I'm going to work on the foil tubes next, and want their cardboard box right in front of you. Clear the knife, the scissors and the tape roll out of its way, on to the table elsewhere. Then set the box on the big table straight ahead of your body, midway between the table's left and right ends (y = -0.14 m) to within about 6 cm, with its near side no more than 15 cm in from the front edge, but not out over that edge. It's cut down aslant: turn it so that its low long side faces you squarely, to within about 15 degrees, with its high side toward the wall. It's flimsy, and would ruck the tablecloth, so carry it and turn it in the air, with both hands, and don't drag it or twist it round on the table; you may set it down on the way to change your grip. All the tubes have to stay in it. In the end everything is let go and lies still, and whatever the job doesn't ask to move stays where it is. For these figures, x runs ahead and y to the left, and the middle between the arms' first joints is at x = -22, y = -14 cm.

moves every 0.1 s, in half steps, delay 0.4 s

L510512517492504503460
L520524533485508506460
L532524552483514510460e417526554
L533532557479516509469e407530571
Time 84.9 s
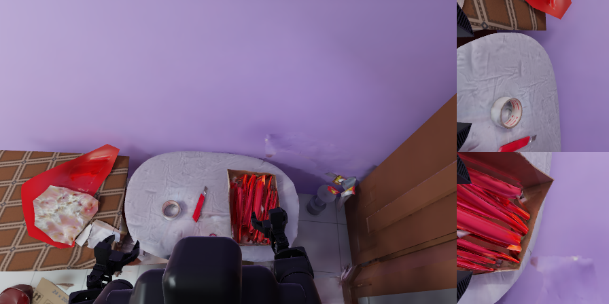C562 R545809347484556581598500519094e561762215 L407807317519554582597500477094e420747192

L537532557476516511485
L537530559479514509492
L537528561479516509500
L533532559478516511500
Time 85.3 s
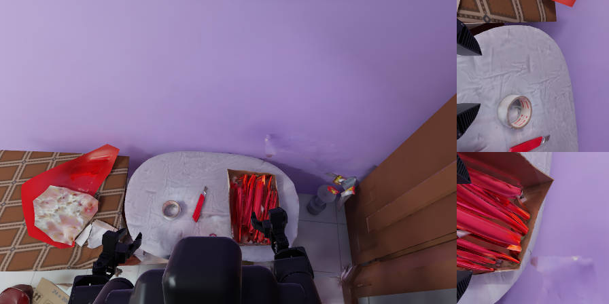C562 R545809347484556581598500519094e561762215 L411814325521567571595502469051e410751201

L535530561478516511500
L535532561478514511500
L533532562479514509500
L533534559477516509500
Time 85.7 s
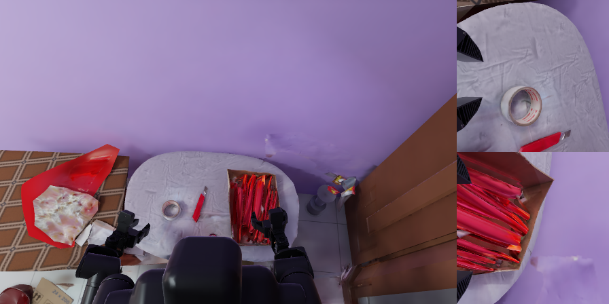C562 R545809347484556581598500519094e561762215 L417821335522580555591502459044e398759223

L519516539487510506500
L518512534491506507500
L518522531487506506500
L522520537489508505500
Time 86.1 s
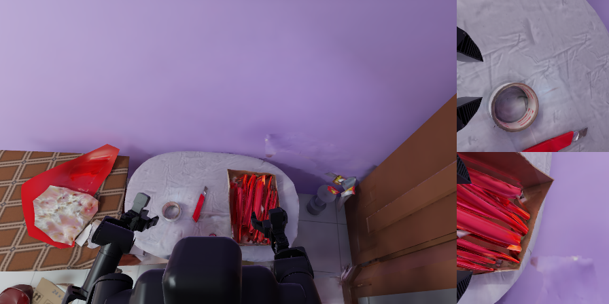C562 R545809347484556581598500519094e561762215 L424829346521590538587501450044e394762247

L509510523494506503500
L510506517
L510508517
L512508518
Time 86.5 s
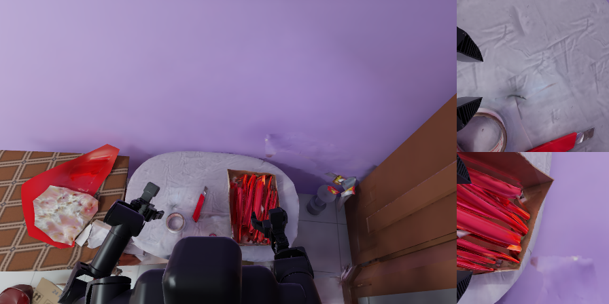C562 R545809347484556581598500519094e561762215 L427833353519593531584500446044e395762261

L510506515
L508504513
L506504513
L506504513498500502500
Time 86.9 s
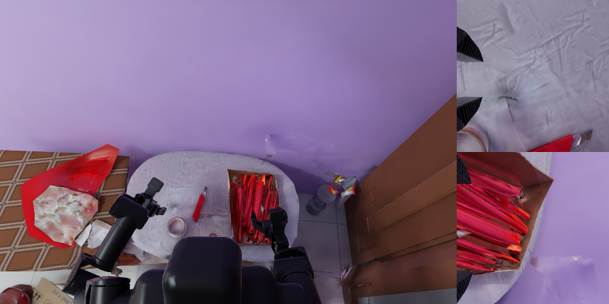C562 R545809347484556581598500519094e561762215 L429834356519594529584500445044e397761267

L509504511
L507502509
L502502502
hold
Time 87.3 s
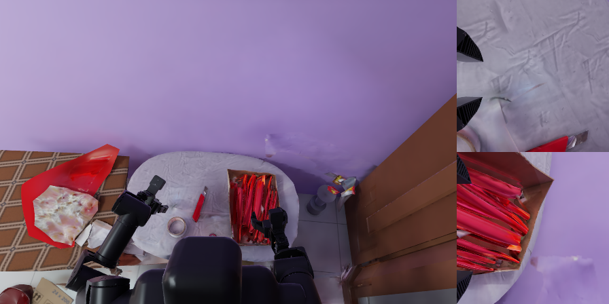C562 R545809347484556581598500519094e561762215 L430835358519594529584500445044e398762270

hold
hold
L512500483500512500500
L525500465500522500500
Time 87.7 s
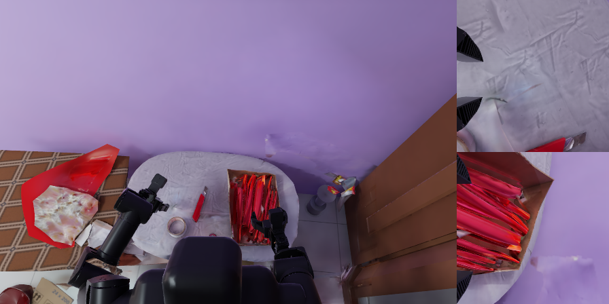C562 R545809347484556581598500519094e561762215 L431835359518594528584500445044e398761271

L533500448500528500500
L540500440500532500500
L540502440500532500500
L535502446500530500500
L523502463500520500500
L511516479500510500500
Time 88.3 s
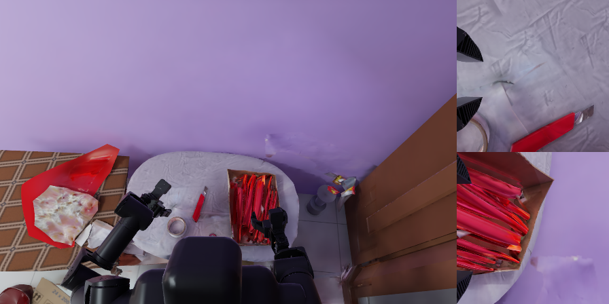C562 R545809347484556581598500519094e561762215 L436835352523594525574500433044e394759268

L508526487500506500500
L504532486
L501518492
L500516496
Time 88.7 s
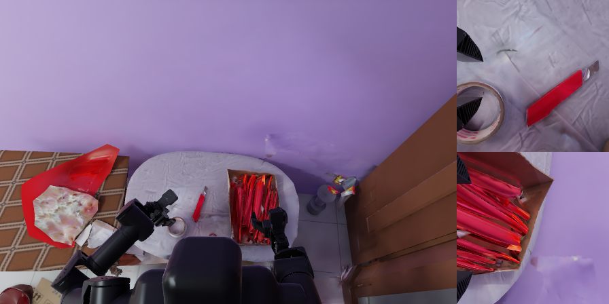C562 R545809347484556581598500519094e561762215 L442835344527594522561501421044e389757265

L500516500
L500518498
L498516498
L498516498
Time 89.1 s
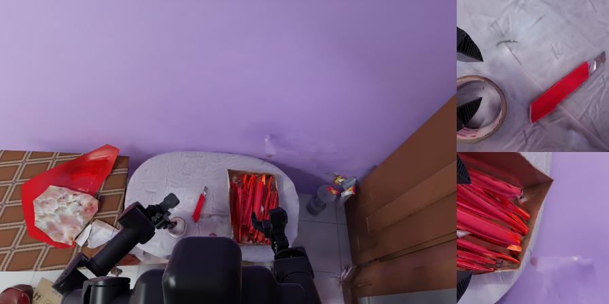C562 R545809347484556581598500519094e561762215 L443840342527594521560501420044e390758264

L500516498
L500512498
L500506498500502502460
L500504500500502502460
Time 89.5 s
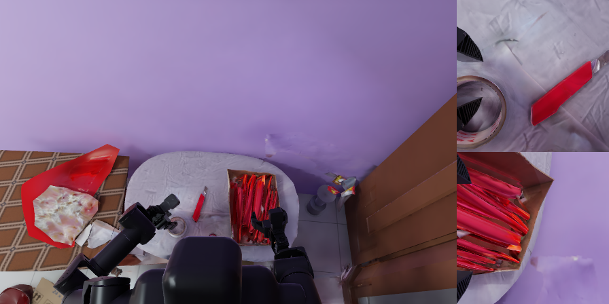C562 R545809347484556581598500519094e561762215 L443843342527594521560500420044e390758264

L500502500500500500466
L498500500500500500485
L500500500500500500491
L500500500498500500491
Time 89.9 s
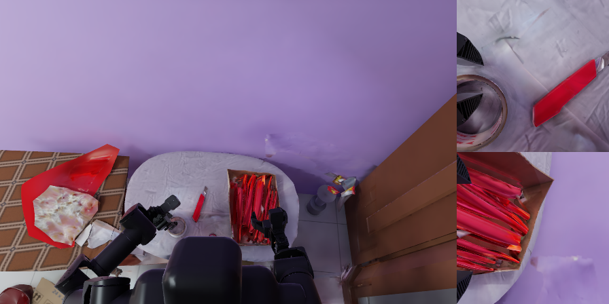C562 R545809347484556581598500519094e561762215 L443844342527594521559501419015e391759264

L500500500498500500491
hold
hold
hold
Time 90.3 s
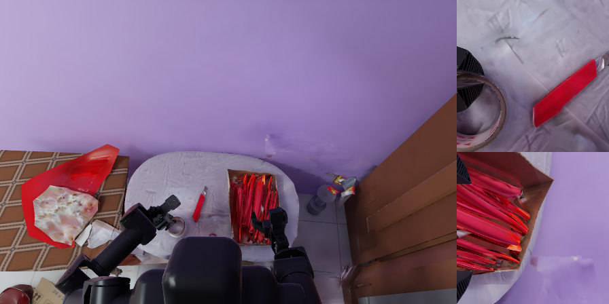C562 R545809347484556581598500519094e561762215 L443844342527594520559501419009e391759264

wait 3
L500478500
L498456500
L480450516
L460456527
L443474533
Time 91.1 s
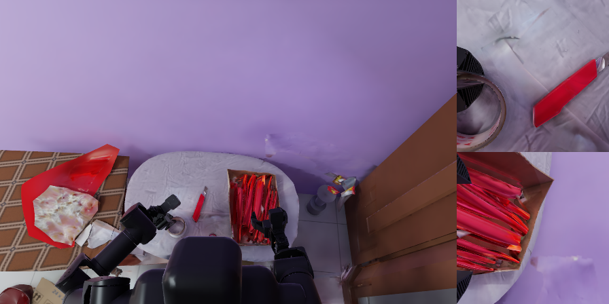C562 R545809347484556581598500519094e561762215 L443843341527595519559499419009e390758265

L439488537
L433498536
L433498536
L433496538
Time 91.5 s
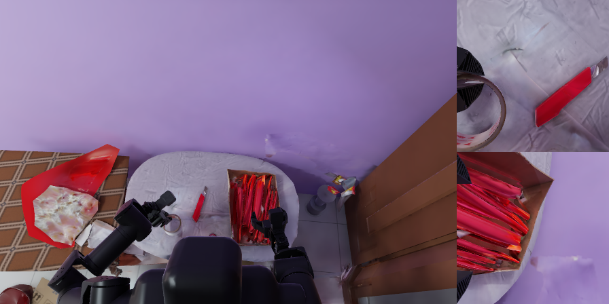C562 R545809347484556581598500519094e561762215 L437835345527594519559499419009e386754266

L431496536
L431496538
L431498538
L431498536
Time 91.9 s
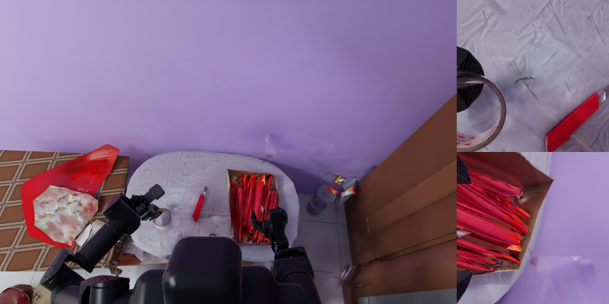C562 R545809347484556581598500519094e561762215 L424836351528594519559499419009e383750268

L431498534
L457498521
L464504518
L466510518
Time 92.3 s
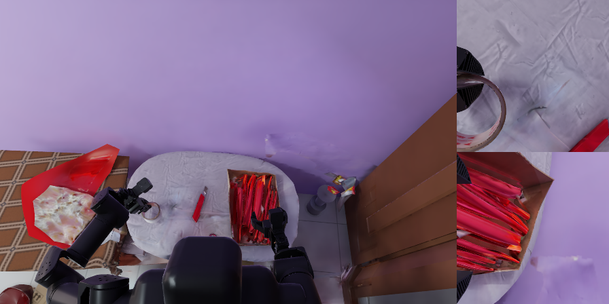C562 R545809347484556581598500519094e561762215 L411835358528594520559499419009e381747270

L459512519
L478506511
L492514503
L500520502
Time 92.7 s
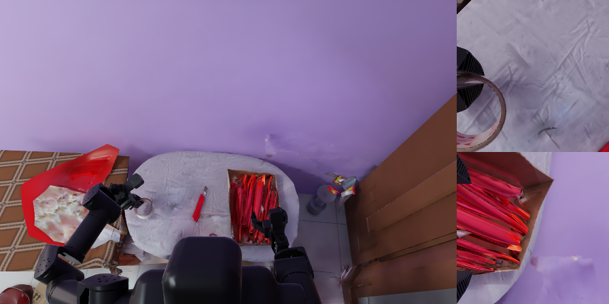C562 R545809347484556581598500519094e561762215 L403836362527594520559500419009e381746273

L498522500
L498516502
L496514503
L498514504
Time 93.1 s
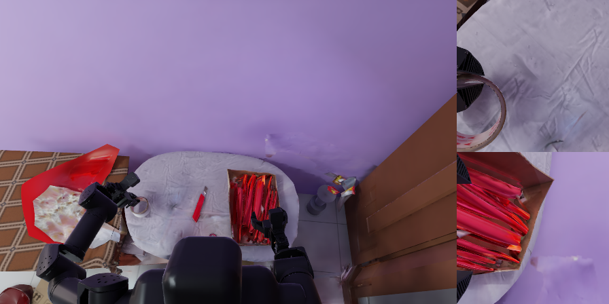C562 R545809347484556581598500519094e561762215 L400839363527594519559499419009e382746275

L496514501
L498512502
L498508502
L498504502502500500531
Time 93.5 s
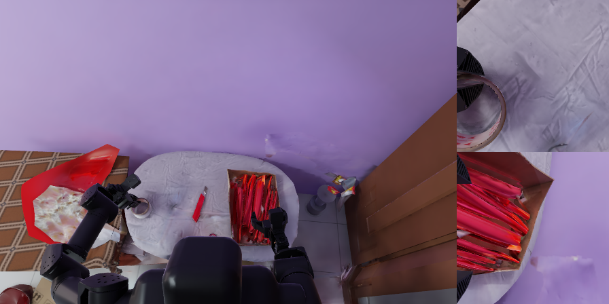C562 R545809347484556581598500519094e561762215 L400842364527594519559500419009e383747275

L498500504502500500531
L498500502502500500526
L498498502502498500511
hold
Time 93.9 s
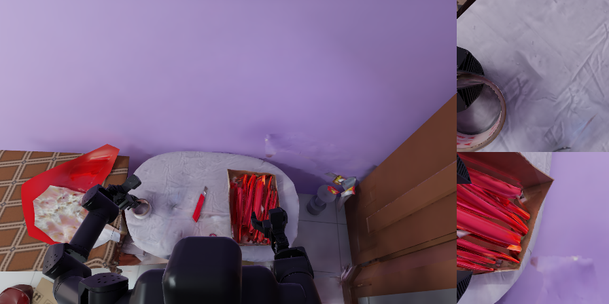C562 R545809347484556581598500519094e561762215 L400844364527594520559500419012e384748276

hold
hold
hold
hold
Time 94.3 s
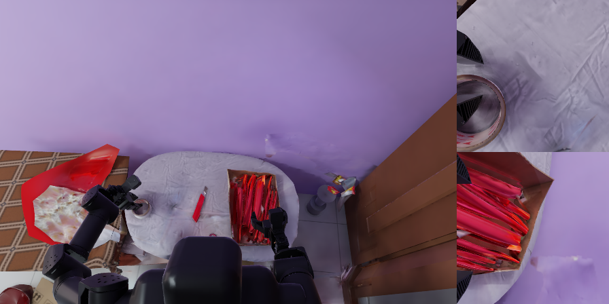C562 R545809347484556581598500519094e561762215 L400844364527594520560500420038e384748275

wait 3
L500480500
L500458500
L508442499500502500505
L515438494500504500505
L539460481500508498500
L554486470500510496500
L563504462500510496500
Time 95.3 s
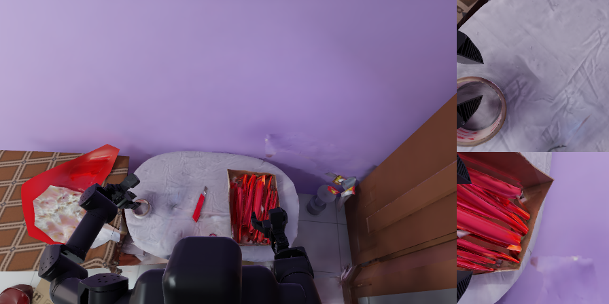C562 R545809347484556581598500519094e561762215 L400837364526594521560501420039e381746273

L559506463502510498500
L561506463500510498500
L561508463500510496500
L563508464500510498500
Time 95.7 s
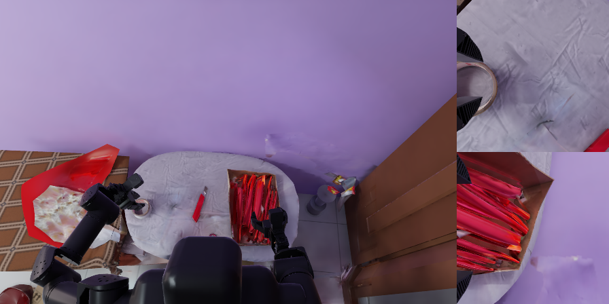C562 R545809347484556581598500519094e561762215 L407832360529594520556500417043e379745270

L563510460500510498500
L565508462500512498500
L561512459500514502500
L563510462500514502500
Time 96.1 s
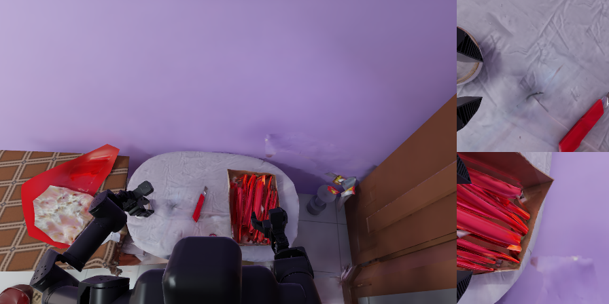C562 R545809347484556581598500519094e561762215 L420833352532593519550500413043e379747266

L565508460498514502500
L563508462497514506500
L565508464497516506500
L567506464497518506500
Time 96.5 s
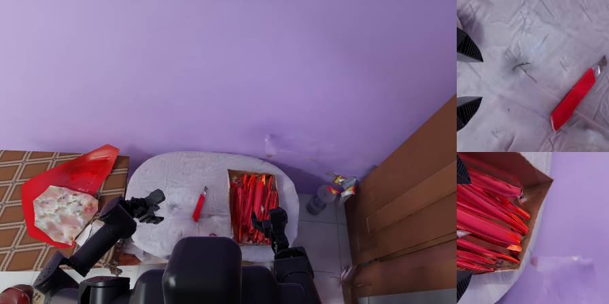C562 R545809347484556581598500519094e561762215 L433834344533593516542501409043e381749265

L563506462497516508500
L565506462497518510500
L565506462497520510500
L565506464497520510500
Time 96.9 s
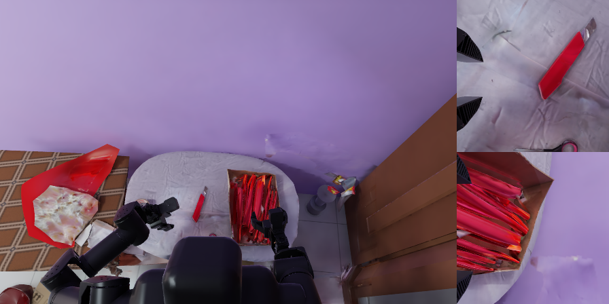C562 R545809347484556581598500519094e561762215 L444836337529595512533502406043e384752267

L563506464497518512500
L563506464497518512500
L563506464497520512500
L537504476497512508500
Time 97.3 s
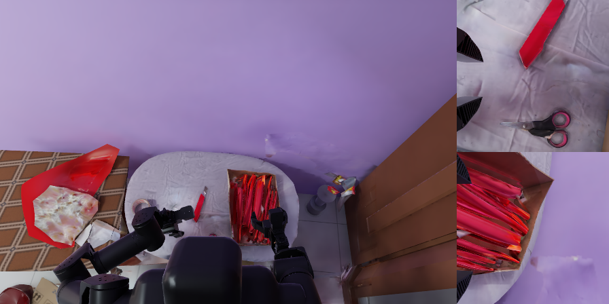C562 R545809347484556581598500519094e561762215 L456838330523597507521502402043e390755272

L531508482499508508500
L531510482499508510500
L539510475497510508500
L520506488499506506500e524510505
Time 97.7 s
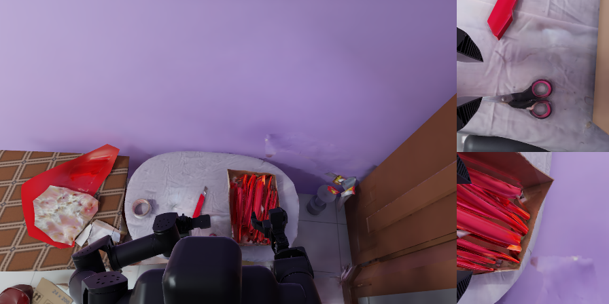C562 R545809347484556581598500519094e561762215 L468838323517599502510500401043e398757279

L513508490500502504500e524512499
L514514486497500506500
L516514488499502506500
L513510492499502506500
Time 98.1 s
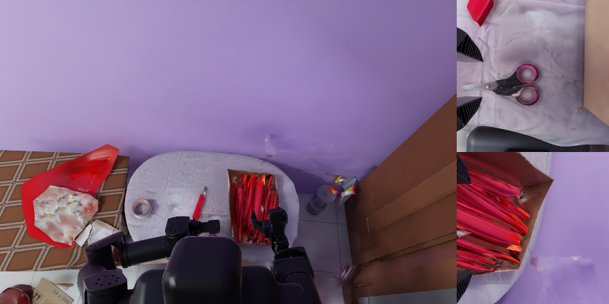C562 R545809347484556581598500519094e561762215 L473840321511599502506501400043e404759283

L511508493
L511506495500500504500e521510495
L509508495e521512493
L510512487498502504500
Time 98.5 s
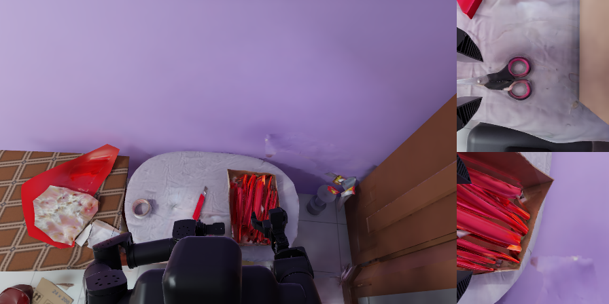C562 R545809347484556581598500519094e561762215 L476842318508600500506500400043e408761283

L505506493
L502502498
hold
hold
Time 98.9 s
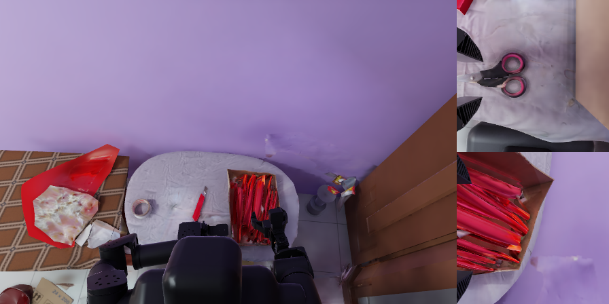C562 R545809347484556581598500519094e561762215 L478843317506600500505500400043e412762283

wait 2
L502506500
L502512502
L502510502
L502510502
L504512502
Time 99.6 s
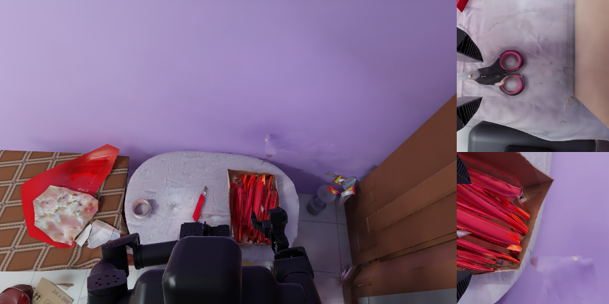C562 R545809347484556581598500519094e561762215 L478844317505600500505500400043e413762284

L500510502e508512483
L500508502e506512481
L500512496
L500510498
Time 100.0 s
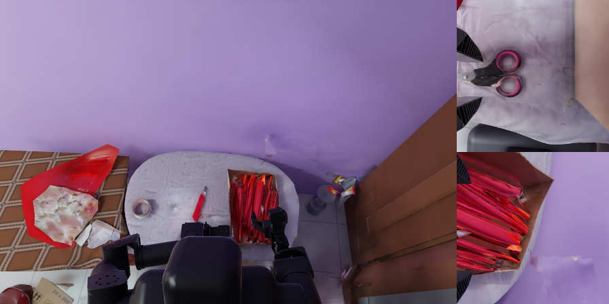C562 R545809347484556581598500519094e561762215 L479846317505600500504500400043e414763283

L500510500
L500510500
L500500500
L500500500
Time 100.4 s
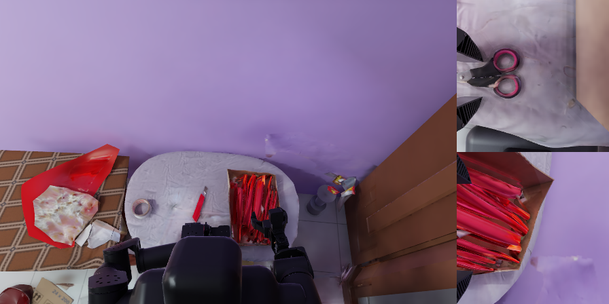C562 R545809347484556581598500519094e561762215 L479848317505600500504499400043e415764280

hold
hold
L500500498500500500482
L500498498500500500482
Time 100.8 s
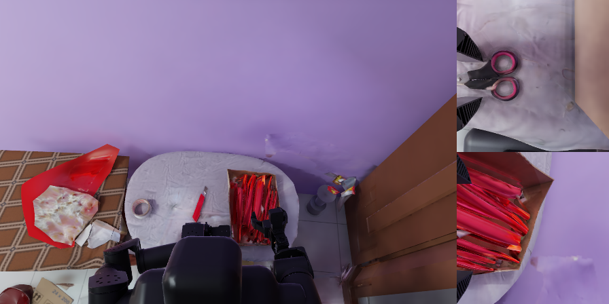C562 R545809347484556581598500519094e561762215 L479848318505600500505500400043e415765280

L500500496500500500460
L499502496500500500468
L499502494500500500473
L499502494498500500473
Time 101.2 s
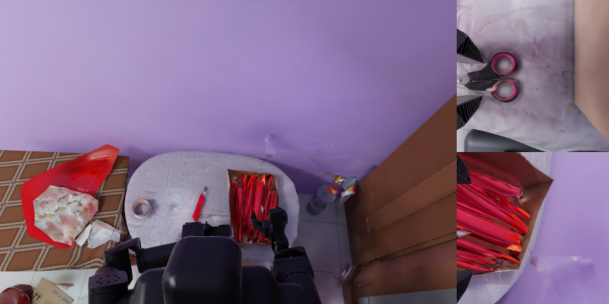C562 R545809347484556581598500519094e561762215 L479848319505600501505501400032e415765280

L499502496498500500473
L499502496
L497502496
L497502496
L499502496
L499502496
L499502496
L498502498
L499502496
L496480498
L496458498
L480450512504502497490
L462458517505502495490
L441476517501500492490
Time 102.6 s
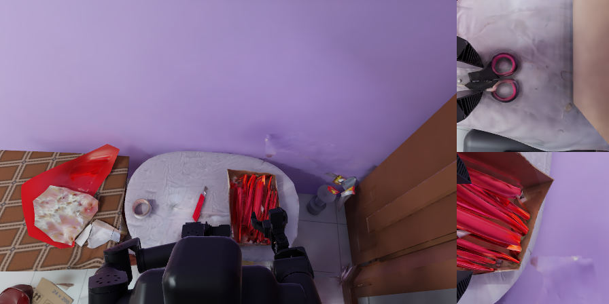C562 R545809347484556581598500519094e561762215 L479847317505600499505499400027e413764281

L437488520501498490490e436492450
L429494519503498492490e439492442
L432498514501498492490
L431496518503498492490
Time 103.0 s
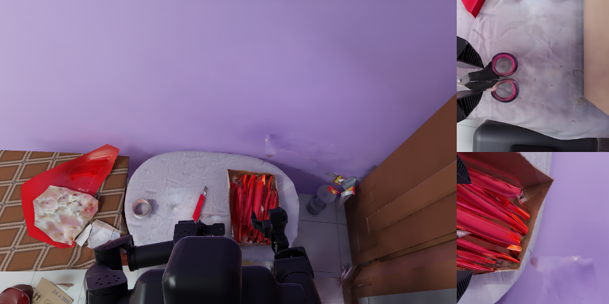C562 R545809347484556581598500519094e561762215 L472840318508600499503499400027e405761279

L431494522503498494490
L431494520
L429494521
L429496519
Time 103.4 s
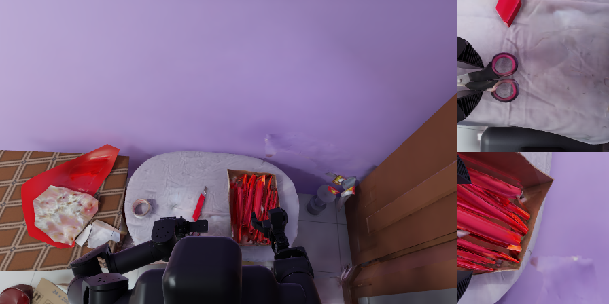C562 R545809347484556581598500519094e561762215 L457840321514599500504499400027e393758271

L427496521503498504490
L427496521503498506490
L429496521501498508490
L427496521501498508490
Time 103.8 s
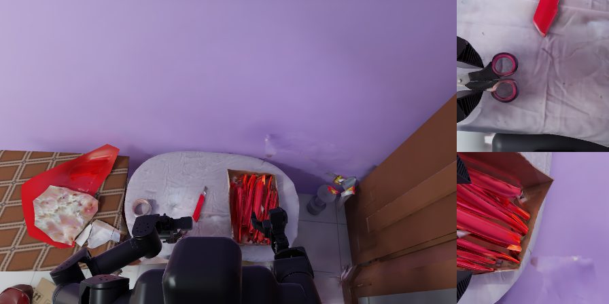C562 R545809347484556581598500519094e561762215 L443839323515599499504499400027e384752266

L429494521501498508490
L454494516503498506490
L464502514503500504490
L462506513501500504490
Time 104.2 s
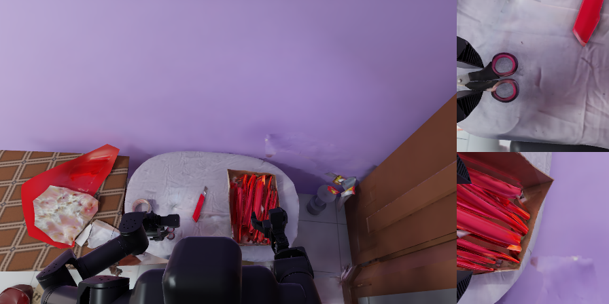C562 R545809347484556581598500519094e561762215 L429839326511599499505498400027e379747265

L454506514501498506490
L476502513
L491510511
L499516510
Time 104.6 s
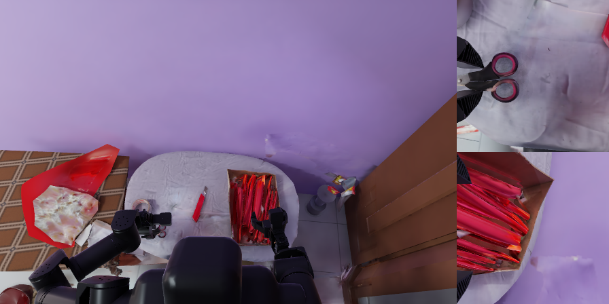C562 R545809347484556581598500519094e561762215 L419840328507600499506499400027e376744264

L499518506
L500516504
L500514502
L500512504
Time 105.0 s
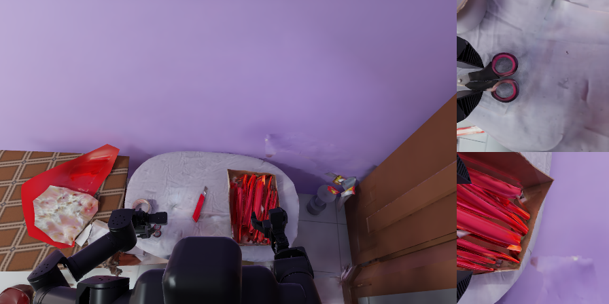C562 R545809347484556581598500519094e561762215 L416843329505600500506499400027e376744264

L500512504
L500512504
L502508502
L502504502502500502514
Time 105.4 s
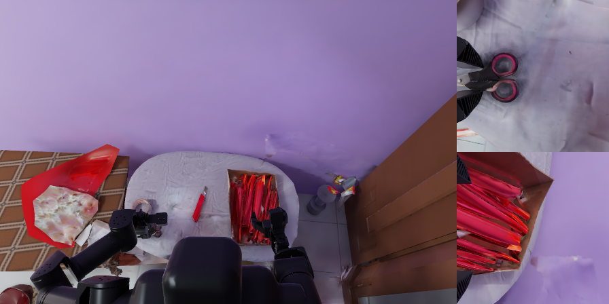C562 R545809347484556581598500519094e561762215 L416846329505600500506499400027e377745264

L502500502502500500513
L502500502500502500511
L500498504500502500505
L499498506
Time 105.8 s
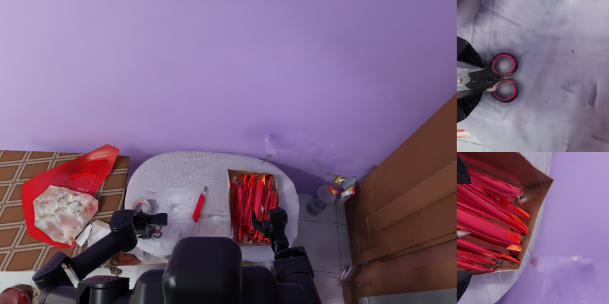C562 R545809347484556581598500519094e561762215 L415847329505600500507499400028e378746265

L501498504e505506495
hold
hold
hold
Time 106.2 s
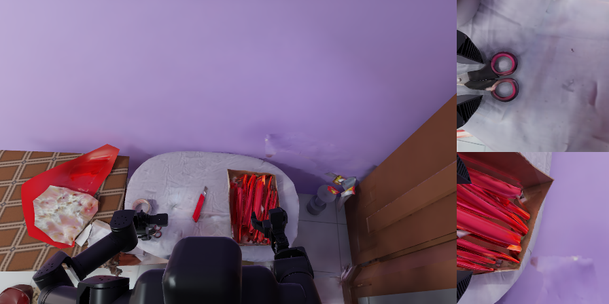C562 R545809347484556581598500519094e561762215 L416848329505600499506499400039e378746265

hold
hold
hold
hold
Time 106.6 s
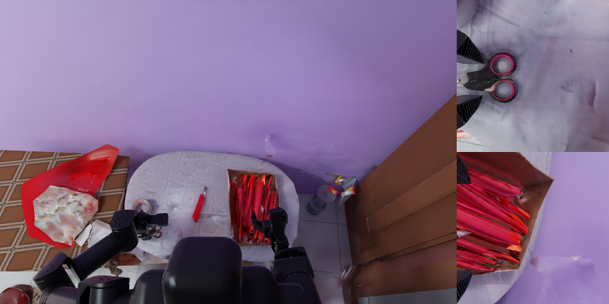C562 R545809347484556581598500519094e561762215 L416848329505600500506499400039e378747264

hold
L500480500
L500458500
L515452510505490493508
L530456520508480485508
L540476521508474481507
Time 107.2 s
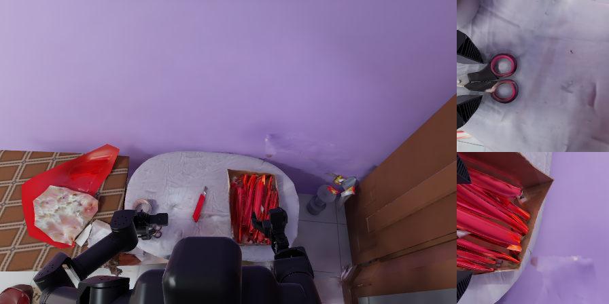C562 R545809347484556581598500519094e561762215 L416846329505600499506499400039e378747264

L543492524511472479500
L546500522509472477500
L542498521509470477500
L541498523509468479500
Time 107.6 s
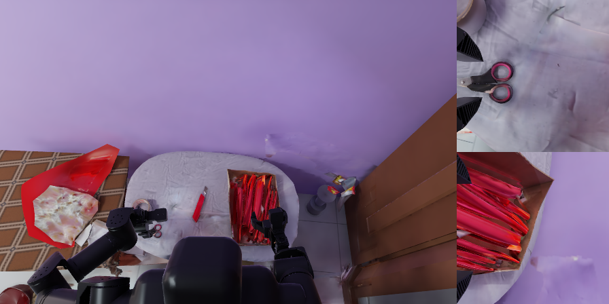C562 R545809347484556581598500519094e561762215 L420838332513599505518502402046e377746262

L544500522509470479500
L547498524509470479500
L545500524508468481500
L549498526508466483500
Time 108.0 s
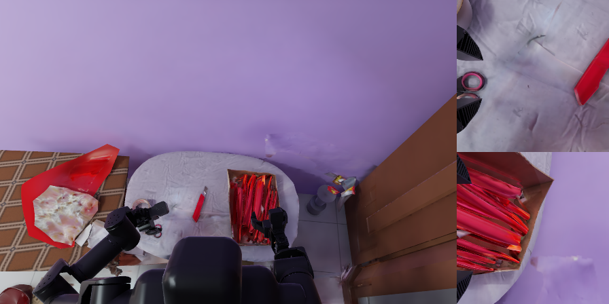C562 R545809347484556581598500519094e561762215 L430838337527595516540504408047e382752257

L549500524508464485500
L551498527507464489500
L553500525505464491500
L555496529505464493500
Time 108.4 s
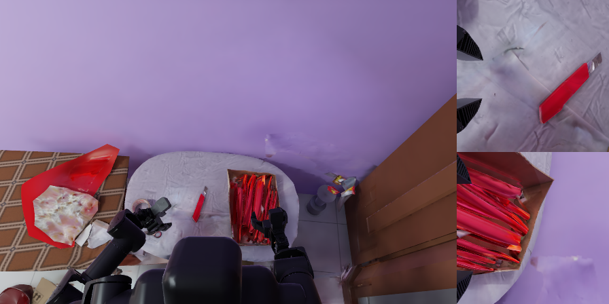C562 R545809347484556581598500519094e561762215 L440838343534589529560503420047e392760252

L553498529503464494500
L555496529503462494500
L555500529502462496500
L551502525500468498500
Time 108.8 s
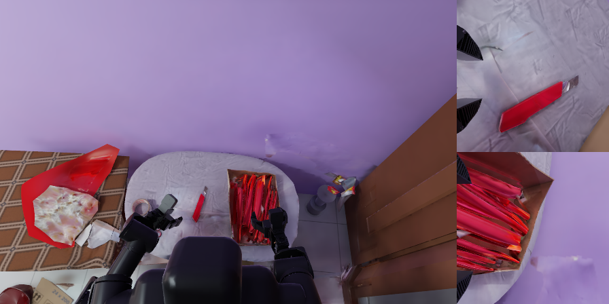C562 R545809347484556581598500519094e561762215 L450839348530586542579502439047e408769249

L546504520498474500500
L536500521498478500500
L519500510498490500500e510500519
L511502509496498501500e492498529
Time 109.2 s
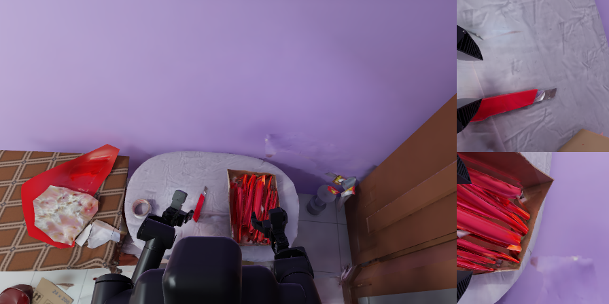C562 R545809347484556581598500519094e561762215 L461839354520584550592501462047e428774250

L511504511494498503500
L523502513494500501500
L519502510494500501500
L513502508494500503500
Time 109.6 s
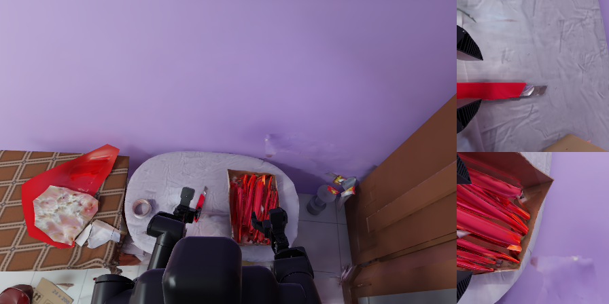C562 R545809347484556581598500519094e561762215 L466839357515586550596501471047e437774253

L513500508
L513500508496500501500
L513502508
L507500507
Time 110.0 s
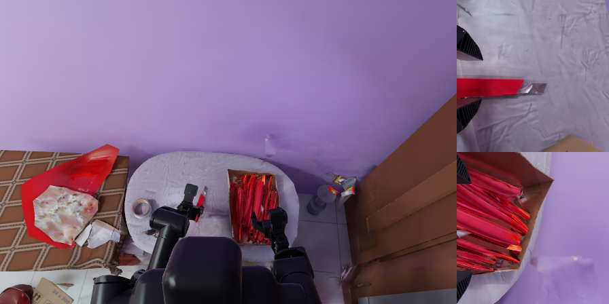C562 R545809347484556581598500519094e561762215 L469840359513588545596500472047e438774259

L506500503
Le491498509
Le491498509
hold
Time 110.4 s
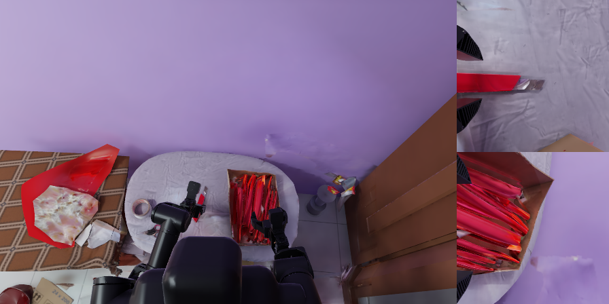C562 R545809347484556581598500519094e561762215 L471840360513589544596500472047e437773263

hold
hold
hold
hold
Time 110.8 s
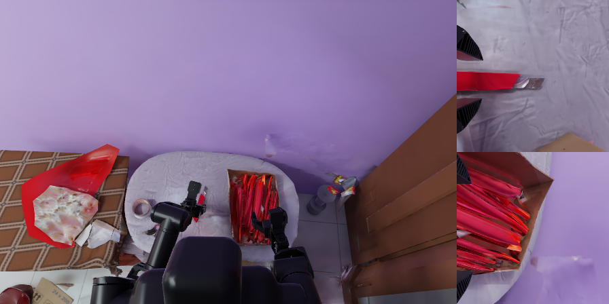C562 R545809347484556581598500519094e561762215 L471841360512589544596500472047e436773264

hold
hold
hold
L500510500
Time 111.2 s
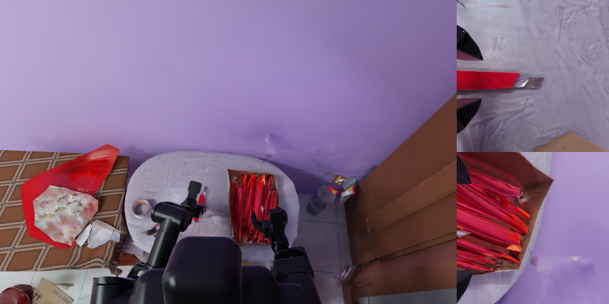C562 R545809347484556581598500519094e561762215 L472840360513589544596500472047e436773264

L500516500498500502500
L500518498
L502514500e481498510
L504514499e475498509
L496516501
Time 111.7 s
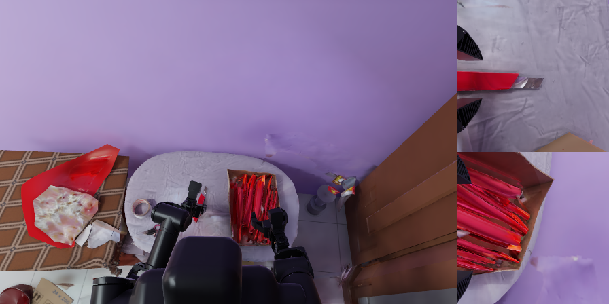C562 R545809347484556581598500519094e561762215 L472842360513589543596500472047e436773264

L502514500
L500510498
L500506500500500500460e483498506
L500502500500500500460e483498508
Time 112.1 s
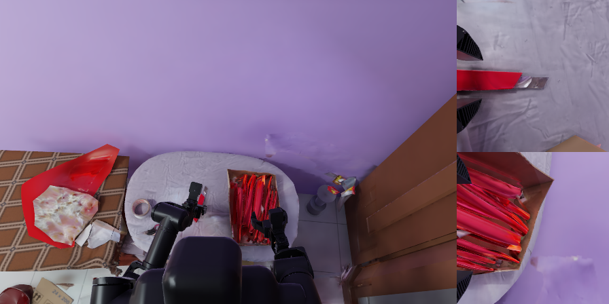C562 R545809347484556581598500519094e561762215 L472845360512589543596501472047e433772266

L496500501500500500462
L500500500500500500471
L500500500500500500471
L502500500500500500471
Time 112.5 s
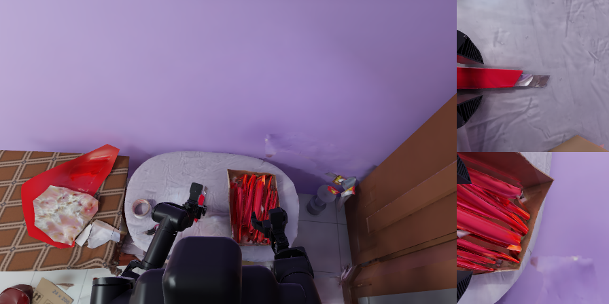C562 R545809347484556581598500519094e561762215 L472846360512589543596500472034e432772266

hold
hold
hold
hold
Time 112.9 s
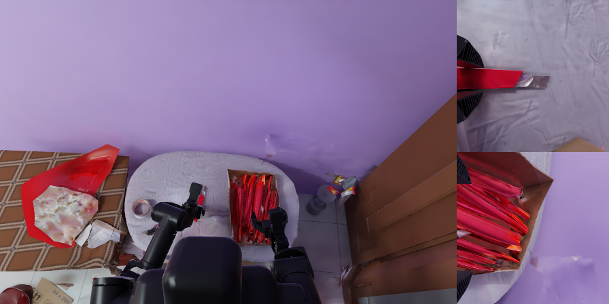C562 R545809347484556581598500519094e561762215 L472846360512589543596501472029e431772267

hold
L500478500
L500454500
L480450514502496498490
L459460523502492498490e468494516
L438478529500490500490e455490523
L427492535502490502490
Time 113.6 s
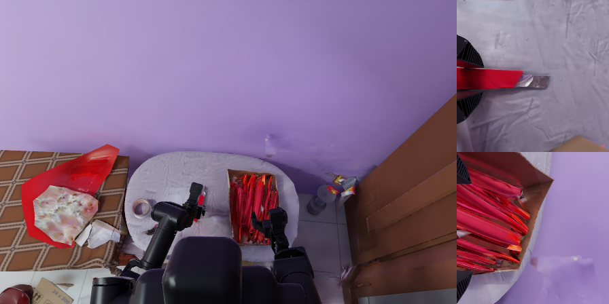C562 R545809347484556581598500519094e561762215 L472842360512590542596501471029e430772267

L427498533500490500490
L432500530500490500490
L429498534500490500490
L434498530500490500490e453482524
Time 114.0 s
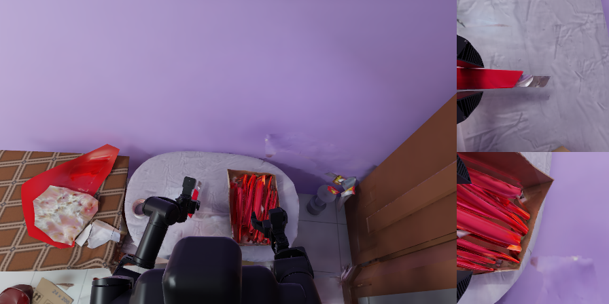C562 R545809347484556581598500519094e561762215 L462837365510589544597501477029e425771270

L429496534500490500490e449480524
L428500531500492502490
L436498530500490500490
L432498532500490500490
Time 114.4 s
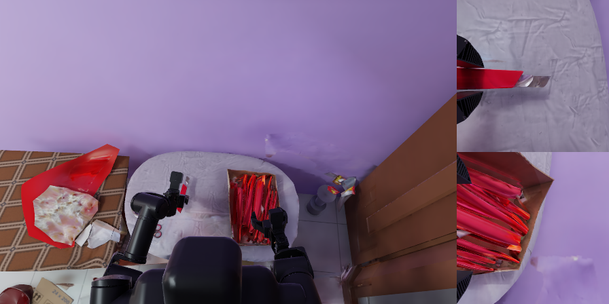C562 R545809347484556581598500519094e561762215 L450837371508589544599499484029e419768273

L457498521502494500490
L462504517502494500490
L464510516500494500490e478486513
L458510517500494502490e478484515
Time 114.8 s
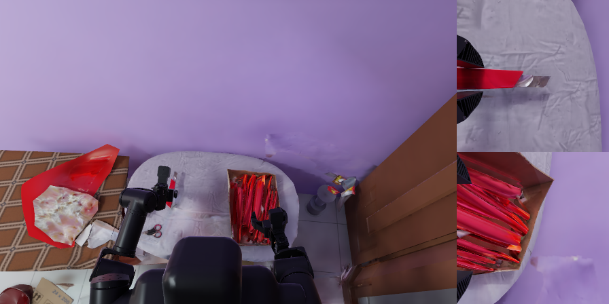C562 R545809347484556581598500519094e561762215 L436837377505590544599500489029e412765277

L477504509
L494514501
L498522500
L498524498
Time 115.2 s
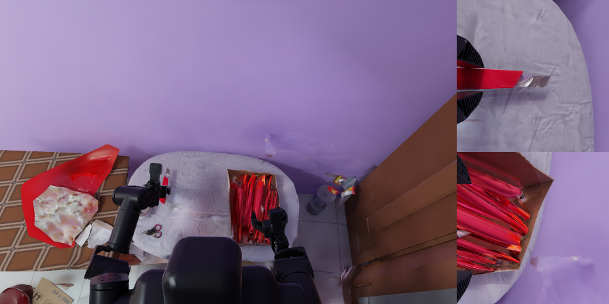C562 R545809347484556581598500519094e561762215 L428838380502589545600501494029e409763279

L498518500
L498514500
L500514500
L500514502
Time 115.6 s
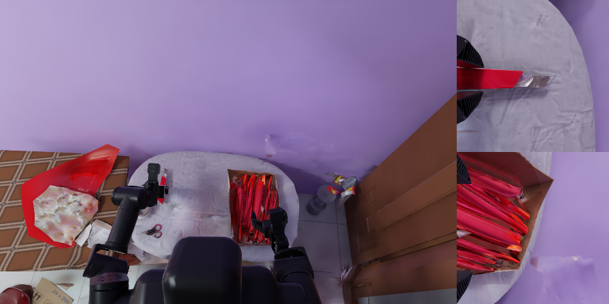C562 R545809347484556581598500519094e561762215 L427842381502589545600501494029e408762280

L500514500
L500510500
L502504500498500500515
L502500500500500500515
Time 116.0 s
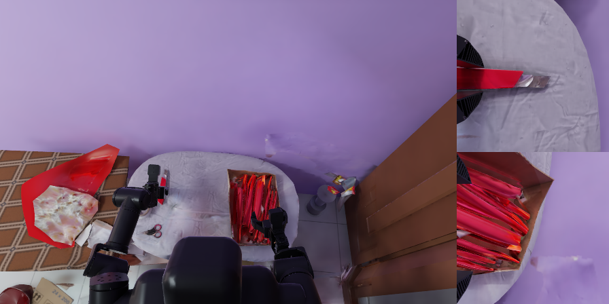C562 R545809347484556581598500519094e561762215 L427845381502589545600501494029e409762280

L502498502500500500513
L500502498500500500506
hold
hold
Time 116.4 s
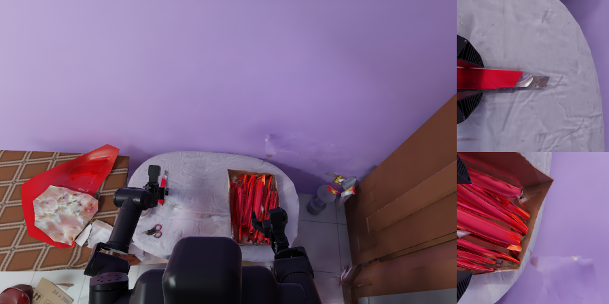C562 R545809347484556581598500519094e561762215 L427846381502589545600501494037e409762281

hold
hold
hold
hold
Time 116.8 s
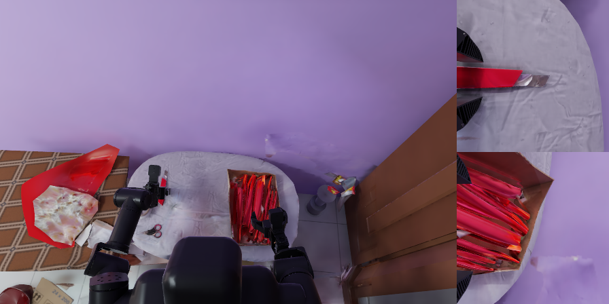C562 R545809347484556581598500519094e561762215 L427846381502589545600501494043e409762281

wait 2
R502500498497488496460 L500486500
R506500499493478491460 L500474500
R512496501492472487460 L498462502
R510496501492468485460e601484543 L498458502
R512496503492466483462e603476547 L506456501502498498491
R514498502490466483473 L512456498504498499491
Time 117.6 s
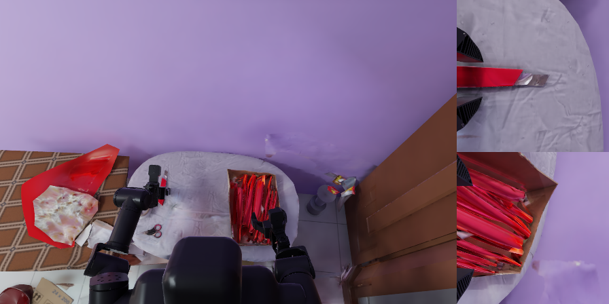C562 R544809346481559579597498525084e565762217 L427844381502589545600501494043e409762281

R512498499490466485484 L525464493506498499492
R510500499492466485495 L533470492508498499500
R510502499490466485500 L540478487510498499500
R510502499490466485500 L540480487510498499500
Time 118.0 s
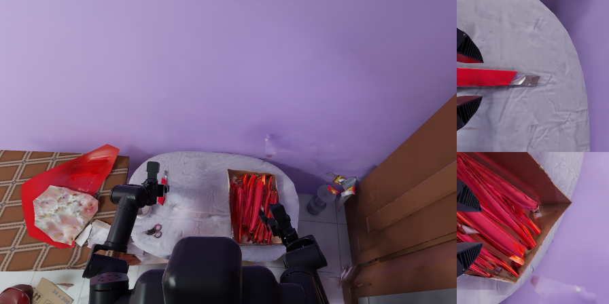C562 R547809346469568567586490550027e585758226 L428835380502589546600501495037e409763279

R512498501490466485500 L542482487510498499500e506512470
R510500499490466485500 L540478489510498497500e503510472
R510500499492466485500 L540482485510500499500
R510502497490466485500 L542482485510498499500
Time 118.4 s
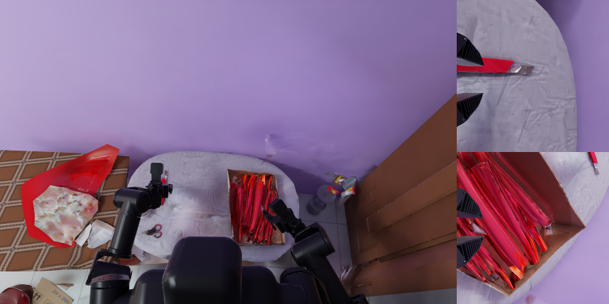C562 R549809345461576552569486571022e599751237 L435829379501585552600501496034e411766274

R512502499490466485500 L544482485510498499500
R512502501492466485500 L544482485510498499500
R514504500492464485500 L544482485508500499500
R512504498492464485500 L544484485506500499500e504504486
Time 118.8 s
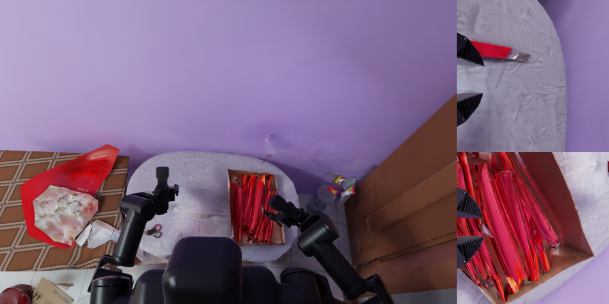C562 R551809344459584536547487587022e609742249 L442825377500581559600501499034e414769268

R514504500492466487500 L544482487506498499500e501502490
R512504499494466487500 L544484485506500499500
R516504502494466487500 L546484486504500499500
R512506498493464489500 L544484485502498498500
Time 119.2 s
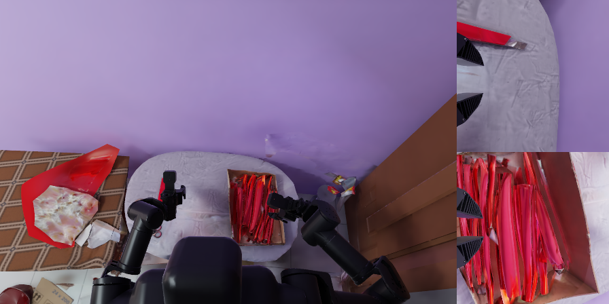C562 R553810344460589521525488596022e614736258 L450821375500577564600500500034e417771264

R514506500495464489500 L544482485502498496500
R514508500495464489500 L544484485e502500500
R514508502495464489500 L544484487500500498500e499498506
R514510500497464492500 L544484489502500498500
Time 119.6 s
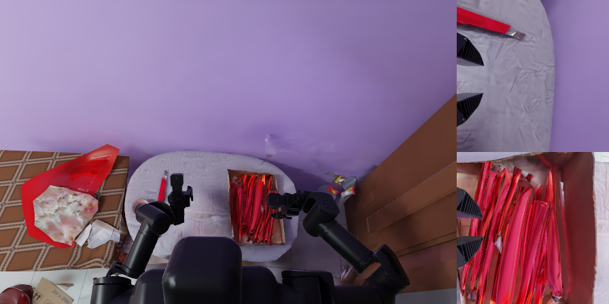C562 R555810343465593506498492600022e614733266 L458818372499575567600500502034e419771262

R514510500499464494500 L546484488500498496500
R514512500497464496500 L546486486
R514514500498462498500 L546486486497500496500e504498517
R514516502500462498500 L546486486e498496520
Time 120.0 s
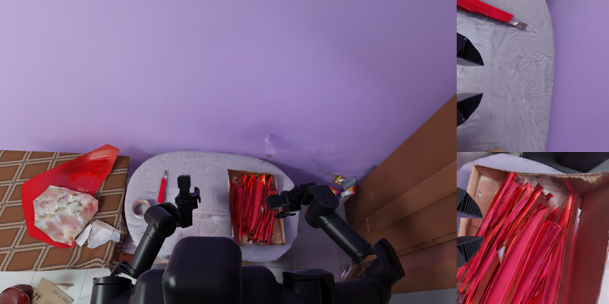C562 R558812343472596494470497595022e613733271 L466814370499574567600498503034e421772261

R516516500500464498500 L539486491496500498500
R514514500500464500500 L546486488
R516516498500462498500 L546486488496500498500
R516516500500462498500 L544488485496500498500e505496521
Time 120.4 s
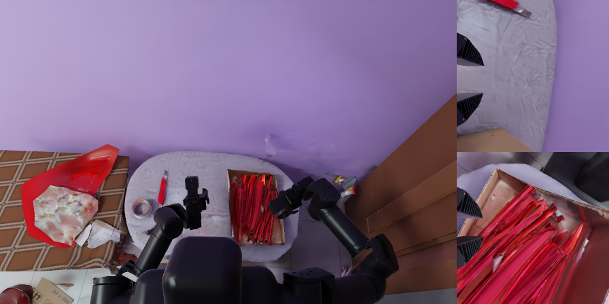C562 R561815342478596485442499581022e610735277 L476810367500575566600495505034e426773262

R514516500500464500500 L544490487496500498500e499494524
R516514502500464500500 L544494489496500500500
R516516500500462498500 L548496486494500497500
R514516502500462498500 L548498486e514496518
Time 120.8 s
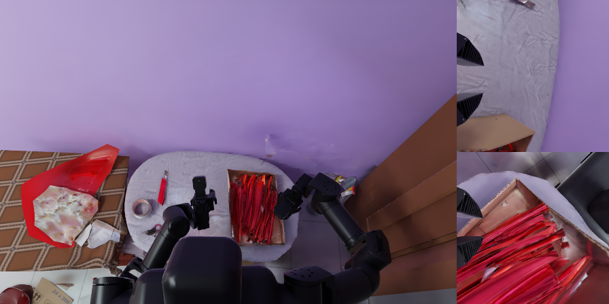C562 R563818341483597480421499561022e606736282 L485807364502577564600492506034e430773265

R512516499500464500500 L546500486496502500500e507494521
R512518501500464500500 L544502485496502501500
R508510501500480500500 L527502491
R502512502500482500500 L525504493496502500500
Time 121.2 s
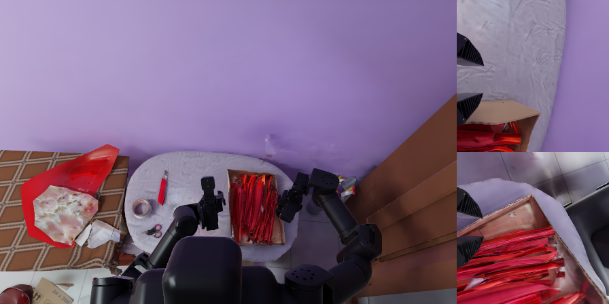C562 R566821341490597476407499536022e601737289 L493806361502579562599491507034e433772268

R506518501500476500500 L525504493e497492524
R502516502500478500500 L529502492496500500500e493492527
R502508502500488500500 L515504496
R500510500500490500500 L512502498
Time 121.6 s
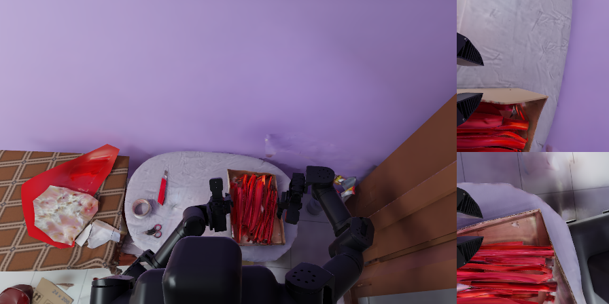C562 R569824341495597475401499517022e596738295 L500807359503580560599492507034e435771270

R500514500500488500500e494490515 L515502496
R498512502500488500500e494486517 L517502496e491492521
R504510502500488498500 L515504496498502500500e487490527
R502512500500488500500 L510502497
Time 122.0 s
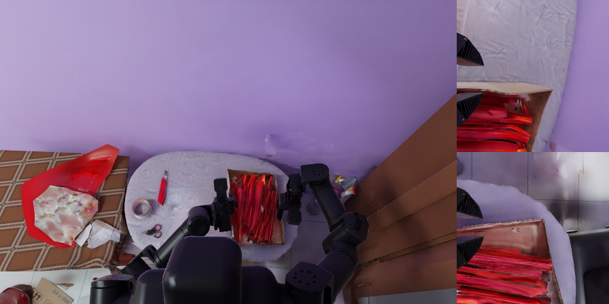C562 R569827341498597475400500505022e593738298 L504807358503581558599491507034e435770274

R498514500500488500500 L513502496
R498508500500492500500 L511502495
Re503488508 L504502499e494494515
Re505488505 Le492494517
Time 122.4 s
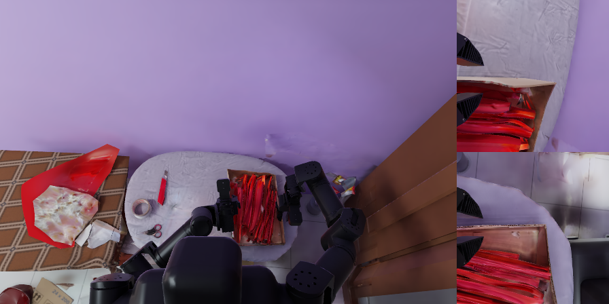C562 R569830341500597475400499496022e591737301 L506807357504581558599491506034e435769276

R504498502
hold
hold
hold
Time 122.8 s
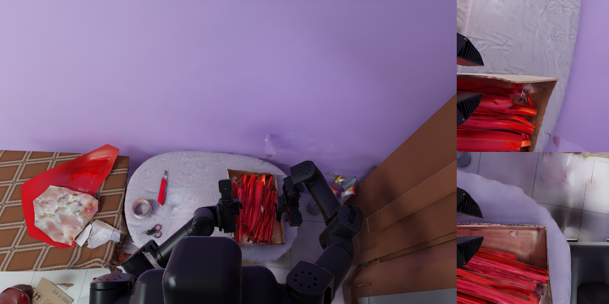C562 R568831341501597475400499493022e590736302 L508808357504581558599491506034e435769277

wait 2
R500520500 L500516500498500500500
R500536498 L500528500
R497532496 L500526500
R499526496 L500522498e487494510
R498524498 L500520498500502500500e484494516
R500522498500502500500e495492509 L500518502
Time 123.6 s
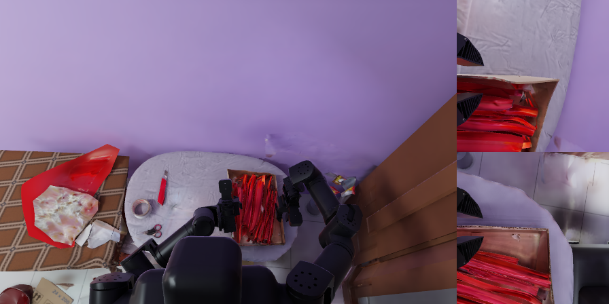C562 R569835341501597475400499492022e589736303 L508810357504582557599491506034e434768278

R500518498e499490508 L500514500
R504514499 L500512500
R499514496 L500512500
R496514498 L500514500e490492515
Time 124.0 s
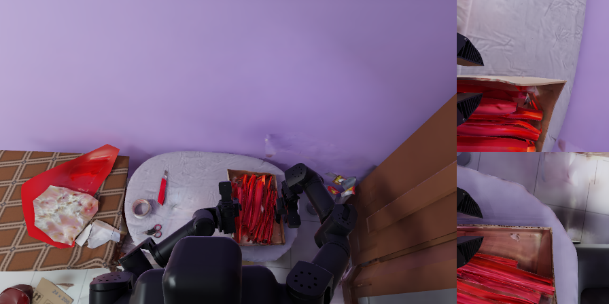C562 R568840341501597475400499493022e587737304 L508814357504582557599491506034e432768279

R496516498 L500514500e488492517
R496512498 L500506502
R496504498500502500478 L502502500500502500466
R498502498500502500478 L502500500500502500466
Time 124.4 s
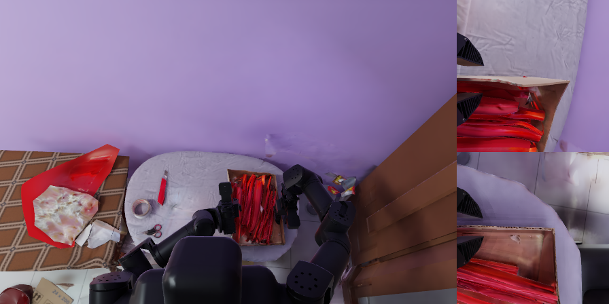C562 R569842341501597475400500493022e586736305 L508817357504582557599491506034e432768279

R500502498500500500485e500494504 L500500500500500500476
R500500500500500500495e499492506 L500500500500500500494
R500500498500500500495 L500500500500500500495
R500502498500500500495 L500500500500500500495
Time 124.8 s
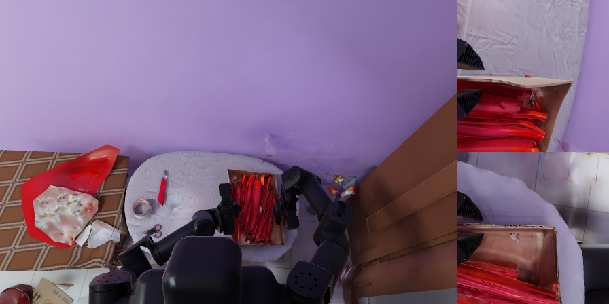C562 R568843341501597475400500494005e585737305 L508818357504582557600492505005e430767281

L500500500500500500495
hold
hold
hold
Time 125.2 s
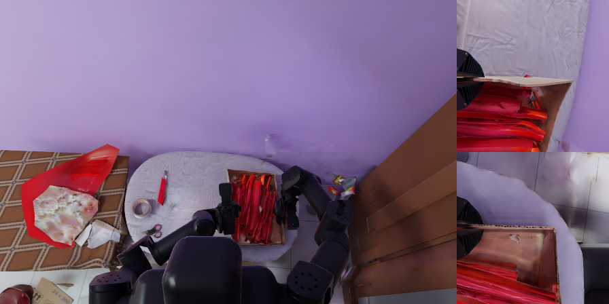C562 R568843341501597475400500494005e586736306 L508818357504582557600492505005e430767281

hold
R500482500 L500482500
R500462500 L500462500
R485454492500510502495 L494448513500510498495
R468454484500520502495 L485448526502520498495
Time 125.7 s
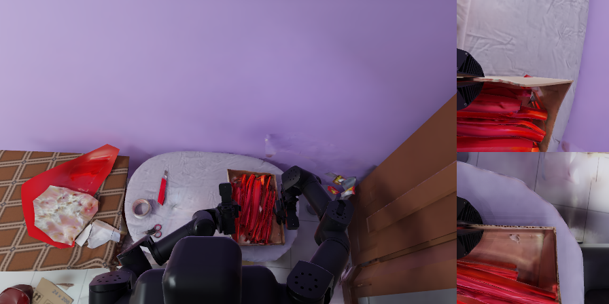C562 R568843341501597475400500494005e587736305 L508818357504582557600492505005e430766282

R449474475502528502495 L475464535502526498495
R441490469502530502495 L475480539502532498495e442460545
R436498466500532502495 L475490539502532500495e444456545
R435498468500532502495 L477490537502532500495
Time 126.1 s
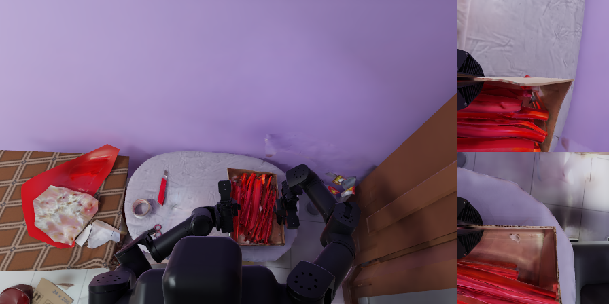C562 R566835338500597474400500501005e592735301 L506811358507583556600492498005e426764285

R434498468500530502495 L480492534502532500495
R433496470500530502495 L482492534502532500495
R433496472500530502495 L484492532502532500495
R431496473500530502495 L484492530500530500495
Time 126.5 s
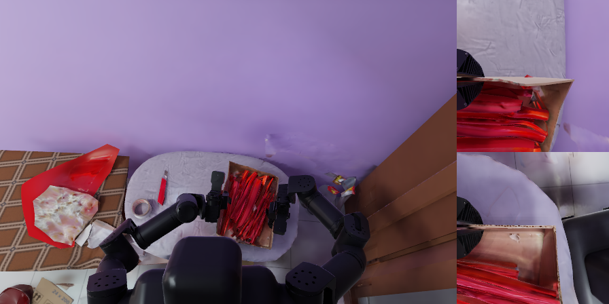C562 R554834332494597476403500525005e599738292 L500809365520583553597492475005e416757293

R431496475500530502495 L486494529500530500495
R428496477500530502495 L488494529502530500495
R428498479500530502495 L489494525502530500495
R428498481500528502495 L491494523500530500495
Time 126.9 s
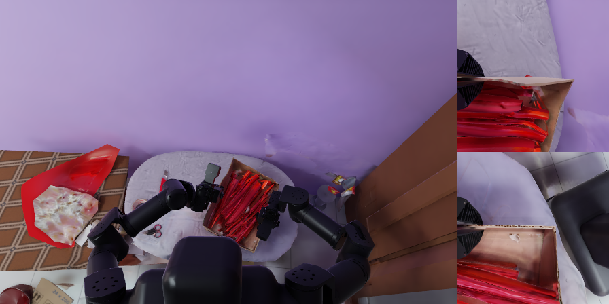C562 R542834326489597478411501546005e601741286 L496809371532583547588492454005e410749299

R428496483500528502495 L493494523500530500495
R427496485500528502495 L495494522500530500495
R427496487500528504495 L496496518500530500495
R427496489500530502495 L496496518500530500495
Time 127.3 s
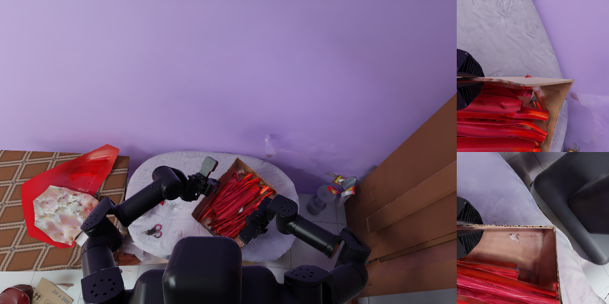C562 R530834323485597481422501562005e599745282 L494809375541582540578492437005e407742304

R426496493500530502495 L498496516500528500495
R426498493500528502495 L498496514500528500495e510480515
R430498495500528502495 L501496510500530500495e512484514
R430498495500528502495 L501498508500530500495
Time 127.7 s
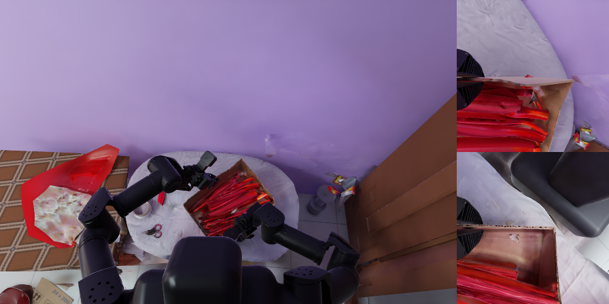C562 R514834320481597485440500580005e592753279 L493809380550582528560491420005e407734309

R430498499500528500495 L503498506500530500495
R427500501500528500495 L501500504500528500495
R429500503500528502495 L501500504500528500495
R429498503500528502495 L502500502498530500495
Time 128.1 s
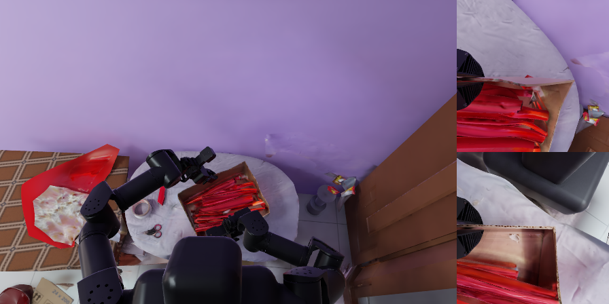C562 R500834320477597490458500591005e581761278 L492809382554582517541492409005e409729313

R435504508500526500495 L504502500498528500495
R444508509500522500495 L502508500500522500495
R459508507500518500495 L504508499500516500495
R473516505500510500495 L504514499498512500495
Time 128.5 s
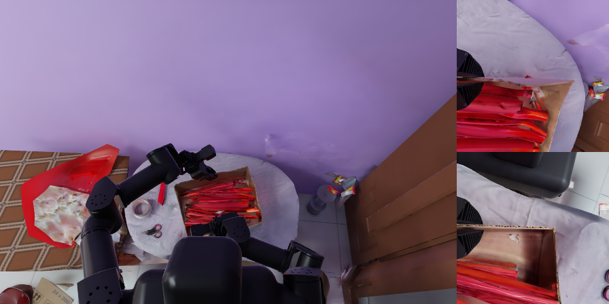C562 R486834320475597495479500598005e567766277 L492809383557582505520492402005e412727315

R483522504502506500495 L504518499498508500495
R488522501 L504520497
R490516499500504500495e493498509 L502516496500504500495
R492508501e498494516 L504508497
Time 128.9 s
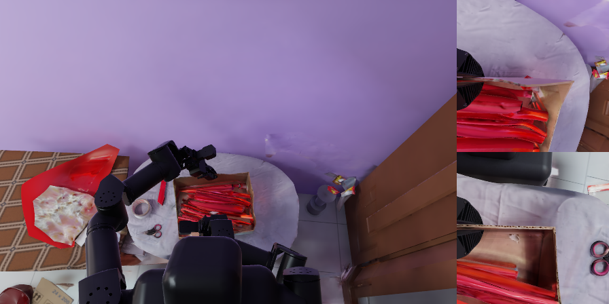C562 R477836322475597498492500600005e556769277 L491811383557582497507492401005e417727317

R498508502 L504506499
R500512502 L504510499
R500514500 L504512499
R498514500 L504512499
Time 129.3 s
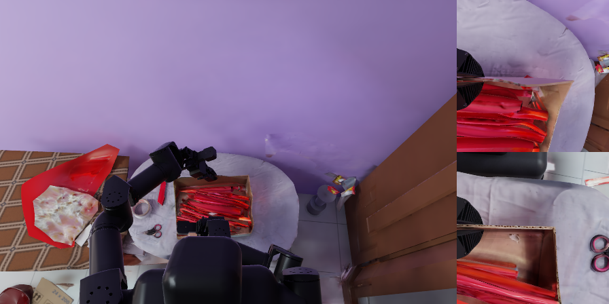C562 R475840322475597499495500600005e554769276 L491814383556582496505492400005e420728317

R498510500 L504510499
R498504498500500500515e503496510 L504504497498500498527
R498500500500500500515e505496511 L504500499498500498527
R500498502500498500513 L502498500500500500522
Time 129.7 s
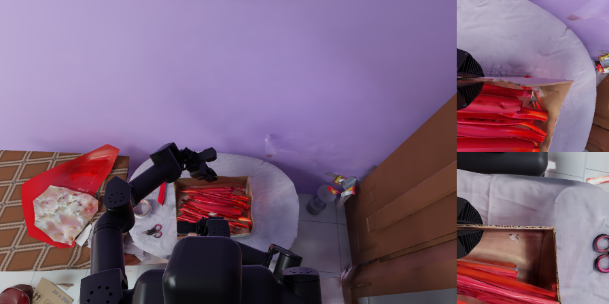C562 R476842322475597499495499600005e553769277 L491817383557582496505492400005e421729316

R500500500500498500505 L502500500500500500509
hold
hold
hold
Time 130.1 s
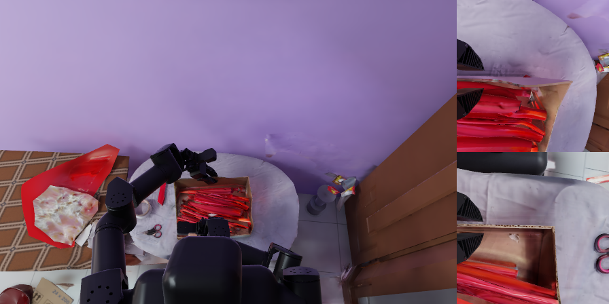C562 R475843322475597499495500600018e553769278 L492818383557582495504491400028e422730316

hold
hold
hold
hold
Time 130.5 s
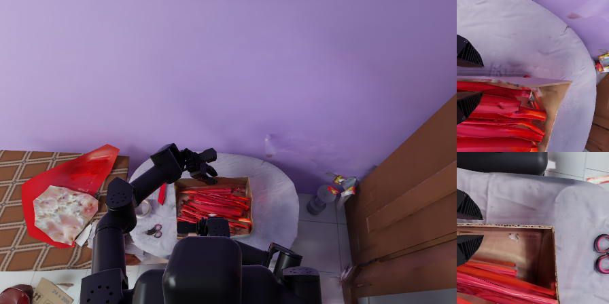C562 R475843322475597499495500600019e554769278 L492817383557582496504491400030e422730316

hold
R500482500 L500482500
R500464500 L500464500
R498448502 L500444504
R500442502 L500436504
R512442503501500510500 L487438504
R524446503500500516500 L475444503
R536452500500500518540 L464450502500500500540
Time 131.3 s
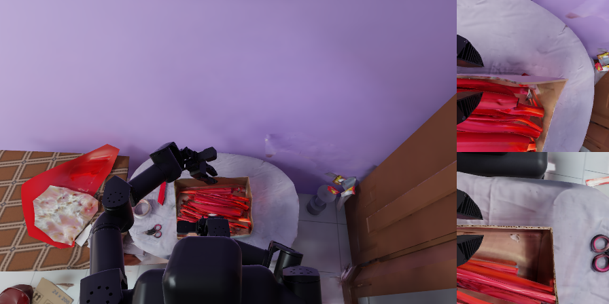C562 R476837322475597498495500600019e556768279 L492812382557582495504490401030e419727317

R534452500500500520540 L464450500500500500540
R534454502500502520540 L466452500502500500540
R532456504500502520540 L468454500502500500536e463488489
R520476502501500512536 L482472500500500498525e479498491
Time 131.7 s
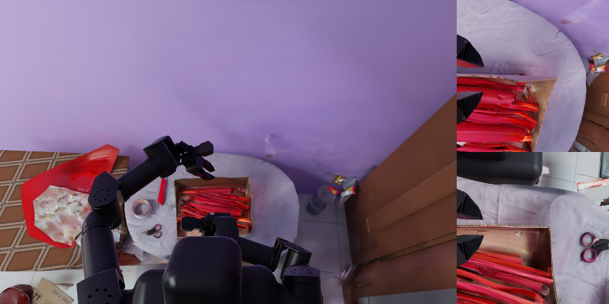C562 R480826322467594498494500600027e564766279 L487801382557582495505491401039e411722317

R508492503502500502525 L498490500500500498515
R498498500500500500513 L502500496500502500506
hold
hold
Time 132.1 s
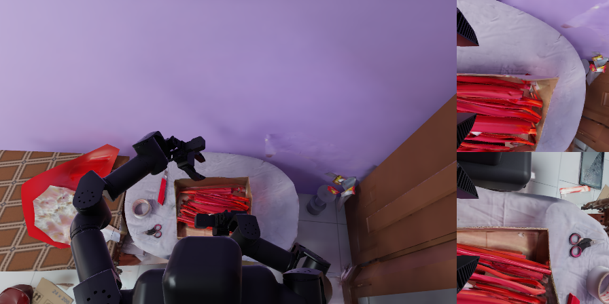C562 R486819323456590498495499600081e574766274 L481793383557582496505492400088e405718315

hold
hold
hold
hold
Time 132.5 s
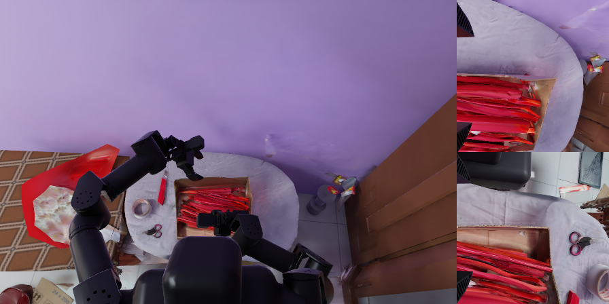C562 R486818323456590498494499600095e575765273 L481793383557582496505491400094e404718315

hold
hold
hold
hold
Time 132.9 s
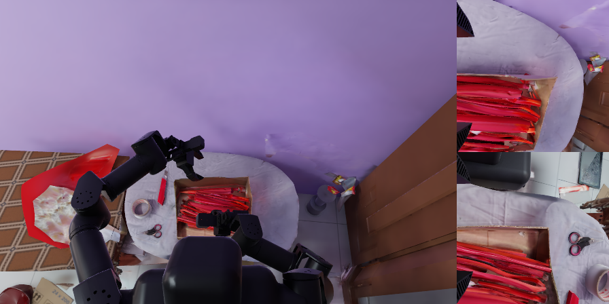C562 R486818323455590498494499600095e575766273 L481793382557582495504491400094e404718315

hold
hold
hold
hold
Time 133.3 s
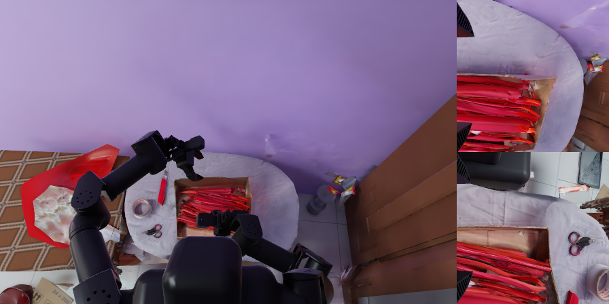C562 R486818323455590498494499600095e575766273 L481793382557582495504491400094e404718315

hold
hold
hold
hold
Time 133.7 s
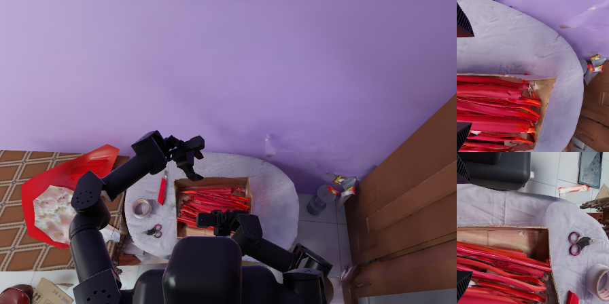C562 R486818323455590498494499600095e575766273 L481793382557582495504491400094e404718315

done
